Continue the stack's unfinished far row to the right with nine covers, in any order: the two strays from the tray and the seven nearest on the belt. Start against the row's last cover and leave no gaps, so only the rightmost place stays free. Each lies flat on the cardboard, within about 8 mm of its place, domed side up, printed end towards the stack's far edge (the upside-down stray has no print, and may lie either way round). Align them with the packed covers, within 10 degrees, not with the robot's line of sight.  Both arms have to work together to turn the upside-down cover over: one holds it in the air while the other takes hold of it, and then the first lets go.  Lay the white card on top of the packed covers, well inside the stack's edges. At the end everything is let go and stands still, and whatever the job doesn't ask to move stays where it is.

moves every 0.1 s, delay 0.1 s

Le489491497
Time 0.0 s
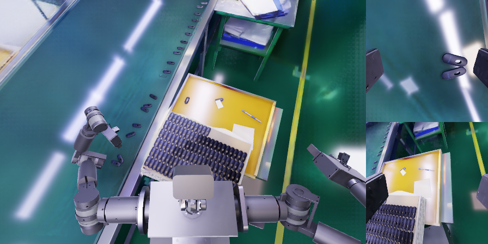C563 R619687320499563578588538471086e646687221 L397767363500600496571497430086e366738331

L499501498e477482494
L497501498e475477493
L497502498e477476493
L498502498e479474493
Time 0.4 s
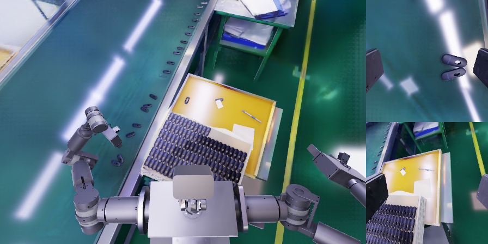C563 R619687320499563578588538471086e646687221 L397767363500600496571497430086e360732330

L498501498e481473493
L496500497e479466491
L497501497e479461490
L498501498e480458489
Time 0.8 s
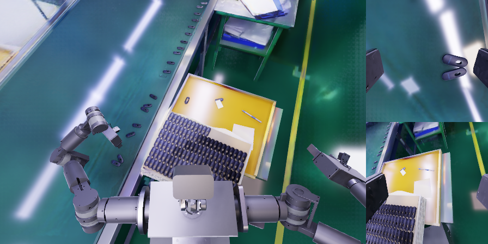C563 R619687320499563578588538471086e646687221 L397767363500600496571498429086e353723328

L497501498e482456488
L497502498
L498502498
L499502498
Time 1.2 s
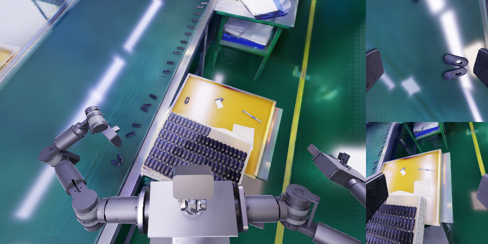C563 R619687320499563578588538471086e646687221 L397766363500600497571498429086e349712325

L499502499
hold
hold
hold
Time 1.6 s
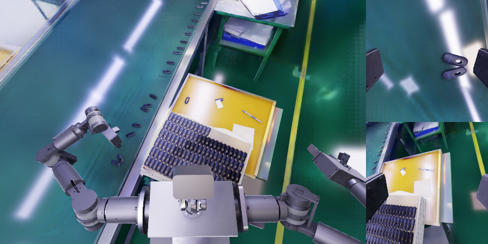C563 R619687320499563578588538471086e646687221 L397767362500600496571497430086e348710325

hold
hold
hold
hold
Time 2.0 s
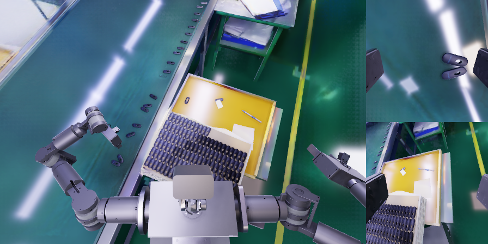C563 R619687320499563578588538471086e646686222 L397768362500600496571497430086e347709324

R495506508500499499500 L500501500501505496500
R490512516499497498500 L500503501502510492500
R483522529498495497500 L499505501503515488500e486515482
R477531539498494497500 L499505501503519485500e484515478
R473535543497493496500 L499507499503519484500
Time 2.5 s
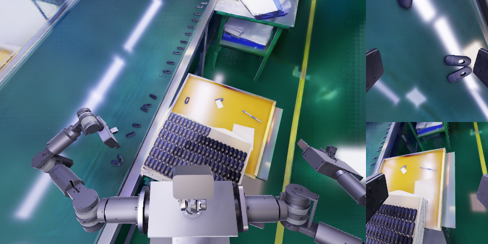C563 R613693330497564577591534475086e646681225 L397768363514599498555491417086e343712318

R472536545497492496500 L499507498503519484500
R473536546497493496500 L499507496503518485500
R473537546497493495500 L499506495503519484500
R472537545497492495500 L499506492503519484500
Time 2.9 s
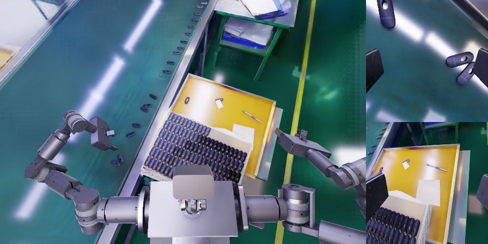C563 R602706348493566575594529484086e644666234 L397771362534594497527487405086e337715309

R472538545497492495500 L498507489503519484500
R472538546497492495500 L497508481503519484500
R472538545496492495500 L497508474503519484500
R472539545496493495500 L495510460502519485500
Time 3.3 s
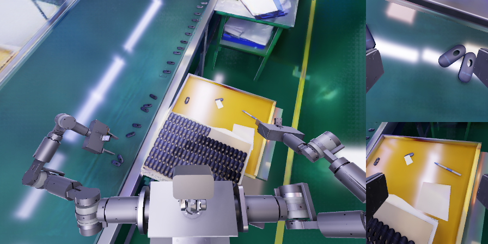C563 R590723368489570571598521494086e632644260 L396773357554583488493490401086e335718303

R472539545497493495500 L494510451502519485500
R472539545497492495500 L495508460501514489500
R472538545497492496500e475512570 L497506473500508493500e495489488
R472538545497492496500 L498503487500504497500
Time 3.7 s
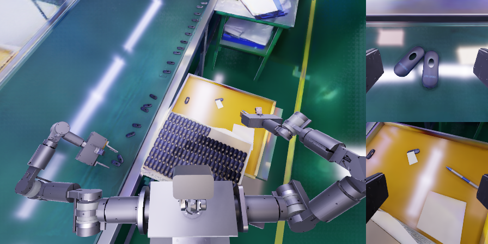C563 R576740391486574566599513506086e615640296 L393778338566571474463499407086e331717294

R471538544497492495500 L499501497
R472539544496492495500
R472539544496492496500
R472539545497493496500
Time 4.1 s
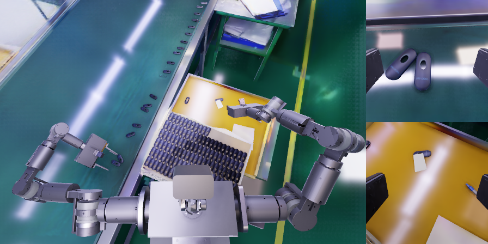C563 R563755411483577561598507519086e607652322 L393778336566570472461500408086e331715293

R471538544497493496500
R472538542497494496500
R474537540497494496500
R479527528497495498500
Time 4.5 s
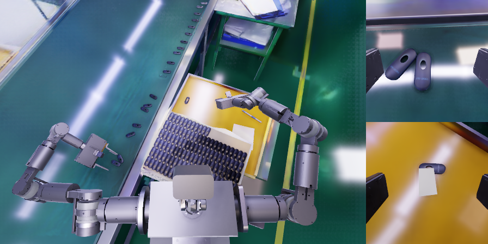C563 R552771431483581557596500529086e601673340 L393778336566570472461500408086e331715293

R486520517497498499500
R493509509
R497502501
hold
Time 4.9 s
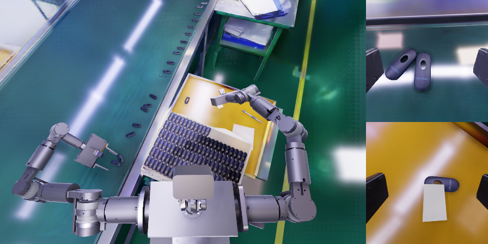C563 R547777438482582554595499532086e596685346 L393778336566570472461500408086e331715293

hold
R502507499499500500464 L501505500500500500460
R503513498497499499464 L502510501500500499460
R504522497495499498487 L502512503500501499465
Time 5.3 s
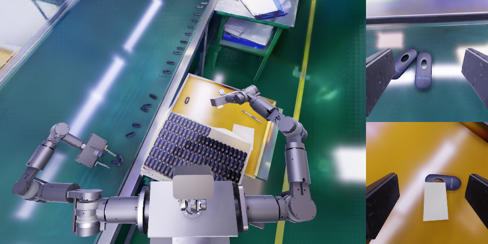C563 R547779438482583553594499533058e596687347 L393779337566570473462500408057e331716293

R506529497494500498500 L503513502500501500477
R503524497496500499500 L503514502501501500492
R500515499 L501515502
R500509500 L501514501
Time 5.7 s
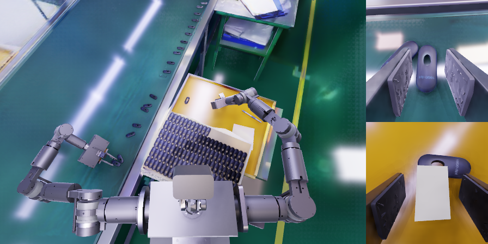C563 R549789436484587547594499533051e594693348 L394784337566570472460501408030e332719295

R500505500 L501513500
R500502500499500500487 L501509500
R500501499499500500487 L500505501
R500500500500500500484 L501505500
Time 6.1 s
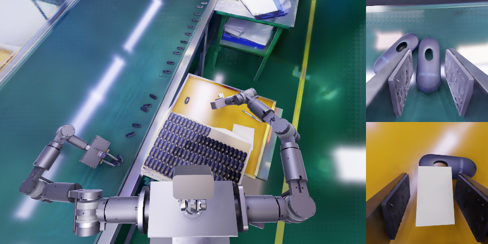C563 R548790437483587547594500533040e594695349 L394788338566569472461500408029e332722295

R500499500500500500487 L501505500
R500499500500500500494 L501505501500501500484
R500498500500500500494 L501505501500501500484
R500500500500500500494 L500500500500500500494
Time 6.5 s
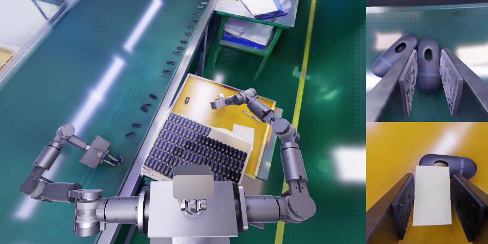C563 R548790437483587547594500533033e594695349 L394788338566569471460500408020e333722295

R500500500500500500504 L500500500500500500494
L502508500500501500494
L501505500500500500504
hold
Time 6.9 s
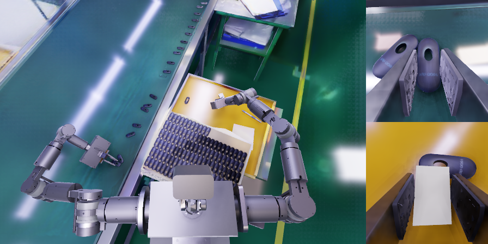C563 R548790437483587547594500533033e594695349 L395788338566569471460500408020e333723296

hold
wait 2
L499503501
R500499500 L499505502501500501500
R500490499 L500503502
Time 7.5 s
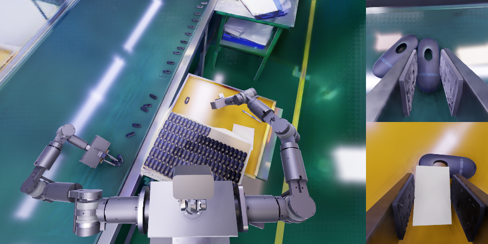C563 R548790437483587547594500533033e594694348 L395788338567569471460500408020e333723296

R500481498 L500501501
R498474485500501500500 L501492501
R497470471499502500500 L502483502
R497466462499502499500 L517470503
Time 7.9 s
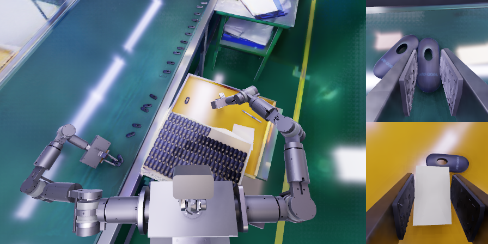C563 R547782431484587546595501532033e596686346 L395787338566569471460500408020e333722296

R496465455498502499500 L531460505502501501500
R496464453498501499500 L538456507503502502500
R496465453499502499500 L543455507502502502500
R495466453499502499500 L546456508502503501500
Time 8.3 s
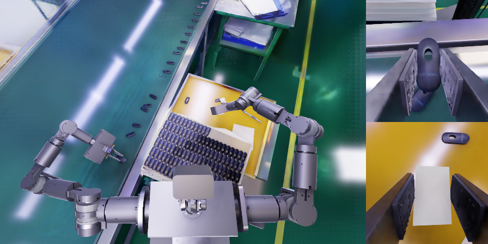C563 R545769414486589544596501529033e598668338 L406772340565571472460500408020e333720299

R496466452498502499500 L547457508502503501500
R495472449498502499500 L553468509502503502500
R494478447499502499500 L558478509502503502500
R494486445499502499500 L561487509502503501500
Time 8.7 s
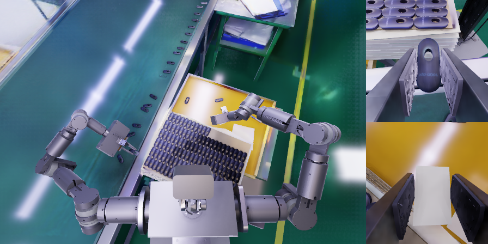C563 R543755389489590541597501525033e597650322 L431754344561574471457499410020e344721318

R494493443498502499500 L563494510503503501500
R494497442498502499500 L564497510502502502500
R494498443498502499500 L563497509501502502500
R494497445498502499500 L563497509502503502500
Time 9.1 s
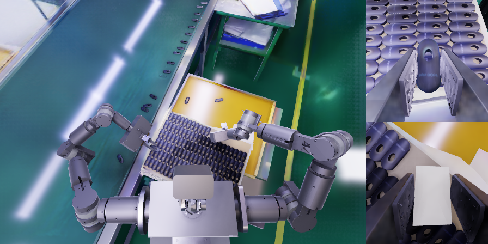C563 R541752363492592539598500521033e594640307 L458752348558576470455500411020e364721336

R494498447 L564497509502502502500e565505526
R496498463499501500500 L562497508501502501500e567508520
R498498477 L560497508501503501500
R498500489 L543498506
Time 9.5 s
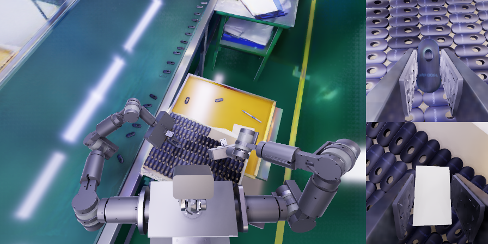C563 R539752344493593537598500519033e590635295 L485751353555578470452500412020e389721346

R499500497 L529498503e536504502
L513500502e522508500
L504500499
hold
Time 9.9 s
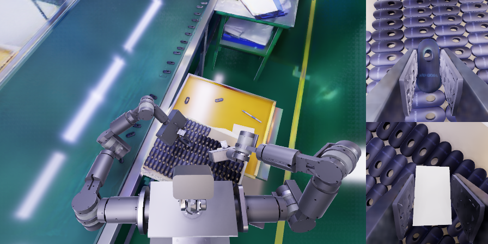C563 R539752342493593537598500519033e590635293 L496750354555578470451501413020e403721348

hold
R503511501 L506505498501500501500
R504522502 L513510496
R504524501 L520514494
R502522500 L524518494500501501500e525515496
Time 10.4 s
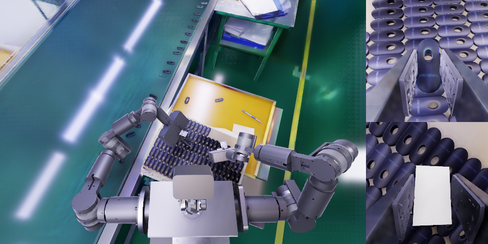C563 R539756343493593537598500519033e587635294 L498752354554579471451501413020e404722348

R501513500 L515518496e519517495
R501506500 L506516497
R500502500500500500515 L501510500
R500500500500500500515 L500505500
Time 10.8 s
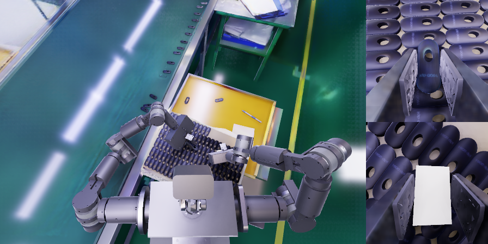C563 R540762343493593537598500519037e582637296 L505760352553580470451501413020e411727346

L500502500500500500515
L500500500500500499515
R500491502 L500499500500500500505
R500481503
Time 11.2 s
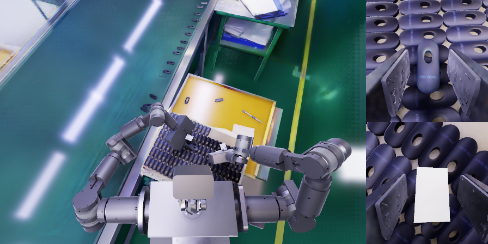C563 R540762343493593537598500519047e583637296 L505761352553579470451501413034e411728346

R502483520502500500500 L498490500e503498500
R504489537503500500500 L496480500e502493501
R505493550503500501520 L478484498501503501500
R506496558504500501520 L460491496502506502500
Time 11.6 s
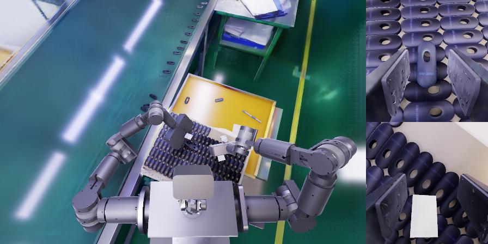C563 R540756351493592539598500520047e588637299 L504758352553579470451500413034e411727346

R507497560504499501505 L446496497503507503500
R506497560504499501500 L439499496503508503500
R506502560504500501500 L436499495503508503500
R506506560504500501500 L436499495503508503500
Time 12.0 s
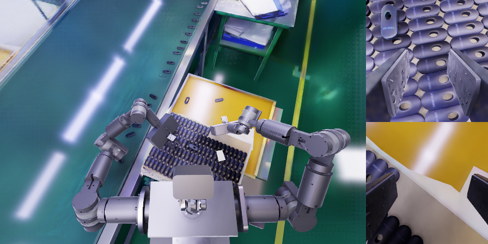C563 R543754381490589545598500521067e593644314 L479754349546583468440502420034e396727346

R506516558504499501500 L435499495503508504500e465505491
R506524556504499501500 L436499495503507504500e467505489
R506529553504500501500 L436499495503507503500
R505531552504500501500 L436499495503508503500
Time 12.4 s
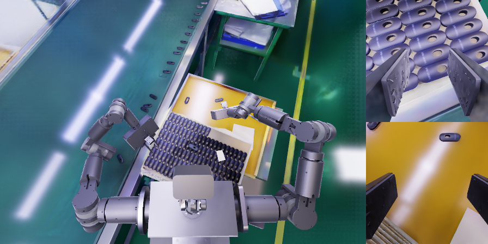C563 R545761407489585551598500522067e594656328 L450754347537587467430503428034e380728342

R505531553504499501500 L437508495503508504500
R505531552504499501500 L439517495503508504500
R505530550504499501500 L446530495503508503500
R505529548503499501500 L452541496503508503500
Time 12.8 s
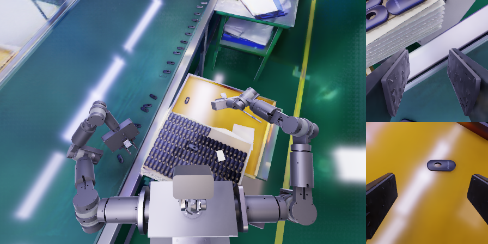C563 R548773431487581557597499523067e593674341 L424759345529590467421503438034e365730333

R503522534502500501500 L457545497502507504500
R502516521 L460545497502506504500
R500507510 L471533497502505503500e481507478
R500502501 L481522497501503502500e485501485
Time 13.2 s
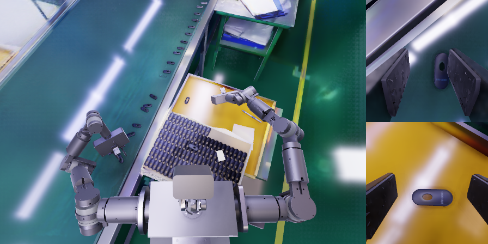C563 R549781444486579560597499524067e592689347 L406778343520593468414501448034e355739323

L491510499
L498502500
hold
hold
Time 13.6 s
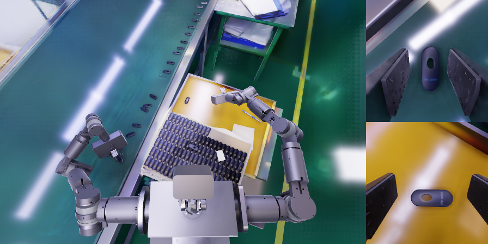C563 R549782445486579559597499524067e592691347 L402782342518593468413500450034e352739319

R501509501
R501518501
R500519500
R501517500
R501511500
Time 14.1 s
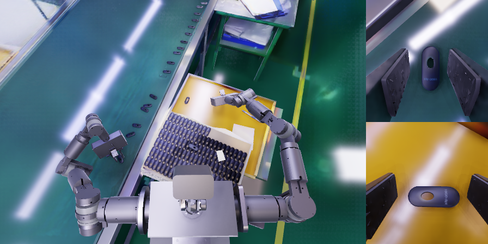C563 R549787444486579559597500524067e592694348 L402782342518593468413500450034e352739319

R500506500
R500502500501500500491
R500500500501500500491
R500500500500500500485
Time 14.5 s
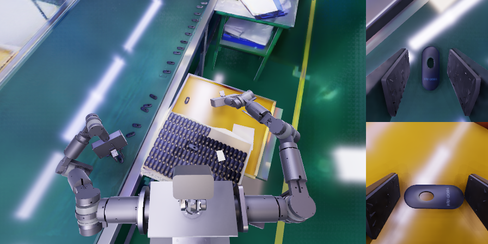C563 R549790445486579560597500523061e591696348 L402782342518593468413500450034e352739319

R500500500500500500487
R500499499500500500494
R500498500500500500493
R500489499500500500493
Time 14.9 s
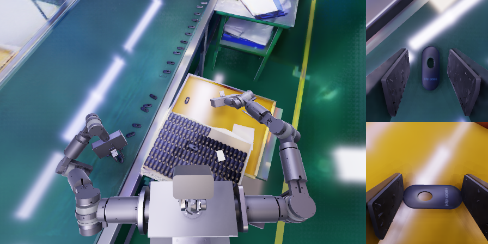C563 R549790445486579560597500523054e592695348 L402782342518593468413500450034e352739319

R499481497500499500504
R495474484500494501490
R491470469499489502490
R489466460499484502504
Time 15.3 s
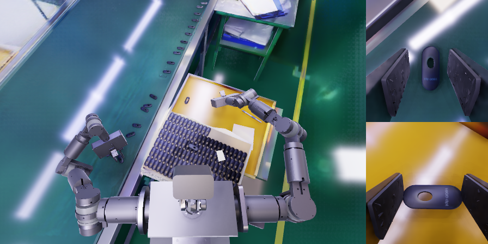C563 R548782439481579558595501530054e597687346 L402782342518593468413500450034e352739319

R487466453499481502500
R486466451499482502490
R486467450499482502490
R486467451499481503504
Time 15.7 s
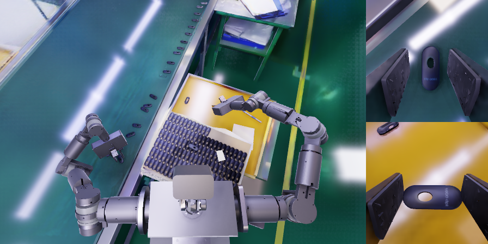C563 R541768418464580549583503556054e613676340 L402782342518593468413500450034e352739319

R486468451498481503500
R486474448498482502490
R485479445499482502490
R484490445498481503504
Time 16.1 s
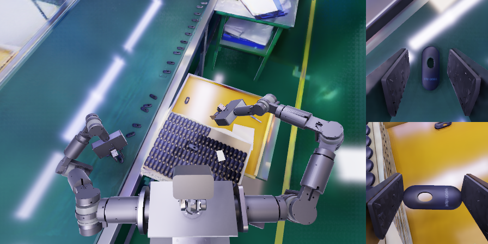C563 R535756395449579534562507578054e626673333 L402782342518593468413500450035e352739319

R485498447498482503500
R490500461499488501490e505496494
R493501474499493501490e499492495
R496500488499497501504
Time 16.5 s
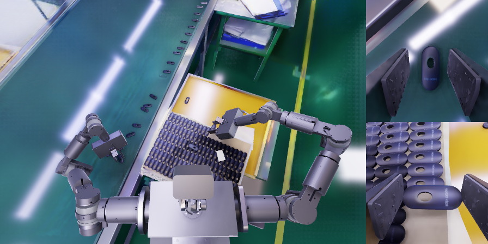C563 R529754377441578520543510590054e632673331 L402782342518593468413500450035e352739319

R499500497
R500499499500500500490
hold
R500500500500500500504
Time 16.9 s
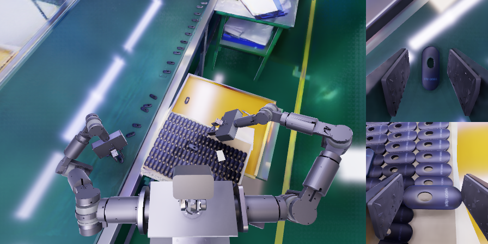C563 R528754374440578518541510591054e632673330 L402782342518593468413500450035e352739319

R500509500
R501517499501500499490
R502518500
R500516500501500499504
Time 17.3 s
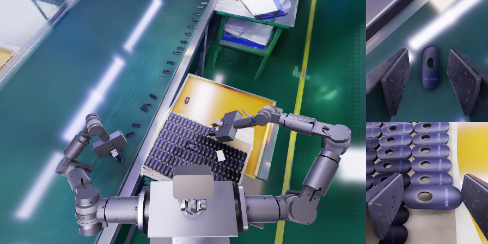C563 R529758374440578519541509591054e632674331 L402782342518593468413500450035e352739319

R500511499
R500505499500499500490
R500502500500500500514
R500501500500500500510
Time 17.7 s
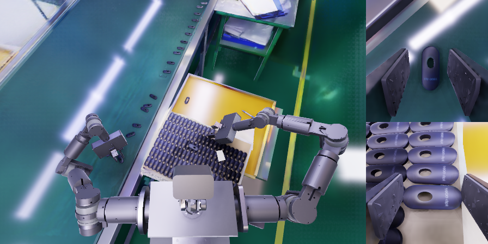C563 R529762374441578519541509591058e631675332 L402782342518593468413500450035e352739319

hold
hold
R498490498499501498500
R495480496498501496500
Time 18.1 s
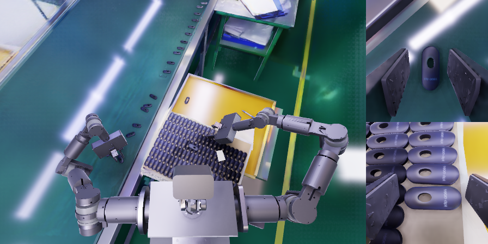C563 R529762373442579518541509591064e628674332 L402782342518593468413500450035e352739319

R479483483495501486500
R466492471491503475500
R456494463490503469474e380460490
R453495458488503466474e368486483
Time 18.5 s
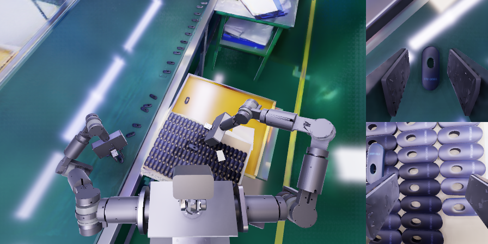C563 R518756365465593512548507588054e604661331 L402782342518593468413500450035e352739319

R463496465490502474492
R475499475493501483500
R488500489497500491500
R497501495
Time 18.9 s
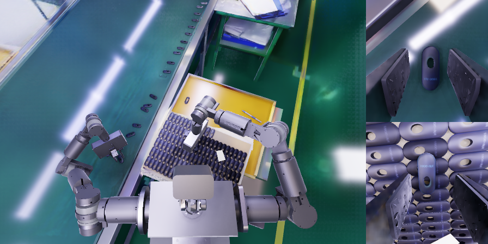C563 R505754353499600500552500585038e566660325 L402782342518593468413500450035e352739319

hold
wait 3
R500510500500499501495 L498507500
R501519500500498500495 L496514500499501499500
R501520501 L497515500
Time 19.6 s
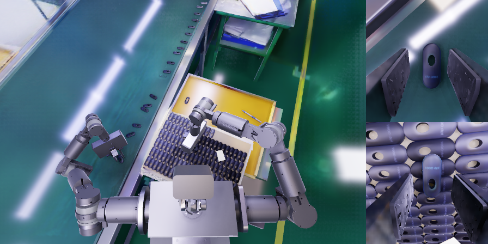C563 R505757353500600500551500586035e564662326 L402783343519593468413501450035e352739319

R500519500 L499514500
R500512499 L500509500
R500505500 L500504500
R500501500500500501491e504504505 L500502500500500500491
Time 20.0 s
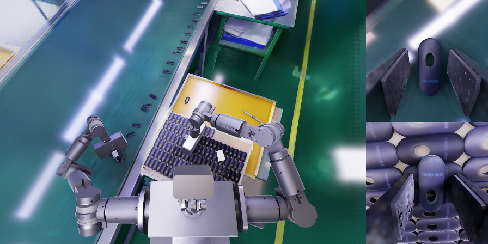C563 R505763353500600500551500586034e563664327 L401788343519593468413501451035e352742317

R500500500500500500491e504503505 L500501500500500500491
hold
hold
hold
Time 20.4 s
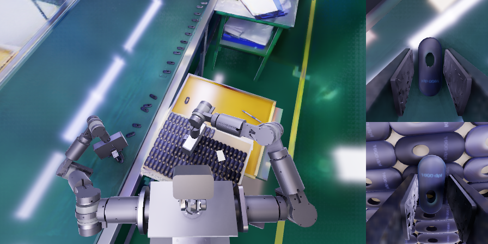C563 R505764353500600500551500586026e564665329 L401788343519593468413501450027e352742317

hold
R500500500500500500487 L500500500500500500486
R500500500500500500487 L500500500500500500486
R500500500500500500493 L500500500500500500494
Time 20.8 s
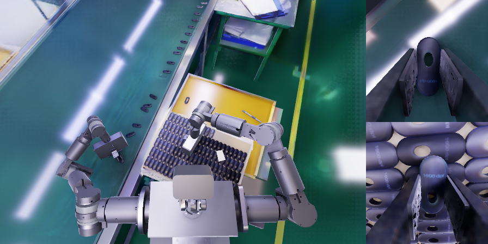C563 R505764353500600500551500586020e564665329 L401788343519593468413501451020e352742317

R500500500500500500493 L500500500500500500494
R500500500500500500493 L500500500500500500494
R500499500 L500499500500500500504
R500498500 L500498500
R502490500500502501490 L501488500
R504482501500505501490 L502479501e497485507
R509485503499514502504 L515470506500495500500e503481516
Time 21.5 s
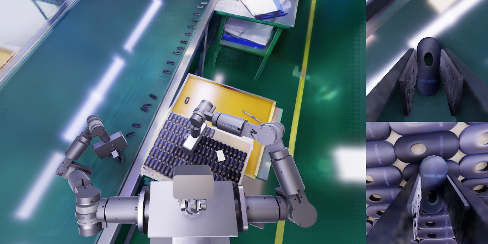C563 R506762353500600500553500585020e566664328 L401786343519592467413500450020e352740319

R515491503499521503500 L527462511500490500500
R520495505499528505490 L536458515501489500500
R522497506499533506490e532487500 L542457516501488500500
R524497506499535506504 L545459515501487500500
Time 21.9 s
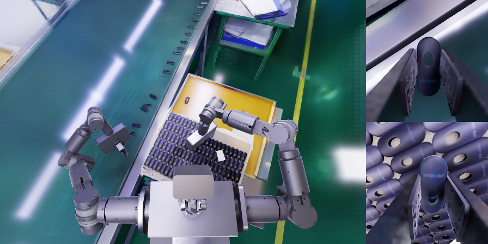C563 R513758354494600499580506560020e575658327 L414769348524593471423500437020e358732328

R525497506499536506500 L547461515501487500500
R525497507498537506490 L553472510500485499500
R525497508498537506490 L559483506500483499500
R525497507499535506490 L561492502500483500500
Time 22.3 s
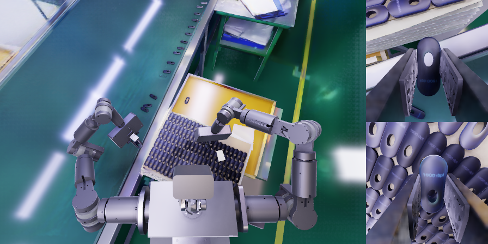C563 R523757357486599503599514507020e587652324 L436755353530593477440500420020e370724339

R524496506499534505490 L562498500501483500500
R518497506499525504490 L562499500501483500500
R512498504500515503490 L562499500500483500500e547504511
R505499502500507501490 L562498499501483500500e552506508
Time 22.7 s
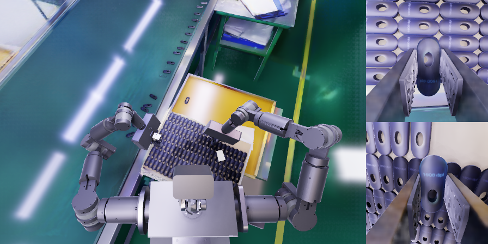C563 R532756359481598509591521464020e594647319 L463754354535593487465500406020e386723345

L563498499501483499500
R500500499500500500504 L560499499500483499500
L557499499500484500500
R500499500500500500490 L542498499501489500500e542502496
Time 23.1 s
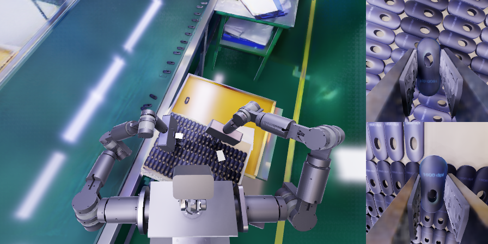C563 R533756359481598509590521461020e595647318 L490754354538593496492499400020e407723347

L527499499501493500500e532506495
R500500500500500500504 L513500499500497500500
R500500500500500500490 L503499500
R500500500500500500493
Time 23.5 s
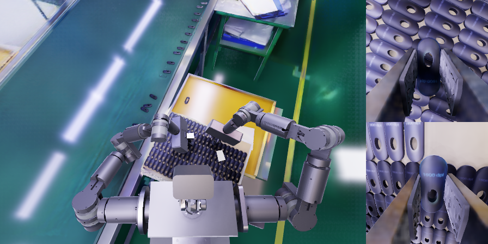C563 R533756359481598509590521461020e595646318 L500753354538592501501501400020e418723346

R500500500500500500494
R500500500500500500493
R503503508 L505504498
R506506515 L510508496
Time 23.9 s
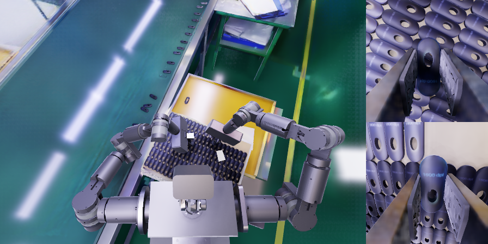C563 R533756360481598509590521461020e595647319 L500754354538593501501501400020e418723346

R509509522 L514512495
R511511527500499500490 L517515494
R507514517 L511515496
R503516505500500500504 L503513499e504513496
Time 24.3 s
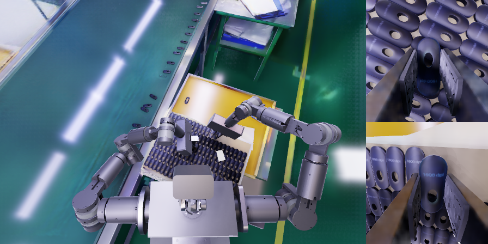C563 R536759368481598509590522462020e597651323 L505758352538593501501501400020e421725345

R501510501 L500508500e503511496
R500505500500500500490 L501504499
R499501501500500500514 L500502499500500500515
R498499502500500500511 L500501500500500500515
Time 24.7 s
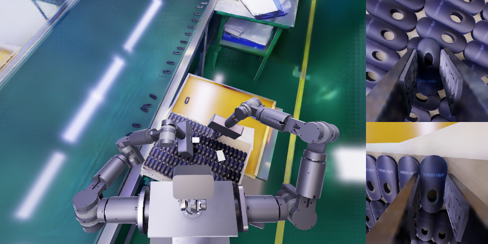C563 R537764370481598510590522462024e596653326 L507762352538593501501501400025e423729344

R494500503 L500500500500500500505
R492500503
R497491501 L498490501
R502482499 L496481502
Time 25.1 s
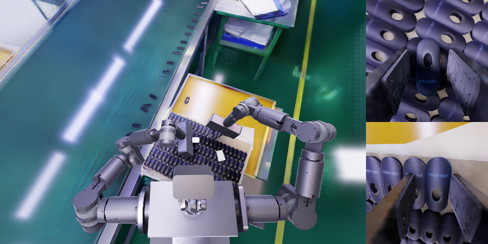C563 R536763371481598509590521462031e595653326 L506762352538593501501501400034e422728344

R496483496500491499500 L481484507500497500500
R489487494501482498500 L466490511500495500500
R487493492501479498507 L452495516500495500500
R486498491501477498507 L444498519500494500500
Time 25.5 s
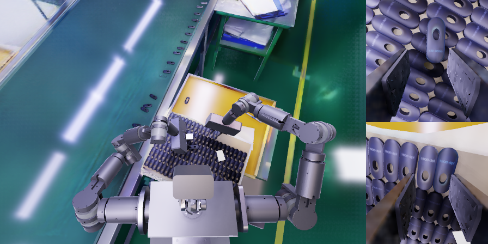C563 R533757369481598507596520479033e595652325 L496756355538592503505501400034e415727345

R484499490502472497500 L441499521500493500500
R483499490502468496500 L441499520500493500500
R483500490502468496500 L442499520500493500500
R483500489502468497500 L442499520499493500500
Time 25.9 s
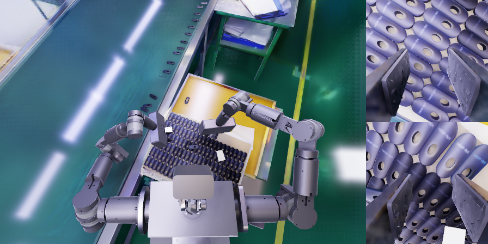C563 R526756365484599502596515524037e590655328 L471755364538592507515501401034e396730345

R484500490502468497500 L441500520499493501500
R484500490502468496500 L441500520500493501500
R483500489502468496500 L443510519500492500500
R483500489502468496500 L445520518500492500500
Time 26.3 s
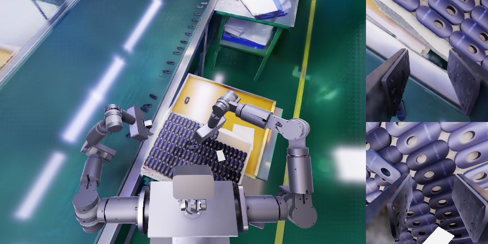C563 R520756361489599499577509563037e585659331 L448754372536593510524501403034e380731341

R483500490502468496500 L450531516500493500500
R483500490502467496500 L454538515500493500500
R482500489502468497500 L457540513499493500500
R482500488502469497500 L459539512499493500500e475513473
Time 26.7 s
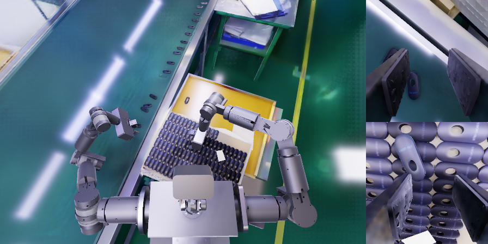C563 R511756356496600499530502595037e574662331 L424769380535593514535501406034e365740329

R486500491501477497500e479501492 L471529508500495500500e482507481
R490501494501485498500e483499492 L481518506500497500500
R495500497501493499500 L491509503
L498502500
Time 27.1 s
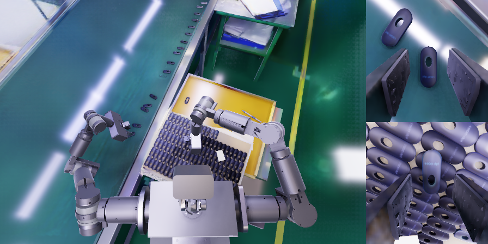C563 R506756353500600500499500600037e567663329 L413780383535593515541500409034e358744322

hold
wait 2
R499509500 L500509499
R499517500 L501518497500501500500
R499518500 L501519497
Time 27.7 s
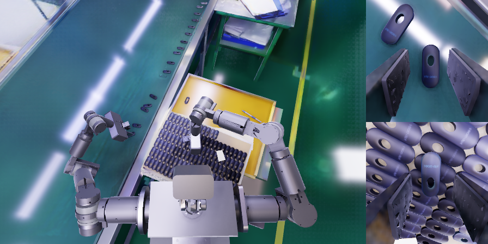C563 R505758353500600500499500600037e567664329 L412782383535592516541500409034e358745321

R499517500 L501518499
R500511500 L500511500
R500505500 L500505500
R500502500500499500488 L500502500500500500491
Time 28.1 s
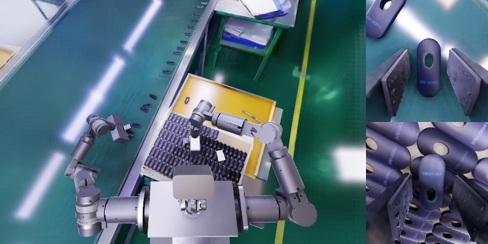C563 R505763353500600500499500600037e566666331 L412788382535593516540500409034e358748318

R500500500500499500488 L500500500500500500491
hold
hold
hold
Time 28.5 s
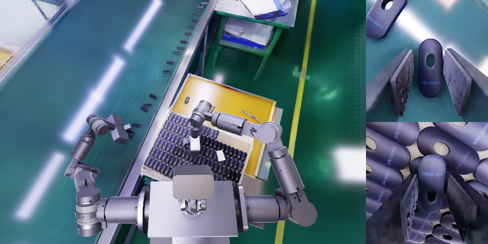C563 R505764353500600500498500600026e566667331 L412789383535592516540501409027e358748318

hold
R500500500500500500486 L500500500500500500486
R500500500500500500486 L500500500500500500486
R500500500500500500493 L500500500500500500494
R500500500500500500493 L500500500500500500494
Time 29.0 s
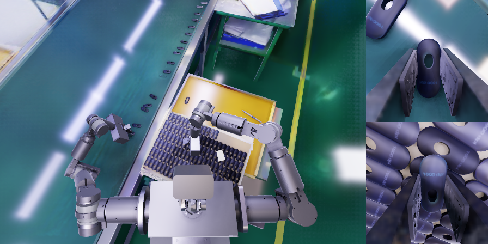C563 R505764353500600500498500600020e566666331 L412789383535592516540501409020e358748318

R500500500500500500493 L500500500500500500494
R500499500 L500499500500500500504
R500498500 L500498500
R502490500500503500490 L501488499
R504482501500505501490 L503478499500501500500
R509486501499513502504 L517467495500505500500
R513492502498521502500 L531458490500509500500
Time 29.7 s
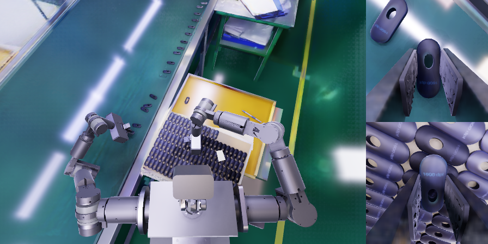C563 R507759353499600500505500600020e568664330 L414783382535593515539500408020e359745321

R516495503498527503490 L539454488501511500500
R519498503498531504490 L542453487501512500500
R521498503498534504504 L547458485500513500500e525470530
R521498503498536504500 L551462484500512500500e529470528
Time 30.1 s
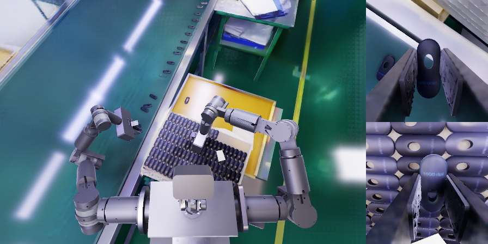C563 R513758354495600498541504591020e576660330 L429766377537593510525500403020e366737332

R521498504498536504490 L555476482501512500500
R521498504498537504490 L560488480501513500500
R520498503498537504504 L562494479500513500500
R520498504498537504500 L561497479500512500500
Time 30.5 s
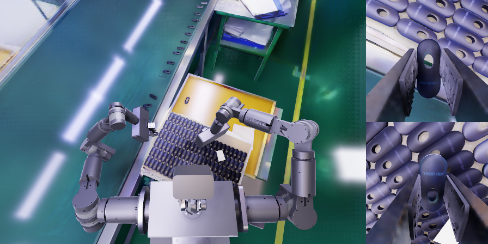C563 R523757355487599500587511547020e587653325 L456755368537593501504500400020e383728343

R521498504498537505490 L562498479500512500500
R522498504498537505490 L562499479500512500500
R521497504498535504504 L560499478500512500500
R521497503499533503500 L558498479500512500500e552493498
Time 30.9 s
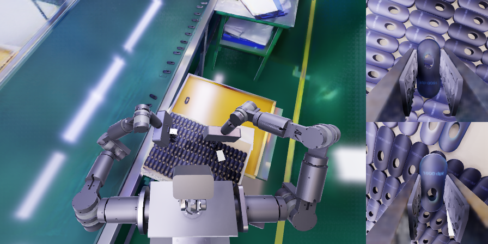C563 R531757356482598505598518498020e594648320 L480755360537593495489499401020e402725347

R516498503499524502490 L543498485500508499500e540495496
R511499502499515502490 L528499490500505499500
R505499501500508501504 L513500496
L504499498
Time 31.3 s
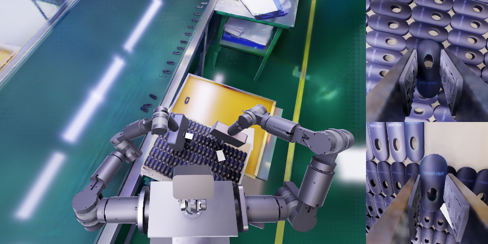C563 R538756357481598509590521461020e597644314 L498754354537593491476500403020e418722346

R500500500500500500490
hold
R500500500500500500504
R503503508 L505503499
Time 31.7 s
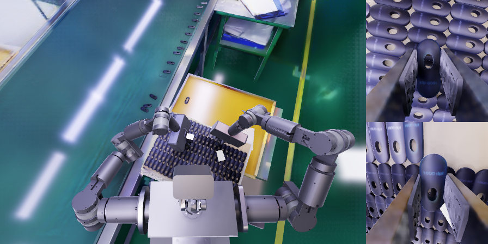C563 R539756357481598510589521460020e597644314 L500754353537592490475500403020e419722346

R506506514500499500490 L511507498
R508509520 L516511496
R510512525500500500504 L519514496
R507514516 L511514497
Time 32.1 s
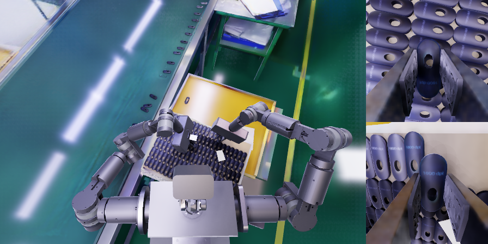C563 R541759364481598510589522461020e597646317 L505757353537593491475501403020e422723345

R502515505500500500490 L503513499
R501510501 L501508500
R501505500499500500504 L500504500
R498501501500500500514 L500502500500500500515
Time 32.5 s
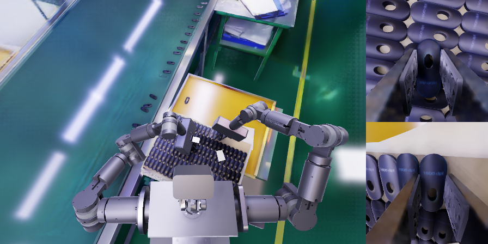C563 R542764367481598510589521460020e598649321 L507761352537593491475500403020e423725345

R497499501500500500510 L500501500500500500515
R496499502 L500500500500500500505
R493500503
R497491501 L498491501
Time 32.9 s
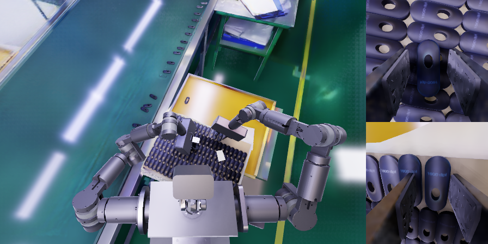C563 R541764368481598510589521461030e597650322 L507762352537593491475500403034e423725345

R502482499 L497481502
R495483497501491499500 L483484509
R487486494501483498500 L469490516500499498500
R482492492501478497508 L456494523499498497500
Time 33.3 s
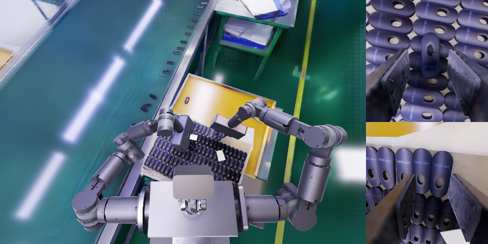C563 R540759367481598509592521466030e597648320 L504757353537592491475501403034e422722346

R480498491501474497508 L448497527499499497500
R479500490501471496500 L446499529499498497500
R477500490501469495500 L446499528499498497500
R477500490501468496500 L446499528499498497500
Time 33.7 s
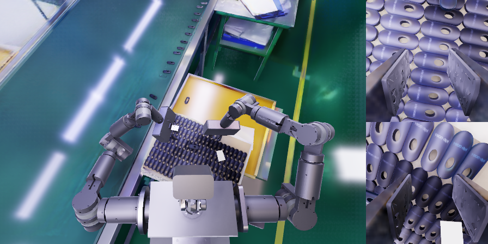C563 R530756363484599504598515511038e591651323 L480755366542590491477501403034e402726347

R478500490502468496500 L446498528499498497500
R478500490502468496500 L445499529499498497500
R478500490501468495500 L446500528499498497500
R477500490501468495500 L449510527499497497500e476505492
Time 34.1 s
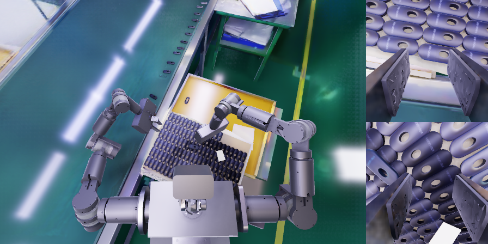C563 R520756359490600500581508558038e582655327 L456755378547588490479501402034e386727344

R476500489501468496500 L451520526499497497500e479509491
R477499489502469496500 L455531523499498496500
R477500489502469496500 L459539521499498496500
R481500492501477496500 L462540519499498497500
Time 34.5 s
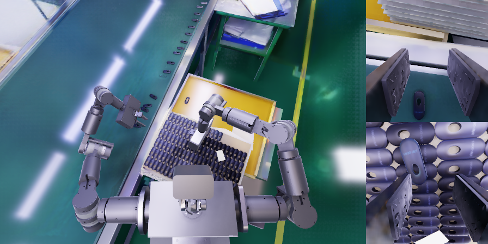C563 R512755356496600499549503587038e573659328 L437762388551586491480501402034e378729341

R487500493501484497500 L463539518499498498500
R494500497500492499500 L474527513499498498500
L483517508
L492508504
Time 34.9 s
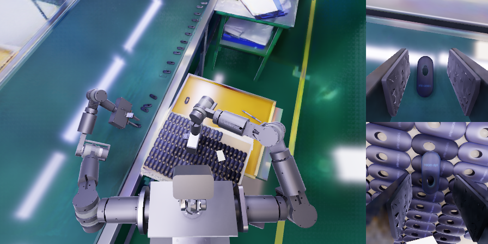C563 R506755353500600500525500597038e565662327 L421780395554583491483500401034e373731338

L499501501
hold
hold
R499509499 L502507501500501500500
R498517499 L503514502500503500500
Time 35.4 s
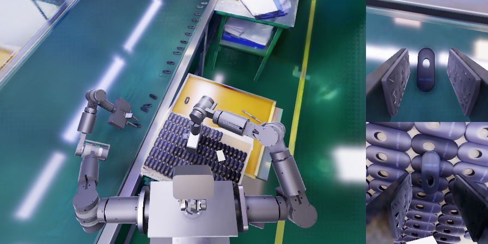C563 R506755353500600500525500597038e565662327 L420781396554583490483500401034e373730338

R499518499 L503515501
R499517499 L501514500
R499511500 L500510500
R500505500 L500505500
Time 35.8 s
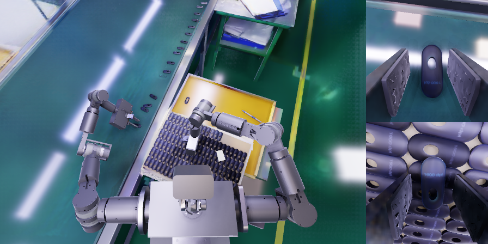C563 R505762353500600500525500597038e565665329 L421785397555583490481501402034e375731339

R500502500500499500487 L501502500500500500491
R500501500500499500487 L500500500500500500491
R500500500500500500483e504503505 L500500500500500500484
R500500500500500500486e504503505 L500500500500500500486
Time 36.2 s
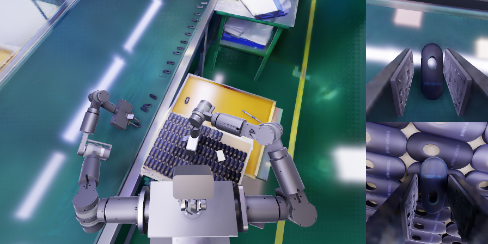C563 R505764353500600500525500597023e564666329 L421787397555583490481501402022e375731339

R500499500500500500493 L500499500
R500498500500500500493 L500498500
R502490500500502501493 L501488500
R504482500500505501490 L502479499
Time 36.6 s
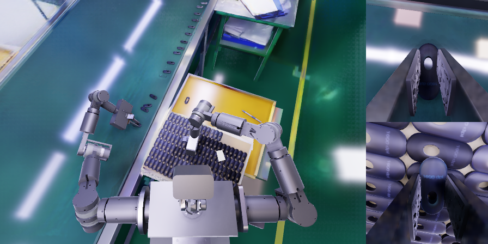C563 R505763353500600500525500597020e566666330 L421786397555583490481500402014e375731339

R511485501500514501490 L516468494500499501500
R518491501499521503490 L529460490500497502500
R524495502498528504490 L537457487501498502500
R527498502498534504490 L541457485500498502500
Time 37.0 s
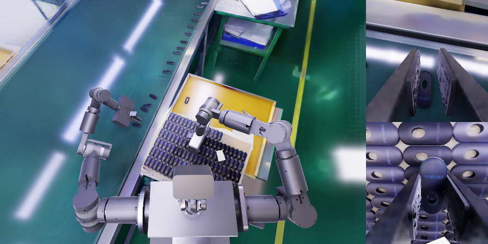C563 R509758353497600499543502590020e571661329 L428774395554584491485500401014e375730339

R527498502499535505490 L545460483500497502500
R528498502499536505504 L549464482501497502500
R528498502498537505490 L554477481501497502500
R528497502498537505493 L557488479501497503500
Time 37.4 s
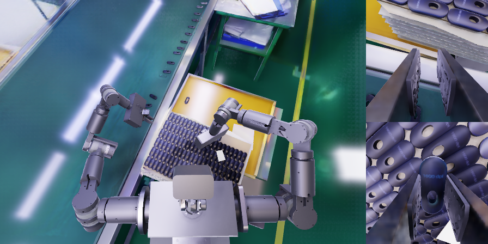C563 R523757353489599500588510547020e587653325 L451755387551586495490499400014e385727343

R528497502499537505493 L560494478501498503500
R528498502499536505493 L560497478501498502500
R527498502498534505490 L559497478501497502500
R527498502498533504490 L560498478500497502500e544495502
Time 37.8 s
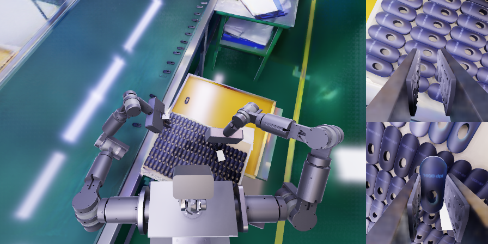C563 R536757354483598505598518491020e597647318 L476753378547588498496500400014e400726346

R520498501499524503504 L558498479500497502500
R513498500500514502490 L556497480501497502500
R506499499500506501493 L541498485
R501500499500501500494 L527498490500500501500
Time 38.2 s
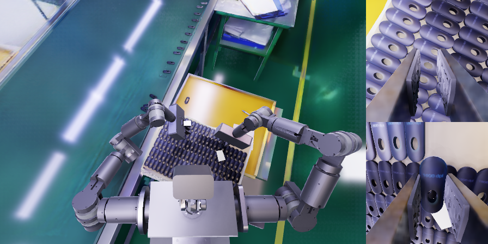C563 R543756355481598510589521461020e602643312 L499753370545589500501499400014e416724346

R499500499500500500493 L512499496e506489501
L503499498e498493502
hold
hold
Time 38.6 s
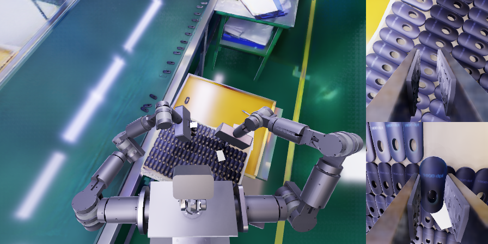C563 R544756355481598510589522459020e602643312 L506752367544590500501500400014e421721346

hold
hold
hold
R503503508 L491501503500500500522
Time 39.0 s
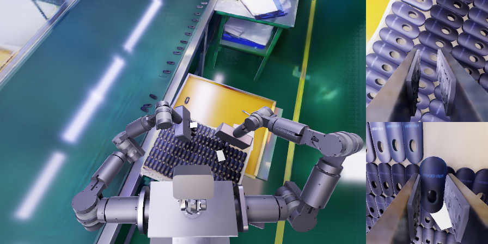C563 R544756355481598510589522459020e602643312 L506752367544590500501500400014e421721346

R506506515501499499490 L482501507500501499522
R508509521 L466501513500502499505
R510511525 L453502518500503498500
R507513515 L447502520500503498500
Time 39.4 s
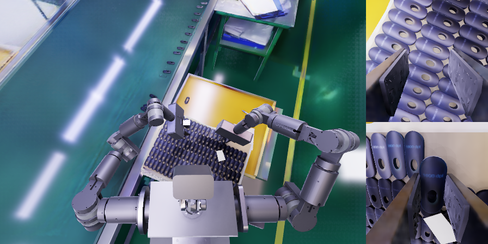C563 R546759361481598511589521461020e603646316 L495752371546589500498501400036e412723347

R502515505 L445502520499503498500
R500510502 L444502521499503498500
R500505500 L444502521500503498500
R499501501501500500514 L444503520500503498500
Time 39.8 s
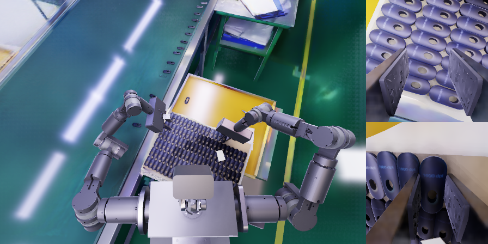C563 R547763365481598511589521460020e603649320 L471752380548587497492501400036e395725346

R498499501501500500511 L444504520499503497500
R495499502 L446513520499503497500
R493499503 L448520519499503498500
R498489501 L452530517499503498500
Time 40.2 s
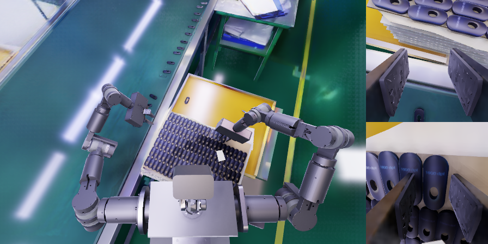C563 R546764365482598512589521461031e602648320 L447757389551586493486501401036e382725343

R502478499 L456537516499503497500
R504474499500500500507 L460538514500503498500
R506474498500500500507 L462536513500502498500
R503486499 L473526510
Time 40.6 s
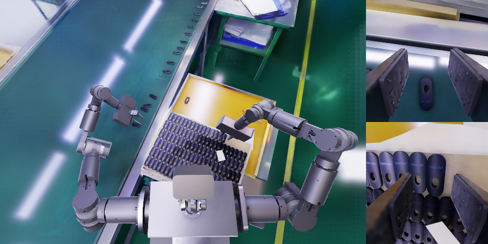C563 R547757365482598511589521460035e603646317 L430770395553584490480501402036e376727341

R500497500 L483516506499501499500
L492507503
L499501501
hold
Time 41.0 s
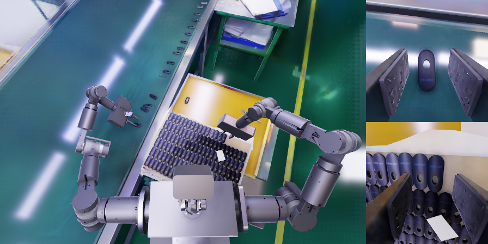C563 R548753365482598512589521460037e604645314 L420780397554583488479499402036e376726341

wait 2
L501509501500499500500
L502519501500498500500
L502520500
L500519500
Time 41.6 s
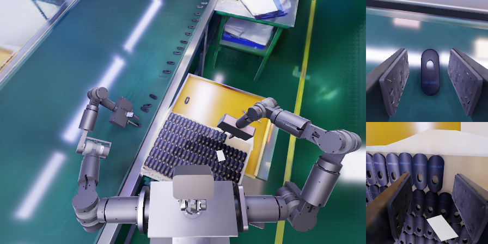C563 R548753365482598512589521460037e604645314 L421784398555583489480500402036e376727340

L500512500
L500505499
L500502500500499500489
L500500500500499500489
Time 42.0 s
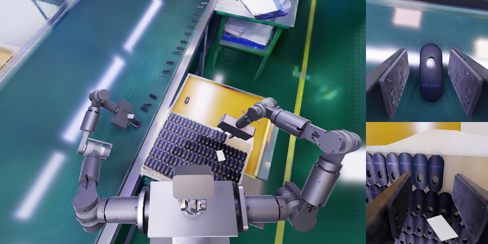C563 R548753365482598512589521460037e604645314 L421788398555583489481500402033e376730340

L500500500500500500484
L500500500500500500486
L500499500500500500494
L500498500500500501494
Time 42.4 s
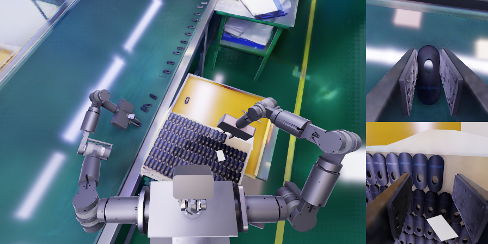C563 R548753365482598512589521460037e604645314 L422788398555583489481500402020e376730340

L501488499500500501494
L502479499500500500504
L516469494500499500500
L529459490500498502500
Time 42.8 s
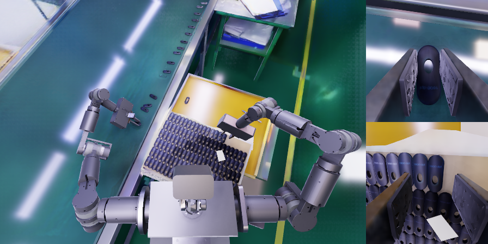C563 R548753365482598512589521460037e604645314 L423782397554583490482500402020e376729340

L536456486501498502500
L541456485501497502500
L545460484501497503500
L548464482501497503500
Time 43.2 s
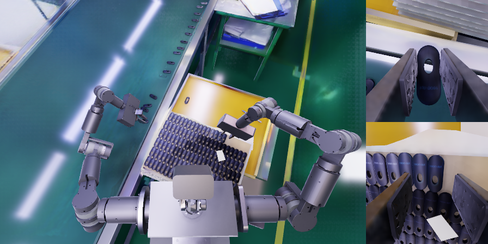C563 R548753365482598512589521460037e604645314 L440763392552585493488499401020e379728341

L553476480501497502500
L557487478501498502500
L559494477501498502500e540505506
L560497478501497502500e543505505
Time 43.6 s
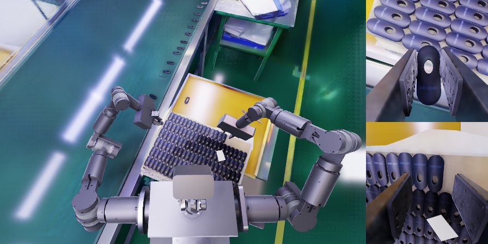C563 R548753365482598512589521460037e604645314 L463753383549587497493500400020e391726345

L560498478500497503500
L559497478500497503500
L558497478501498502500
L556497479501498502500
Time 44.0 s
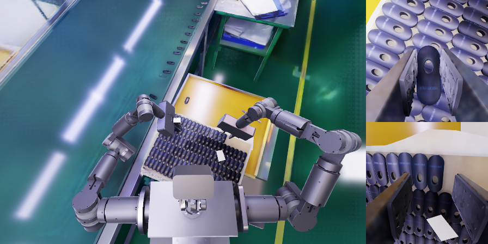C563 R548753365482598512589521460037e604645314 L489753373546589498498499400020e409725346

L541498484
L527498489501499501500e515487500
L512499496e504490501
L503499499
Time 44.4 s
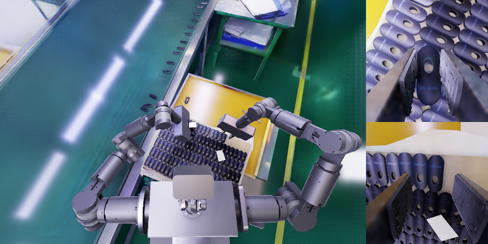C563 R548753365482598512589521460037e604645314 L505752367544590501501500400020e420721346

hold
hold
L506504498
L512508496
L518512495
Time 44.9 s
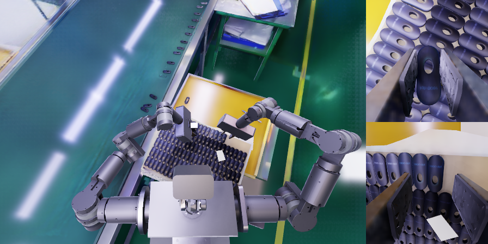C563 R548753365482598512589521460037e604645314 L507752367544590501501501400020e422721346

L521515494
L513515495
L504514498
L501509500
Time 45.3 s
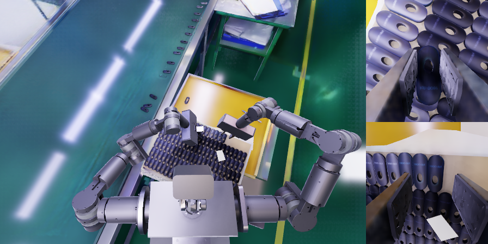C563 R548753365482598512589521460037e604645314 L514759365544590501501501400020e426723344

L500504500
L500502500500500500515
L500500500500500500515
L500500500500500500505
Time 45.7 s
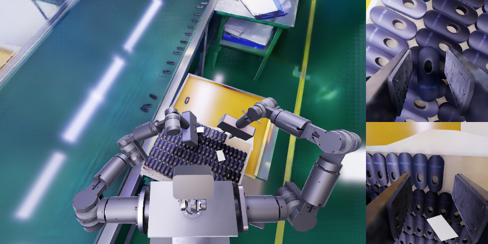C563 R548753365482598512589521460037e604645314 L514760365544590501501501400030e425724344

hold
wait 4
R495500500500493499500 L498490501
R490500500501486498500 L497480503500499500500
R485501500501479498500 L483484514500494500500
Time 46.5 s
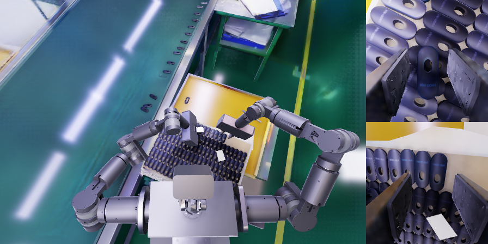C563 R546753365482598510592520467037e603646316 L513759365544590501501500400034e424724344

R482502500501474497500 L469491523499490500500
R481503500501473496500 L458496532499487501535
R481502500501472497500 L451499537500485501535
R482502499501472497500 L449500539500484501511
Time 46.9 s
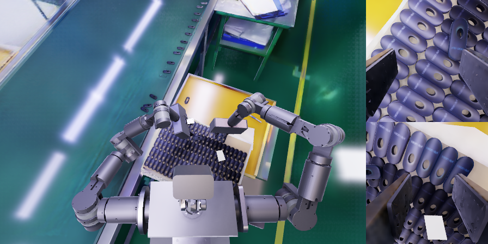C563 R538753365483598505598516507037e599650322 L499755376543590507517499401064e416722346

R483502500502472497500 L449500539499484501500
R483502500502472497500 L449499538499484501500
R483502500501472496500 L449499538499483502500
R482502500501472496500 L449500539500483502500
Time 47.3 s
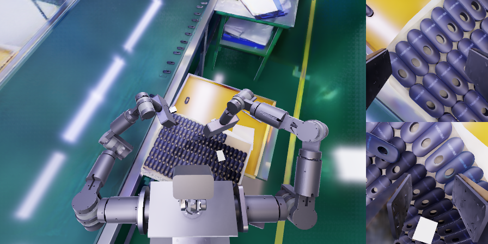C563 R531754365487599501586511549037e593655328 L477754393538591516541499409070e403722347

R482502499501473497500 L449501539500484501500
R483502499501473497500 L451512537499484501500
R483502500501472497500 L453521535499483501500
R482502500502472497500 L456529533500483501500e488516495
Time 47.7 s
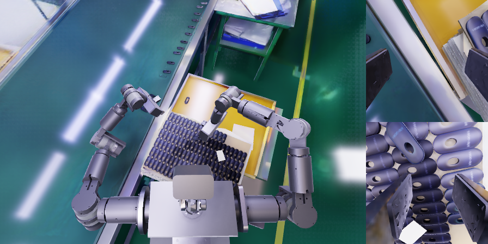C563 R523754365492600499558506582037e584660331 L455757410531592525562500422070e394721347

R482502500502472496500 L459538530500484501500e492520494
R481502499501472496500 L462540527499485501500
R480502499501473497500 L463538527499485501500
R484501500501478498500 L473528519499489501500
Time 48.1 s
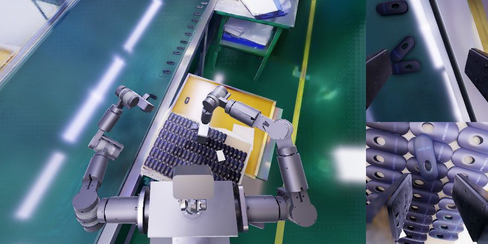C563 R515755366498600499517501598037e575665333 L437773423523592531580500439070e390728345

R488501500501484498500 L483517512500493500500
R493501500501492499500 L492508506500497500500
R498501499 L498502501
hold
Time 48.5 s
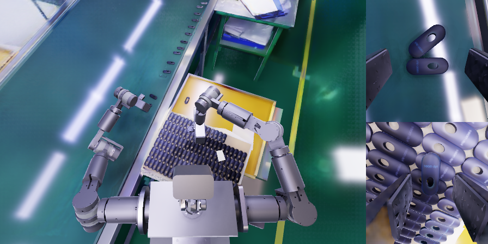C563 R511755366500600500497500600037e569667333 L430780427519593531585500447070e389730344

hold
hold
R499508500 L499509499500499500500
R499517499 L499518498500498500500
R500519498 L500519499
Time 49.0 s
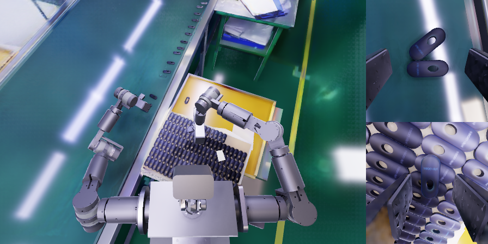C563 R510757366499600500498500600037e569668333 L430781427520593533585500448070e389730344

R500517499 L499518499
R500511500 L500511499
R500505500 L500506500
R500502500500501500487 L500502500500499500490
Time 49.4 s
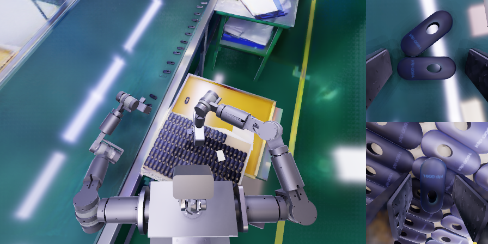C563 R510763365499600500498500600037e569670335 L430789427519593532586500449070e389734342

R500500500500501500487 L500500500500499500490
hold
hold
hold
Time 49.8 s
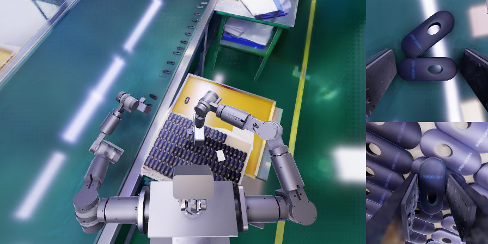C563 R510763365499600500498500600025e569671335 L430789427519593532586500449061e389735342

hold
R500500500500500500487 L500500500500500500487
R500500500500500500487 L500500500500500500487
R500500500500500500493 L500500500500500500494
R500500500500500500493 L500500500500500500494
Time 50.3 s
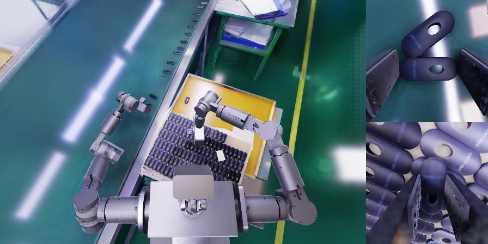C563 R510763365499600500498500600020e569671335 L430789427519593532586500449054e389735342

R500500500500500500493 L500500500500500500494
R500499500 L500499500500500500504
R500498500 L500498500
R502490499500502500490 L501489499
R504483499499504500490 L501481499500501500500
R510486497499513501504 L511471491500506500500
R515491494499521502490 L522464483500510500500
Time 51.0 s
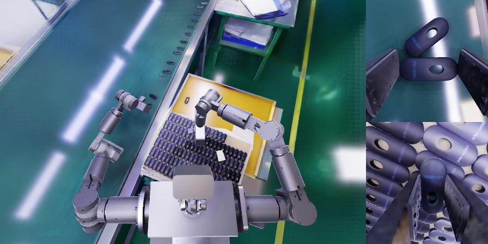C563 R512759364500600499505501600020e571668334 L431783426519593532585500447054e389732343

R519495493498527503493 L529461477500513500500
R523498493498532504494 L533460473500516500500
R525498492498535504493 L535460472501516500500
R524497493498537504490 L536461472500516500500
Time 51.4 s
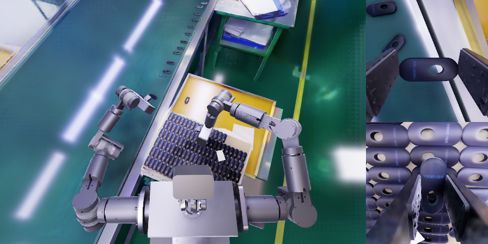C563 R521758361494600498548505587020e582661332 L444766416526593527573500431054e391726345

R524498493498536504490 L540470468500517500500
R523498493498536504504 L544478465500516499500
R523497493498536504490e521479478 L546489463500516500500e526503501
R524498492498536504493e519479476 L546496463500516500500e528506500
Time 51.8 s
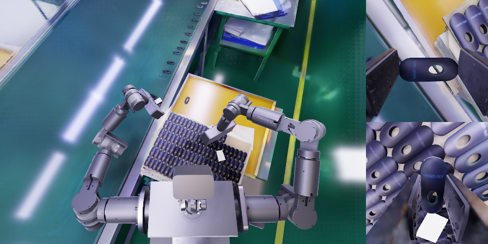C563 R531757358487599499588512547020e594653326 L462754402532592521553500415054e399721347

R524498492498537504494 L547498462500516499500
R524498492498537504493 L547498462500516500500
R524498492498535504490 L547499461500516500500
R524497492499533504490 L547499461500516500500
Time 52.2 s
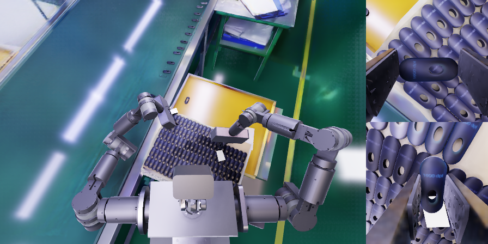C563 R542757354483598505598518491020e601646316 L483753385536592513531501405054e410722347

R518498495499524503504 L545499463500516500500
R512498497499514502500 L543499465500515500500e523488498
R506499498500507501490 L531499475500510500500e515488499
L519499485500506500500
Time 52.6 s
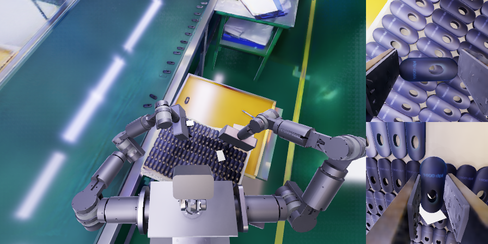C563 R548756351481598509590521461020e605642309 L501753369538593503509500400054e421720346

R500500500500500500504 L510499492500504500500
R500500501500500500490 L502500497
R500500500500500500493
R500500500500500500494
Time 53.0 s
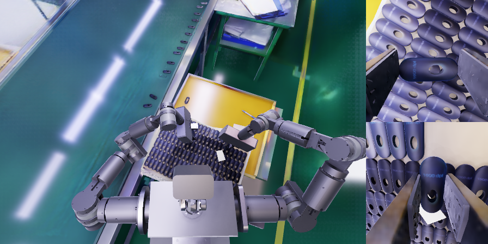C563 R549756351481598509589521460020e606642308 L505753366538593502504500400054e424719345

R500500500500500500493
R503503508 L506503499
R507506516 L512507498
R510510523 L517512496
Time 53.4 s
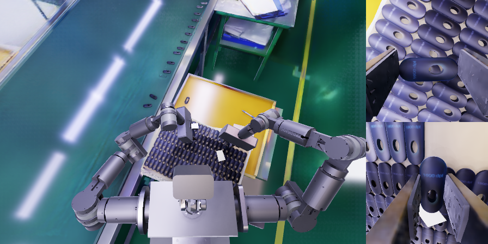C563 R549757354481598509589522460020e606643310 L506754366537593502504501400054e425719345

R511512528500499499490 L520516495
R507514517 L512515497
R503516505500500500504 L504513499
R501511501 L501509500
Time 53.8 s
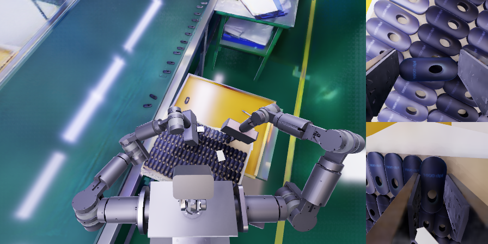C563 R553762363481598510589521460020e607647316 L513759365538593502504501400054e429721344

R500505500500500500490 L500505500
R499501501500500500514 L500502500500499500515
R497499501500500500511 L500500500500500500515
R494499502
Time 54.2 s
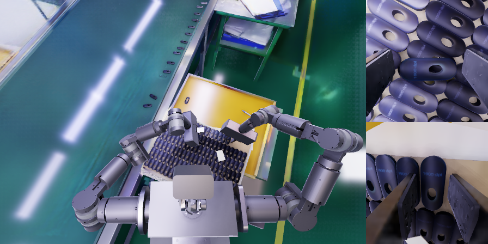C563 R553764363481598510589521461030e606648318 L513761365538593502504501400066e429722344

R493500503
R497492501 L498490502500499500500
R502483499 L496480503500498500500
R491482500500496499500 L483484515500491500500
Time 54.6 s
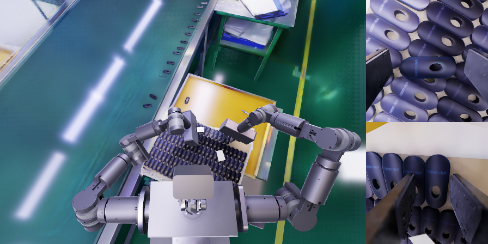C563 R552762363482598509590520460031e604648318 L512759365538593502505500400068e428722344

R479485501499493497500 L471491526500484500500
R466492501498489495507 L460495536500479500500
R457497501498486494507 L454498541500476500500
R451499501498484493500 L451499543500474500500
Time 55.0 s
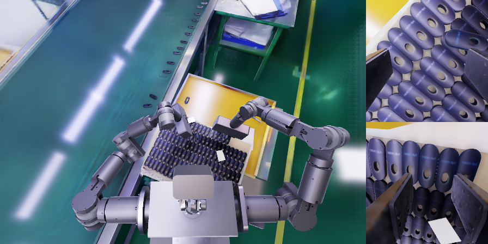C563 R541756364486599506595515472036e595648319 L499755378536592512531500405068e420720346

R450500501498483493500 L451498543500474500500
R451500500498484493500 L451499543500474501500
R453500500498485493500 L451499542500474501500
R464500500499489495500 L451499542501474500500
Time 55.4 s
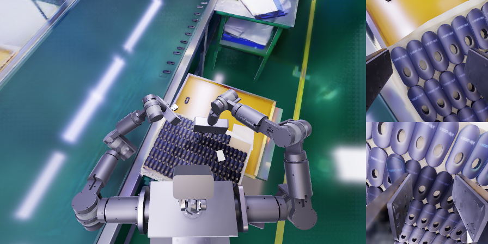C563 R520755366496600501600504495037e574656324 L478755396528593525566500425068e409721347

R476501499499492496500 L451500542501474500500
R489500499499496498500 L453511541500474500500
R497501499 L455520539500473500500
L458529536500474500500
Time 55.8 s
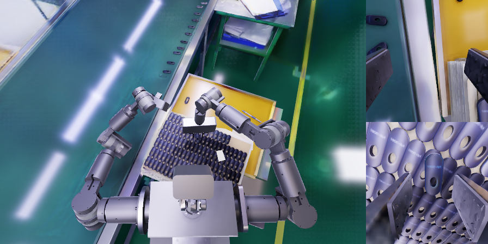C563 R510755365500600500600500505037e563663325 L456757415516592535591500458068e403720348

L461538533500475500500
Re505502505 L463539531500475501500
Re506502506 L465537530500476501500
L475527521500483500500
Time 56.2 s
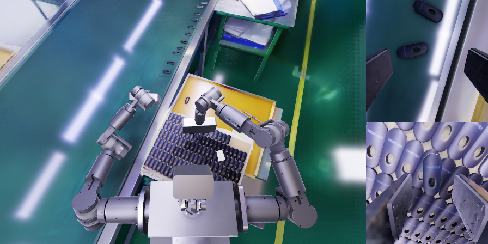C563 R511755365500600500600500505037e563663326 L438773430500592538600501498068e402723347

L483518513500489500500
L494507507500495500500
L499501501
hold
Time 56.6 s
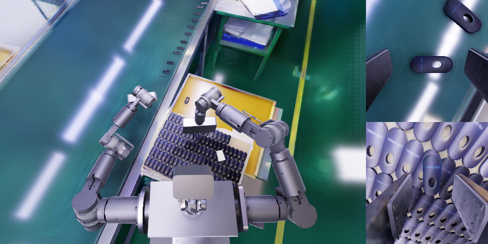C563 R511755365500600500600500505037e563663326 L432780434495593537599501512068e405723347

hold
hold
hold
R500509499 L501510500
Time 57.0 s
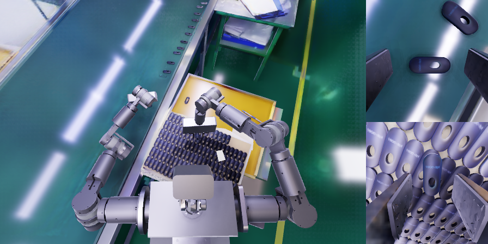C563 R511755365500600500600500505037e564664327 L432780434495593537599501512068e405723347

R501517499 L502519499
R501518500 L502520499
R500517500 L501518500
R500511500 L500511500
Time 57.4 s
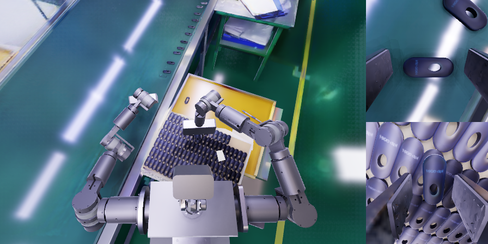C563 R510761365500600500600501505037e564665328 L433786435495592538599500512068e405726347

R500505500 L500505499
R500502500500500500488 L500502500500500500491
R500500500500500500488e503502504 L500501500500500500491
Re503502504
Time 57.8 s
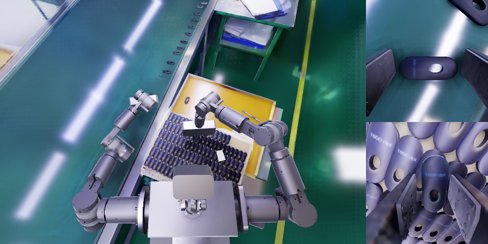C563 R511763365500600500600500505028e564666329 L433788434495593538599500512062e405727346

hold
hold
hold
R500500500500500500487 L500500500500500500487
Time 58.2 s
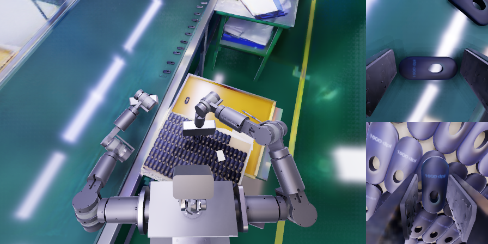C563 R511763365500600500600500505026e564667329 L433788434495593538599500512061e405727346

R500500500500500500487 L500500500500500500487
R500500500500500500493 L500500500500500500494
R500500500500500500493 L500500500500500500494
R500500500500500500493 L500500500500500500494
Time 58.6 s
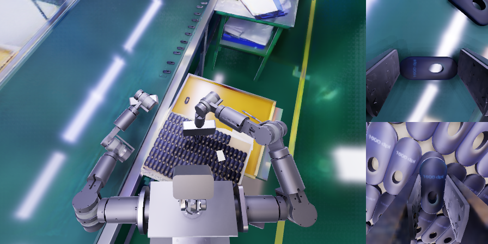C563 R511764366500600500600500505020e564666329 L433788434495592538599500512054e405727346

R500499500 L500499500500500500504
R500498500 L500498500
R503489499500501500490 L501488499
R507480498501502501490 L502479498500502500500
R524485492501508504504 L513469489500510500500
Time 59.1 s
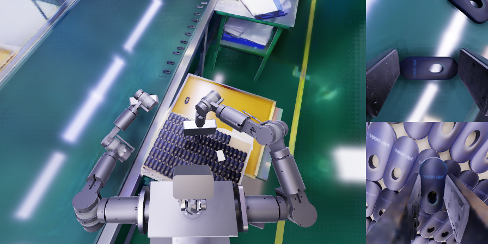C563 R512762365500600500600500505020e565666329 L433787434495593537599500512054e405727346

R541492485501513506500 L523462480500517500500
R553494482502516507490 L529460474500522500500
R560495480503519508490 L533459470500525500500
R560495480503519509504e571477472 L536460468500526499500
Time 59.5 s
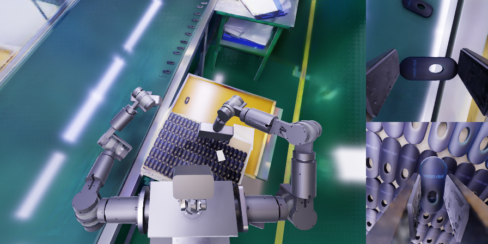C563 R530757357491600502598510483020e588651323 L445769424506593537598500482054e402724347

R557496481502518508500e568485468 L536461467500526499500
R543496487502513506490 L540472463500526500500
R528497492502509505490 L543482460500526500500
R513498496501505502504 L546490458500526500500
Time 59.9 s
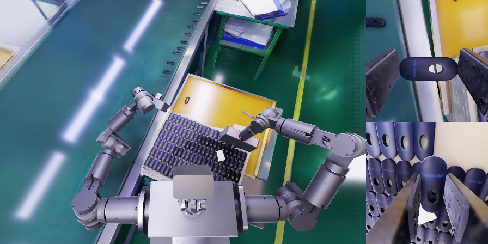C563 R552756350482598509590520462020e612645312 L462754409521592532584500445054e403720348

R503499499 L546498457500526500500
R500500500500499500490 L547499457500526500500
L547499457500526500500
R500500500500500500504 L547499457500526500500
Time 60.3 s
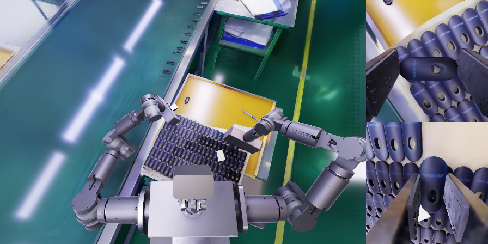C563 R554756349481598509589521460020e615644309 L482753391532592522555501417054e411721347

L547499456499526500500
R500500500500500500490 L545499458499525500500
L543499460500523500500
R500500500500500500504 L532499470500517500500
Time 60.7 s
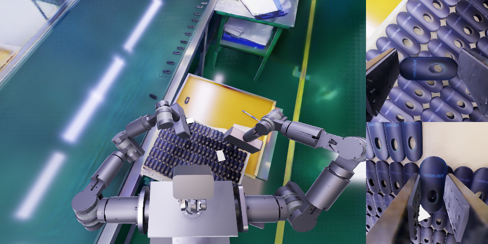C563 R554756349481598509589521460020e615644309 L502753372537593507519500402054e422720346

L521499480500511500500
R500500500500500500490 L510500491500505500500
L502499498
R500500500500500500504
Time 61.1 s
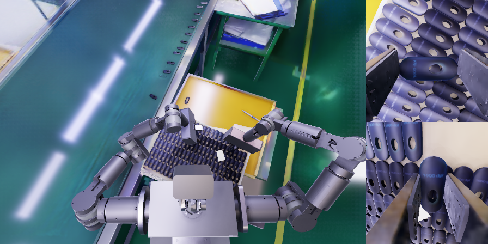C563 R554756349481598509589521460020e615644309 L510753364537593502504500400054e428718344

hold
R503503508499500500490 L506504498
R505506516 L512507497
R508509521499499501504 L517511496
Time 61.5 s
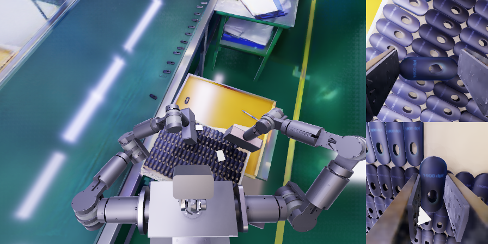C563 R555757352481598509589521460020e616646311 L511754364537593502505500400054e429717344

R510511526 L520514495
R506514516499500501490 L512514497
R502515505 L504512499
R500510501499500500504 L501508499
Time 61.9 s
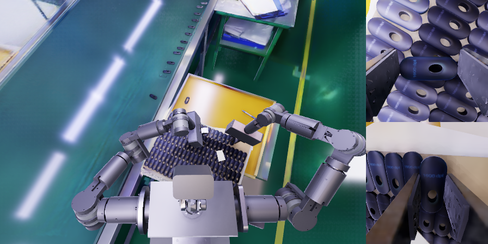C563 R558762360480598508589522460020e617650317 L518759363537593502504501400054e430716344

R500505500 L500505500
R499501501500500500514 L500502500500500500515
R498499501500500500510 L500501500500500500515
R495499502
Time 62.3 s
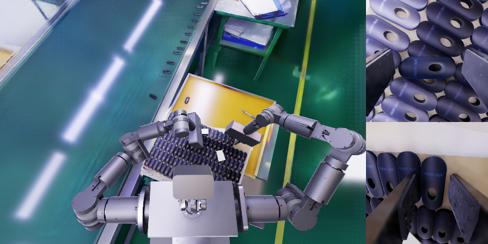C563 R557764360480598507589521460030e617651319 L518761363537593502504501400066e430717344

R492500504 L500500500
R496492502 L498490502
R502483499 L497480503500499499500
R492482500500497498500 L487484516501495497500
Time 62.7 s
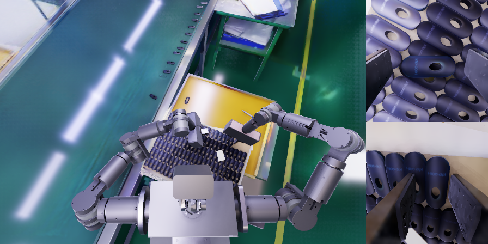C563 R556762361480598507589521460030e614651319 L518759363538593502505500400068e429717344

R480485501500494497500 L476491529502492496500
R466491501499489495508 L466495540503489496500
R457497502499486493508 L461498546504487495500e467520505
R453499501499485493500 L459499549504486494500e467522502
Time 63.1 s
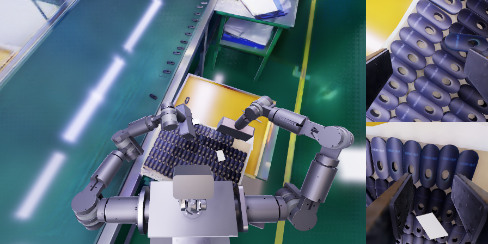C563 R545756362486599505595515471037e604650321 L506754377543590511518504402068e419718347

R451499501499484493500 L459500548503486493500
R451499501499484493500 L458499548503487494500
R452499501499485493500 L458499548504487494500
R465500500499489494500 L459499548504486494500
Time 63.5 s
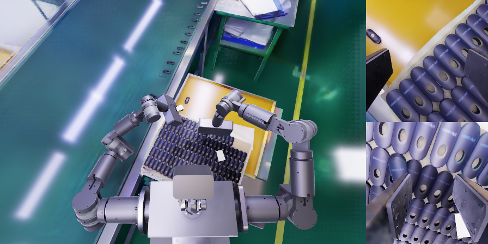C563 R525755363496600501600504494038e582655326 L488753398547584525538506408068e405725347

R476501498499492496500 L459500548503486494500
R489501499499497498500 L459501547503487494500
R498501499 L459502547504486494500
L460512546504486494500
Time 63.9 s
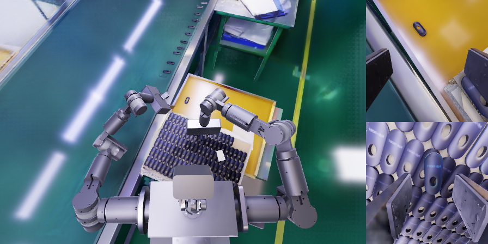C563 R516755363500600500600500504038e570660327 L471753419549578540557506418068e395728345

L462522544503486493500
L465533540503486493500
L468539537504486494500
L470539534503487495500
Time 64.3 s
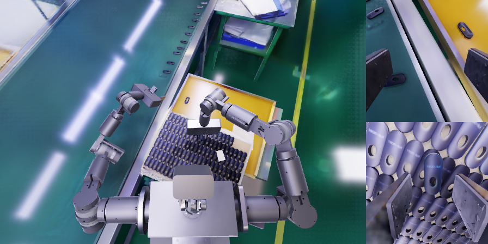C563 R516755363500600500600500503038e570660327 L455764438546570554574504432068e389736342

L470538533503488495500
Re505502504 L479528524502491496500
Re505503505 L487518515501494497500
L494508507501498498500
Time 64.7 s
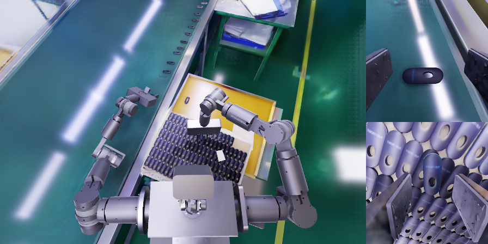C563 R516755363501600500600499503038e571661328 L443779450541566564584501445068e389743339

hold
hold
hold
hold
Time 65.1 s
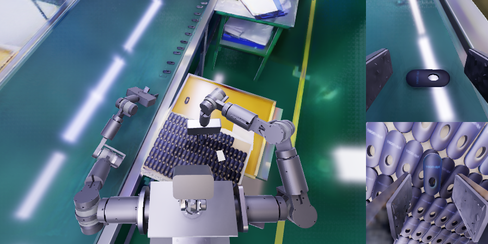C563 R516755363500600500600500503038e571661328 L442780451541564564584500446068e389743338

hold
hold
R500509499 L500509500
R500518499 L500518501
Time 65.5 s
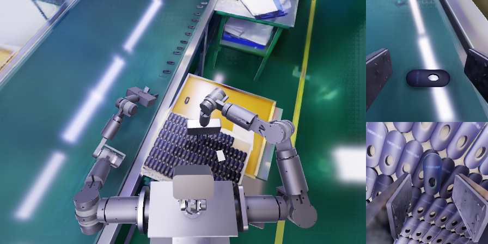C563 R516755363500600500600500503038e571662329 L442780451541564565584501446068e389744338

R500518500500499501495 L500519500
R501517500 L501517500
R501511500 L501511500
R500505500 L500505500
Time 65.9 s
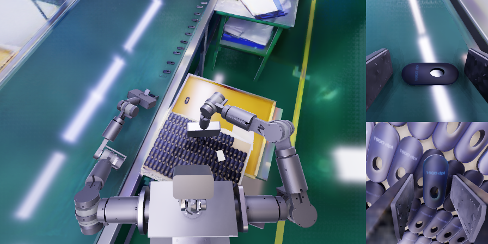C563 R516762363499600500600501504034e572664331 L442787451541564565584500446068e390745337

R500502500500500500491 L500502500500501500491
R500500500500500500491 L500501500500501500491
R500500500500500500485 L500500500500500500484
R500500500500500500487 L500500500500500500486
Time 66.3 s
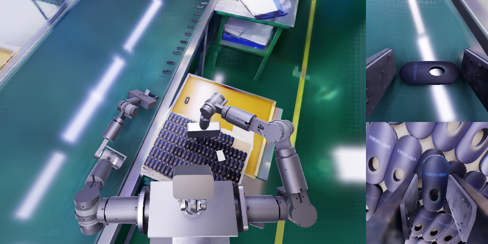C563 R516763363499600500600501504023e572664331 L443787452542564565584500445058e390745337

R499499500500500500493e503504504 L500499500500500500494
R500498500500500500493e503504504 L500498500500500500494
R503489499500501500493 L500489499500500500494
R506480498 L501480498500500501504
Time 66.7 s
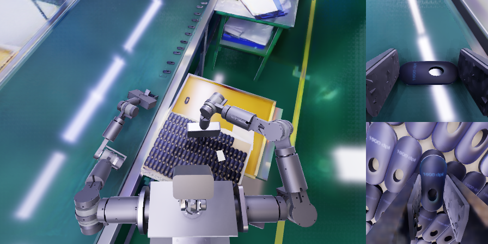C563 R516763363500600500600500504020e574664332 L443787451542564564584500445054e390745337

R524485491501507503490 L508472486499505503500
R540492485502513506490 L515465475498509504500
R553494483503516508504 L520462466497511505500
R559495480503518509500 L522462461496512506500
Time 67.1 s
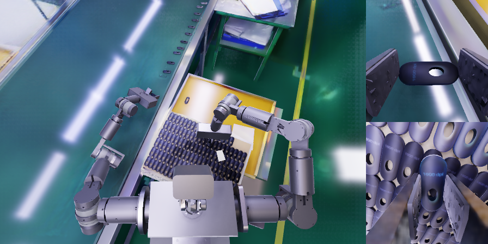C563 R529758357494600501599506490020e589655327 L448774443545567559578502438054e387742339

R559495479502518508490 L524460460497513506500
R556495480502518508490 L524461459497513506500
R542496486502513506504 L526469456497513506500
R527497492502508504500 L528476452496514507500
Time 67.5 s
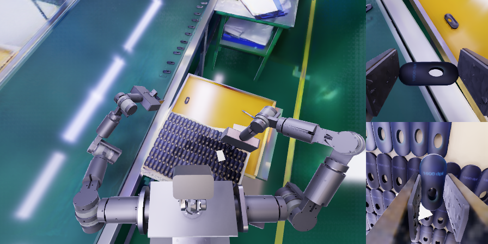C563 R554757348484598507592518464020e616647314 L458758425548575546564505424054e387734342

R512499496501504502490 L530486450496514507500
R502499500 L530495448496513506500
R500499501501499500504 L531497447497513506500
L531498447497514506500
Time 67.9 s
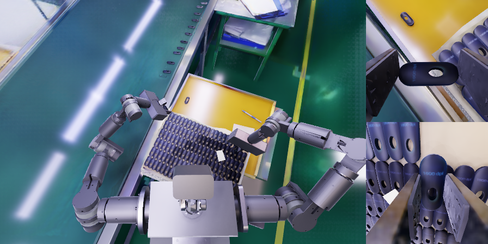C563 R559756347482598509589520459020e623647309 L471753403548582531547506412054e392729345

R499499501500500500490 L531499447496514506500
L531498448496513506500
R500500500500500500504 L531498447497513506500
L531498447497514507500
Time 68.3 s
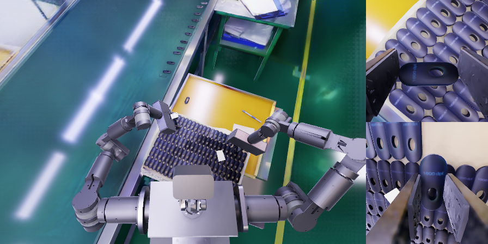C563 R559756347481598509589521459020e623647309 L485752379545588516527504404054e402726347

R500500500500500500490 L530498449497513506500e538495499
L528498452497512505500e539497497
R500500500500500500504 L521498465498509504500
L514499477499505503500
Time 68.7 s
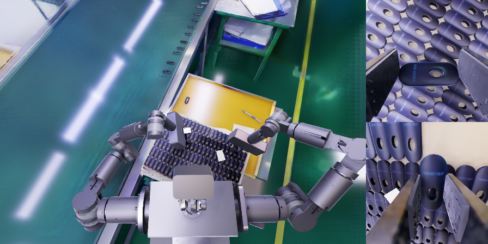C563 R559756347481598509589521459020e623647309 L498751358540592504508501400054e415723347

R500500500500500500490 L506499489
L502499497
R500500500500500500504
hold
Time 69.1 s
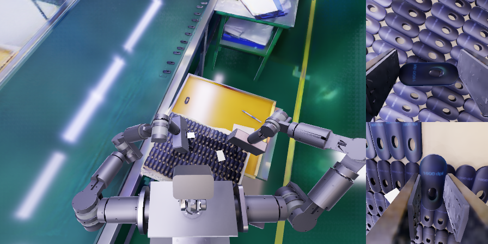C563 R559756347481598509589521459020e623647309 L501751354538592502504500400054e420722346

R503503508500499500490 L505505499
R506506516499499501490 L511509498
R508509521498499501504 L516514496
R509511525497499501500 L520518494
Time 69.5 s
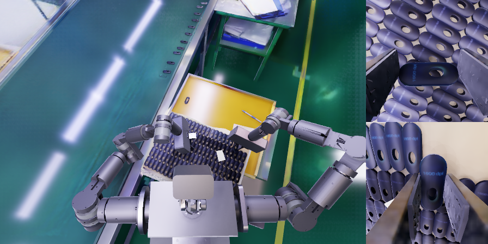C563 R561758352481598508589521461020e624650312 L503754354537593503505501400054e421723346

R506514516498500501490 L513517496
R502515505 L504514499
R500510501500499500504 L501509500
R500505500 L500505500
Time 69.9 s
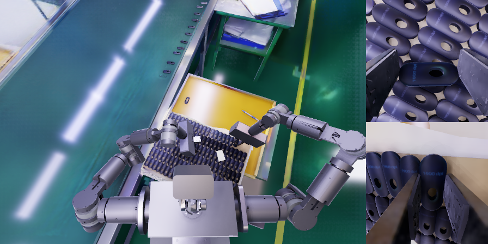C563 R562763358479598506589522461020e626654317 L508760352538593502505501400054e424726344

R499501501500500500514 L500502500500500500515
R498499501500500500510 L500500500500500500515
R496499502 Le503504498
R494500503 Le503505498
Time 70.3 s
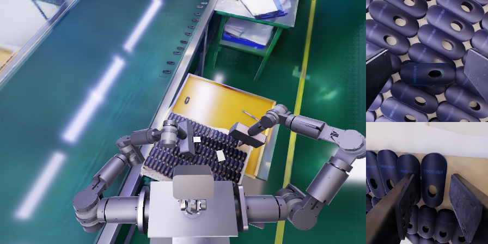C563 R562764358479598506590521461030e625654318 L508761352537593503505501400068e424727344

R498491500 L500490502
R502481499 L499480505500499499500
R498474500 L497484522501493498500
R493470499500499499500 L495491538502488497500
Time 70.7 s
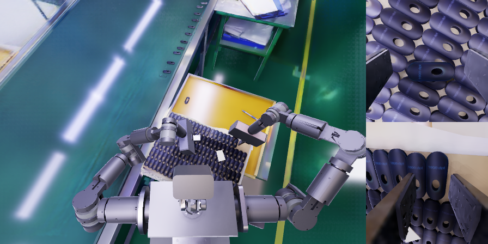C563 R561758358480598506590521461030e624653317 L508757354538592503507501400068e424725344

R482479498500496498508 L493495552504484495472
R472489497500494497508 L492498561504481494472
R468497496499493496500 L492499563504481494491
R467502497499493496500 L491499562504481494500
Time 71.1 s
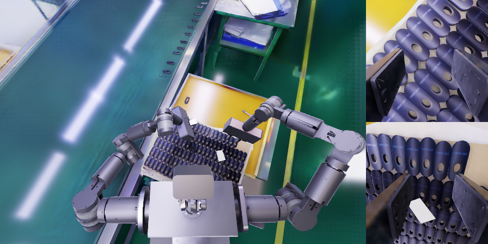C563 R552750357483598505593518467038e616650317 L505755378543589518532504405043e420724346

R467504496500493496500 L491499562504480494500
R467504495500493497500 L491500562504480494500
R467504496499493497500 L491510560504480494500
R467504496499493496500e460503506 L492519558504480494500
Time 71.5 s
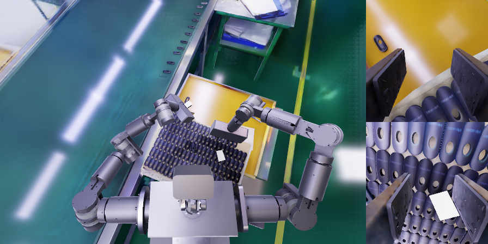C563 R538752356488599503596513476038e601650322 L501755406543582538560506420041e418724346

R467504496500493496500e460503504 L493530554504480495500
R467504496500493496500 L493538549504481495500
R467504496500493496500 L493540545504482494500e510509495
R467504495499493496500 L494539543503482495500
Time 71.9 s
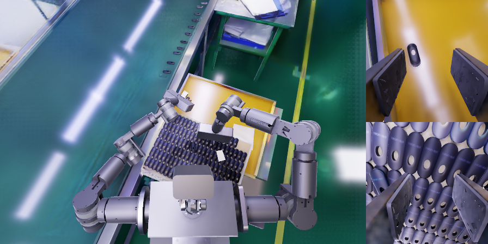C563 R524753355493600502599507486038e585652324 L497767430536575555582503442041e421728344

R467504495499493496500 L496529530502488497500
R467504495500493497500 L500518518502493498500
R472503496500494497500 L499510508500496499500
R477503497499495497500 L501503499
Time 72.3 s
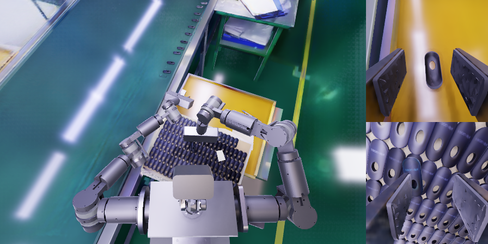C563 R510754353499600501600502496038e570658325 L495779442530572563590500457041e427727343

R488502498499497499500 L501502498
R498501498 L500502498
L500502498
L501502499
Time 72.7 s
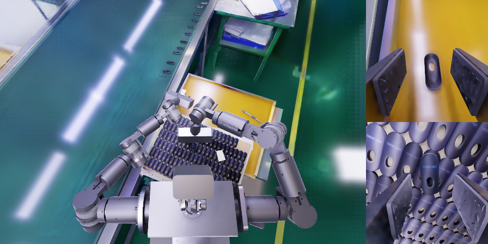C563 R505755352500600500600500500038e564661325 L496778443530572563590500457041e428727343

hold
hold
hold
R498509500500498500500
R497518500500495500500
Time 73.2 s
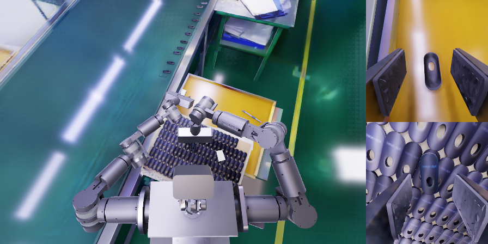C563 R505755352500600500600500500038e564661325 L496778442530572563590500457041e428727343

R498519499500496500500
R500517500
R500511500
R500505500
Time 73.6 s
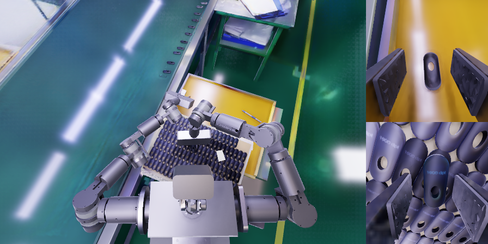C563 R504762352499600500600501505038e563664327 L496778442530572563590500457041e428727343

R500502500500500500487
R500501500500500500487e502503504
Re502503504
hold
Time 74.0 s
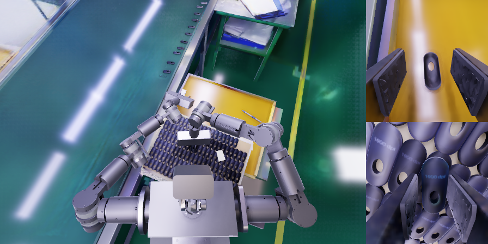C563 R504764353500600500600500505026e563665328 L496778442530572563590500457041e428727343

hold
hold
R500500500500500500487
R500500500500499500487
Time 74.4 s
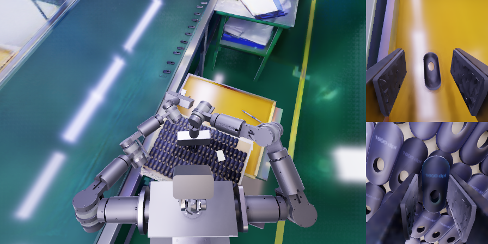C563 R504764352499600500600501505023e563665328 L496778442530572563590500457041e428727343

R500500500500500500493
R500500500500500500493
R500500500500500500493
R500499500
R500498500
R503488500
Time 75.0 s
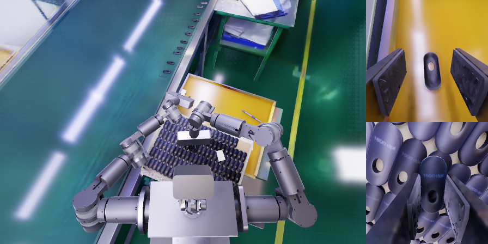C563 R504764353500600500600500505020e564664328 L496778442530572563590500457041e428727343

R507479499500501500490
R525485497501506503490
R542493495501510505490
R557495494502513505490e565475495
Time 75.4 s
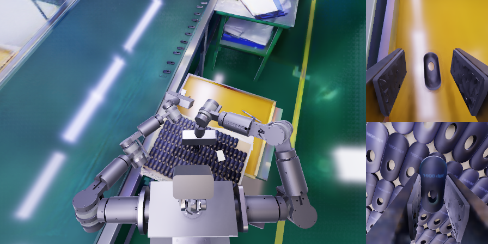C563 R512758351497600500600503499020e574658326 L496778442530572563590500457041e428727343

R563496494502515506490
R564496494502515507490
R565496494502515507490
R563497492502514507504
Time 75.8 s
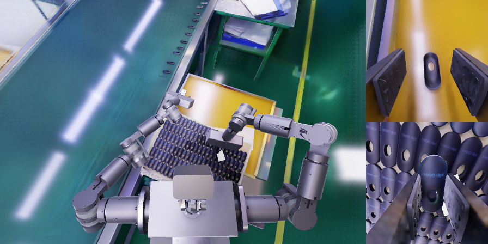C563 R539757347489599504597512478020e603650321 L496778442530572563590500457041e428727343

R561497493502514507500
R545497496501511505490
R529497498501508503490e527500475
R513498499501504502504e511498486
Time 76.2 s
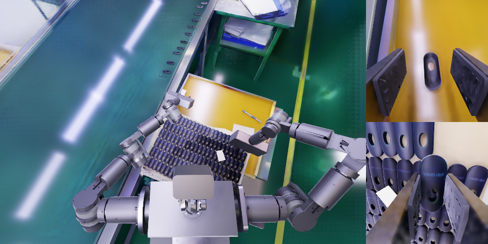C563 R562756345482598509590520461020e626649309 L496778442530572563590500457041e428727343

R503499500
R500500500500500500490
hold
R500500500500500500504
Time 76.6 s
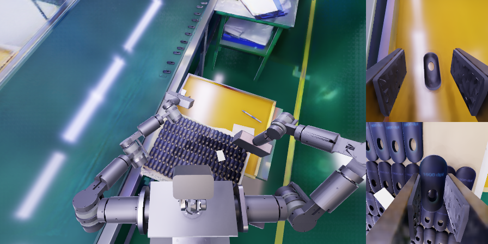C563 R564756345481598510589521459020e629648306 L496778442530572563590500457041e428727343

hold
R500500500500500500490
R503503508 L502511499500500500491
R505506515500499500504 L505522498500500500491
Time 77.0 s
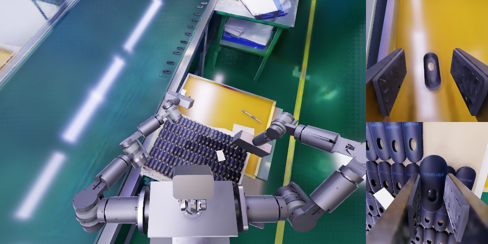C563 R564756345481598510589521460020e629649306 L496779443530572563590500457039e428727343

R508509521 L504524498
R510511525499499500490 L502522499
R506514516 L501513500
R502515505 L501505500
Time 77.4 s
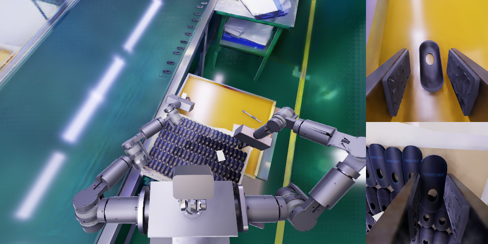C563 R567760354481598509590521461020e629652311 L497788442530572563590500457034e430728342

R501510501 L500502500500500500492
R500505500 L500501500500500500492
R498501501500500500514 L500500500500499500485
R497499501500500500511 L500500500500498500486
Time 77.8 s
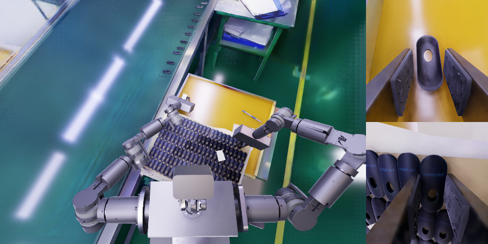C563 R567763355481598509590521461024e629654314 L497789442530572563591500458025e430728342

R496499502 L500500500500497500492
R494500503 L500500500500497500492
R498489501 L499491500500499500492
R502478499 L499482500
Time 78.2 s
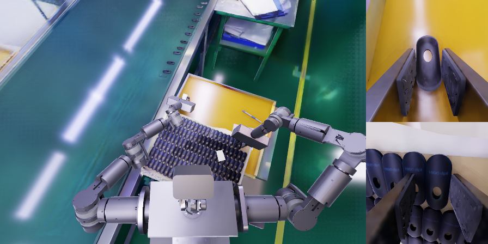C563 R566763356481598508590521461031e628653314 L498789442528572564592500460022e431726342

R504475499501501500507 L502466498499498498490e498496501
R505475498501500500507 L505452495497498496490e500490502
R503485498 L514449486491496490490
R501497500 L522451478486493484490
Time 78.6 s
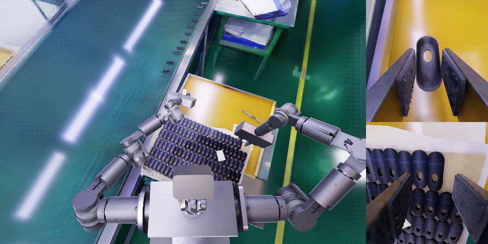C563 R567753355481598509590521461037e630651309 L499773440530573561592493462022e429723343

L527453473483492479490
L529456470481491476490
L530458468479490475490
L530458469478490475490
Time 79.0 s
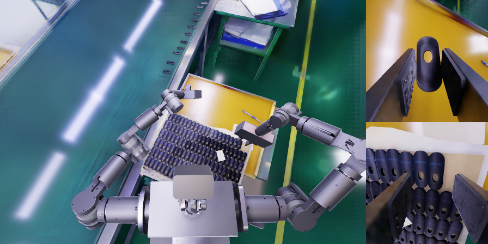C563 R567752355481598510590521461037e630651309 L509755429546575548589460478022e429714344

L530458469478490474490
L529458469478490474490
L529459469478490475490
L530460469478490474490e490511502
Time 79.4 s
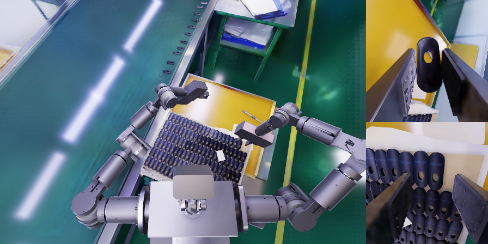C563 R567752355481598510590521461037e630651309 L523735416569564533565425509022e428712345

L530460469479491475490e489513502
L528461469479492476490
L528463470481492478490
L528464471483492480490
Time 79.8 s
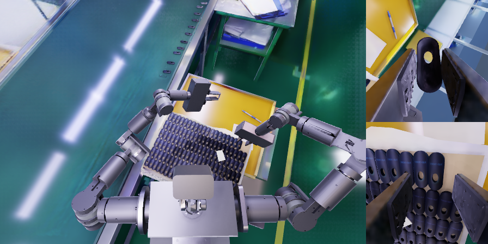C563 R567752355481598510590521461037e630651309 L535716403586543526529415544022e425720345

L520474479488495486490e496503501
L513485486492498491490e491496505
L506494494496499496490
L503501497
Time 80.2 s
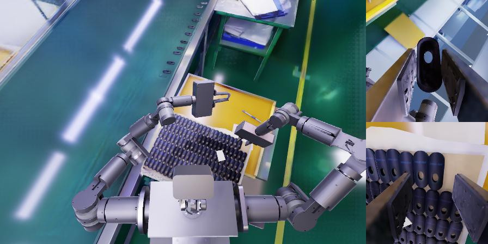C563 R567752355481598510590521461037e630651309 L544704394593526527504422563022e425724344

L502502498
L502502498
L501503498
L501502499
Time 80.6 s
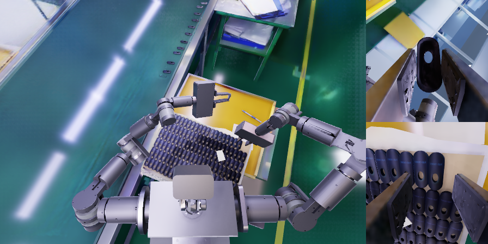C563 R567752355481598510590521461037e630651309 L545704393593526527504422562022e426724344

hold
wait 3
R498492505500503504500
R497484510500506509500
R495469519501512517500
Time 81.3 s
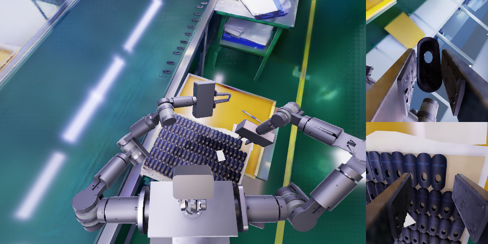C563 R567750357477597510588525459037e633652307 L545704393593526527504422563022e425724344

R493457526502516523500
R492452530503518526500
R492450532503519528500
R492448532503520529500
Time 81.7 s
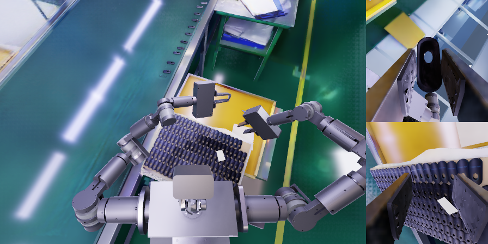C563 R563732368449583522561553442037e646658300 L545704393593526527504422563022e425724344

R492448532502520529500
R494450532502518527500
R494453530502517526500
R491467526502513520500
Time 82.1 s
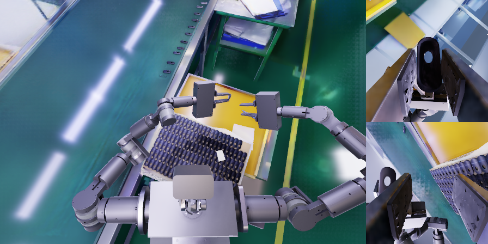C563 R560709382428555543515572433037e654665295 L545704393593526527504422563022e425724344

R488480522501509514500
R486494516500505507500
R485505512
R491505506
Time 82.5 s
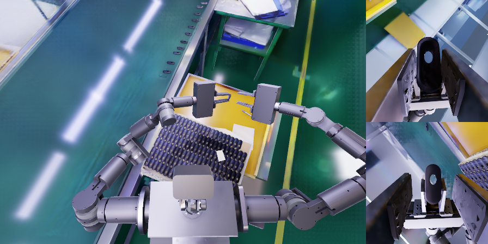C563 R554703391425541552494574433037e655668297 L545704393593526527504422563022e425724344

R498502501
hold
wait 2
R495504505502500499500
R490507510
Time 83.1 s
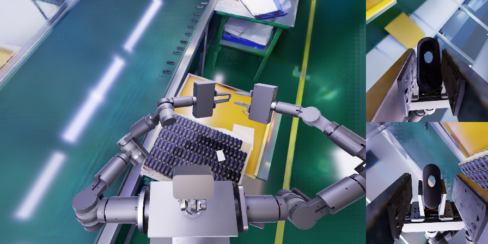C563 R553704391425541552494574433037e654668300 L545704393593526527504422563022e425724344

R488508509501499500500
R488507508
R493505505
R496503502
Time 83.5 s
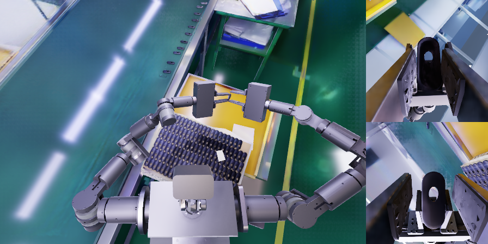C563 R548706395425541552495575435037e652669306 L545704393593526527504422563022e425724344

R498501501500500500489
R499500500500500500489
R500500500500500500482
R500500500500500500485
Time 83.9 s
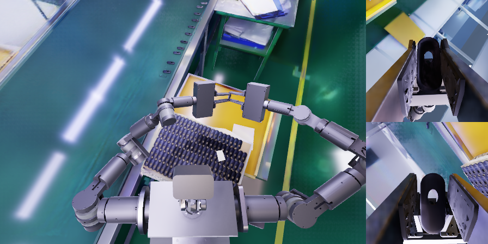C563 R547707396425541552495575435025e652669307 L545704393593526527504422563022e425724344

R500500500500500500492
R500500500500500500492
R500500500500500500492
hold
L500500500500500500525
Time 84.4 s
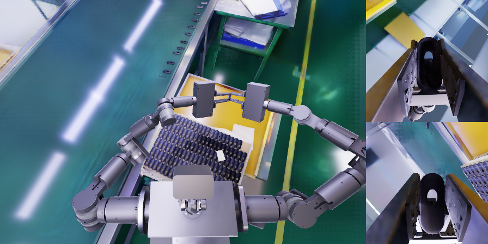C563 R547707396425541552496576435022e652669307 L545704393593526527504422563022e425723344

L500499500500500500525
L500500500500500500508e491491505
Le489489505
L491497499
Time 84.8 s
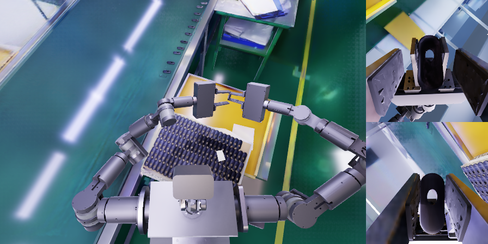C563 R547707396425541552496576435022e652669307 L545704393593526526504422563046e423722345

L485494494
R508497494500500499490 L473494493
R515495487500499498490 L464492491
R517509477500495491490 L471493492
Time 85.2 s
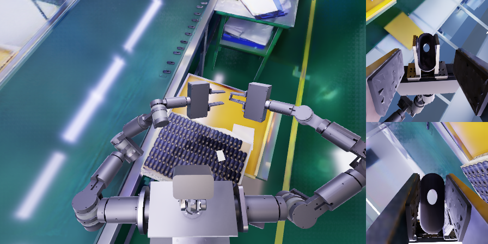C563 R548706395425541552495576435022e652669305 L538701390593525527504421562046e418723346

R516525469499491484490 L480496494
R515536462498488478490 L491499496
R516543458498486474490 L499501498
R516544457498485473490 L501502498
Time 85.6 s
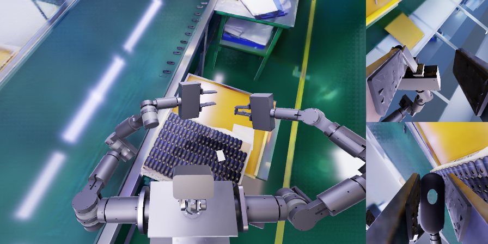C563 R556718380432562540526571435022e652663297 L529698389593525527503421562046e411724347

R516544457498485473490e480476494 L501501498
R516545457498484473490e475475496 L501501498
R517544457498484473490
R516542458498486474490
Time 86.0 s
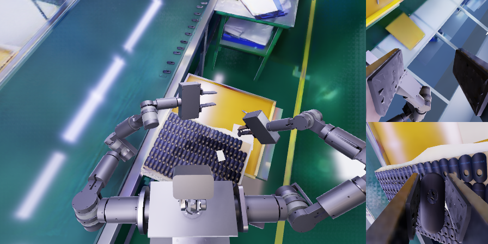C563 R564738361456586524566550444022e643653295 L529699388593526527504422563046e410724347

R515541460498486475490
R512531471499489482490
R508520482499494488490
R504509492499497494490
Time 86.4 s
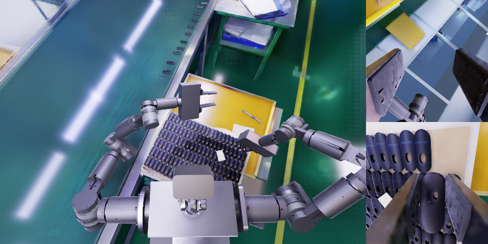C563 R569754346481597516587524457022e631646297 L529699388593526527504422563046e410724347

R501501498
hold
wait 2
R503503509506502498490
R506506516511503495490
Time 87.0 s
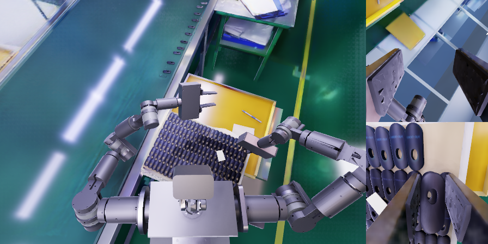C563 R570755344484598515588521458021e628644298 L529699388593526527504422563046e410724347

R510509523515503492490
R512510529519504490490
R507512518512502494490
R503514507504500497490
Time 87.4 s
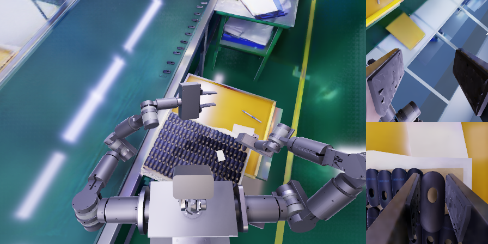C563 R574759355497592539588521457021e610637295 L529699388593526527504422563046e410724347

R501510502
R500505500
R499501501500500500514
R498499501500500500509
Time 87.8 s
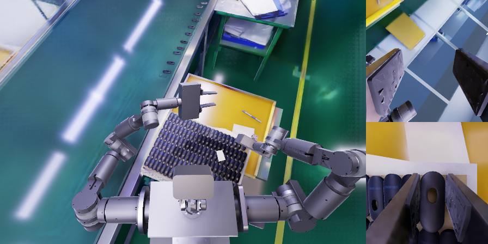C563 R574762356498591541588521458026e602637296 L529699388593526527504422563046e410724347

R495499502
R494500503
R498490501
R502480498
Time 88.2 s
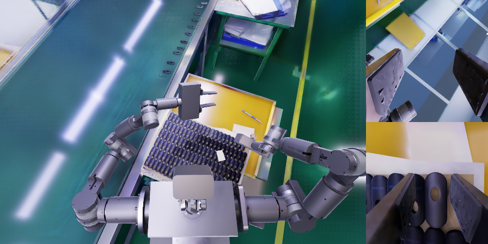C563 R573762357499591541588520458030e603637296 L529699388593526527504422563046e410724347

R511473493
R519470487
R527467481500500501507
R533465476500500501507
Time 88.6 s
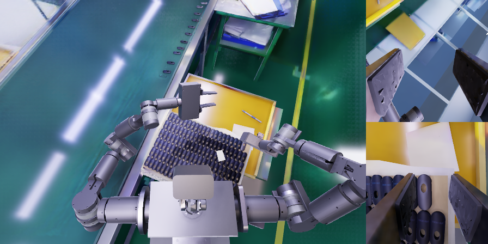C563 R578752354499591541588520458030e615636287 L529699388593526527504422563046e410724347

R526473482
R517482489
R508492494
R501498499
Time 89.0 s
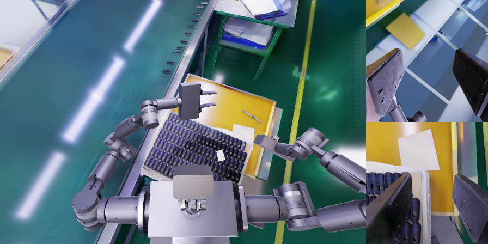C563 R589740346499591541588520458037e633643270 L529699388593526527504422563046e410724347

hold
hold
hold
hold
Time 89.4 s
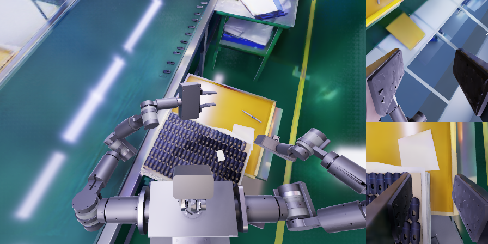C563 R590740346499591541588521458037e634643269 L529699388593526527504422563046e410724347

hold
hold
hold
hold
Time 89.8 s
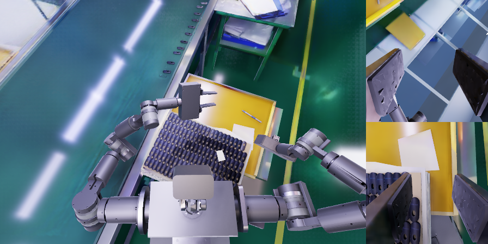C563 R590740346499591541588521458037e634643269 L529699388593526527504422563046e410724347

hold
hold
hold
hold
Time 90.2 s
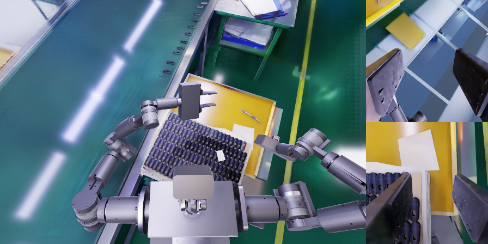C563 R590740346499591541588521458037e634643269 L529699388593526527504422563046e410724347

done
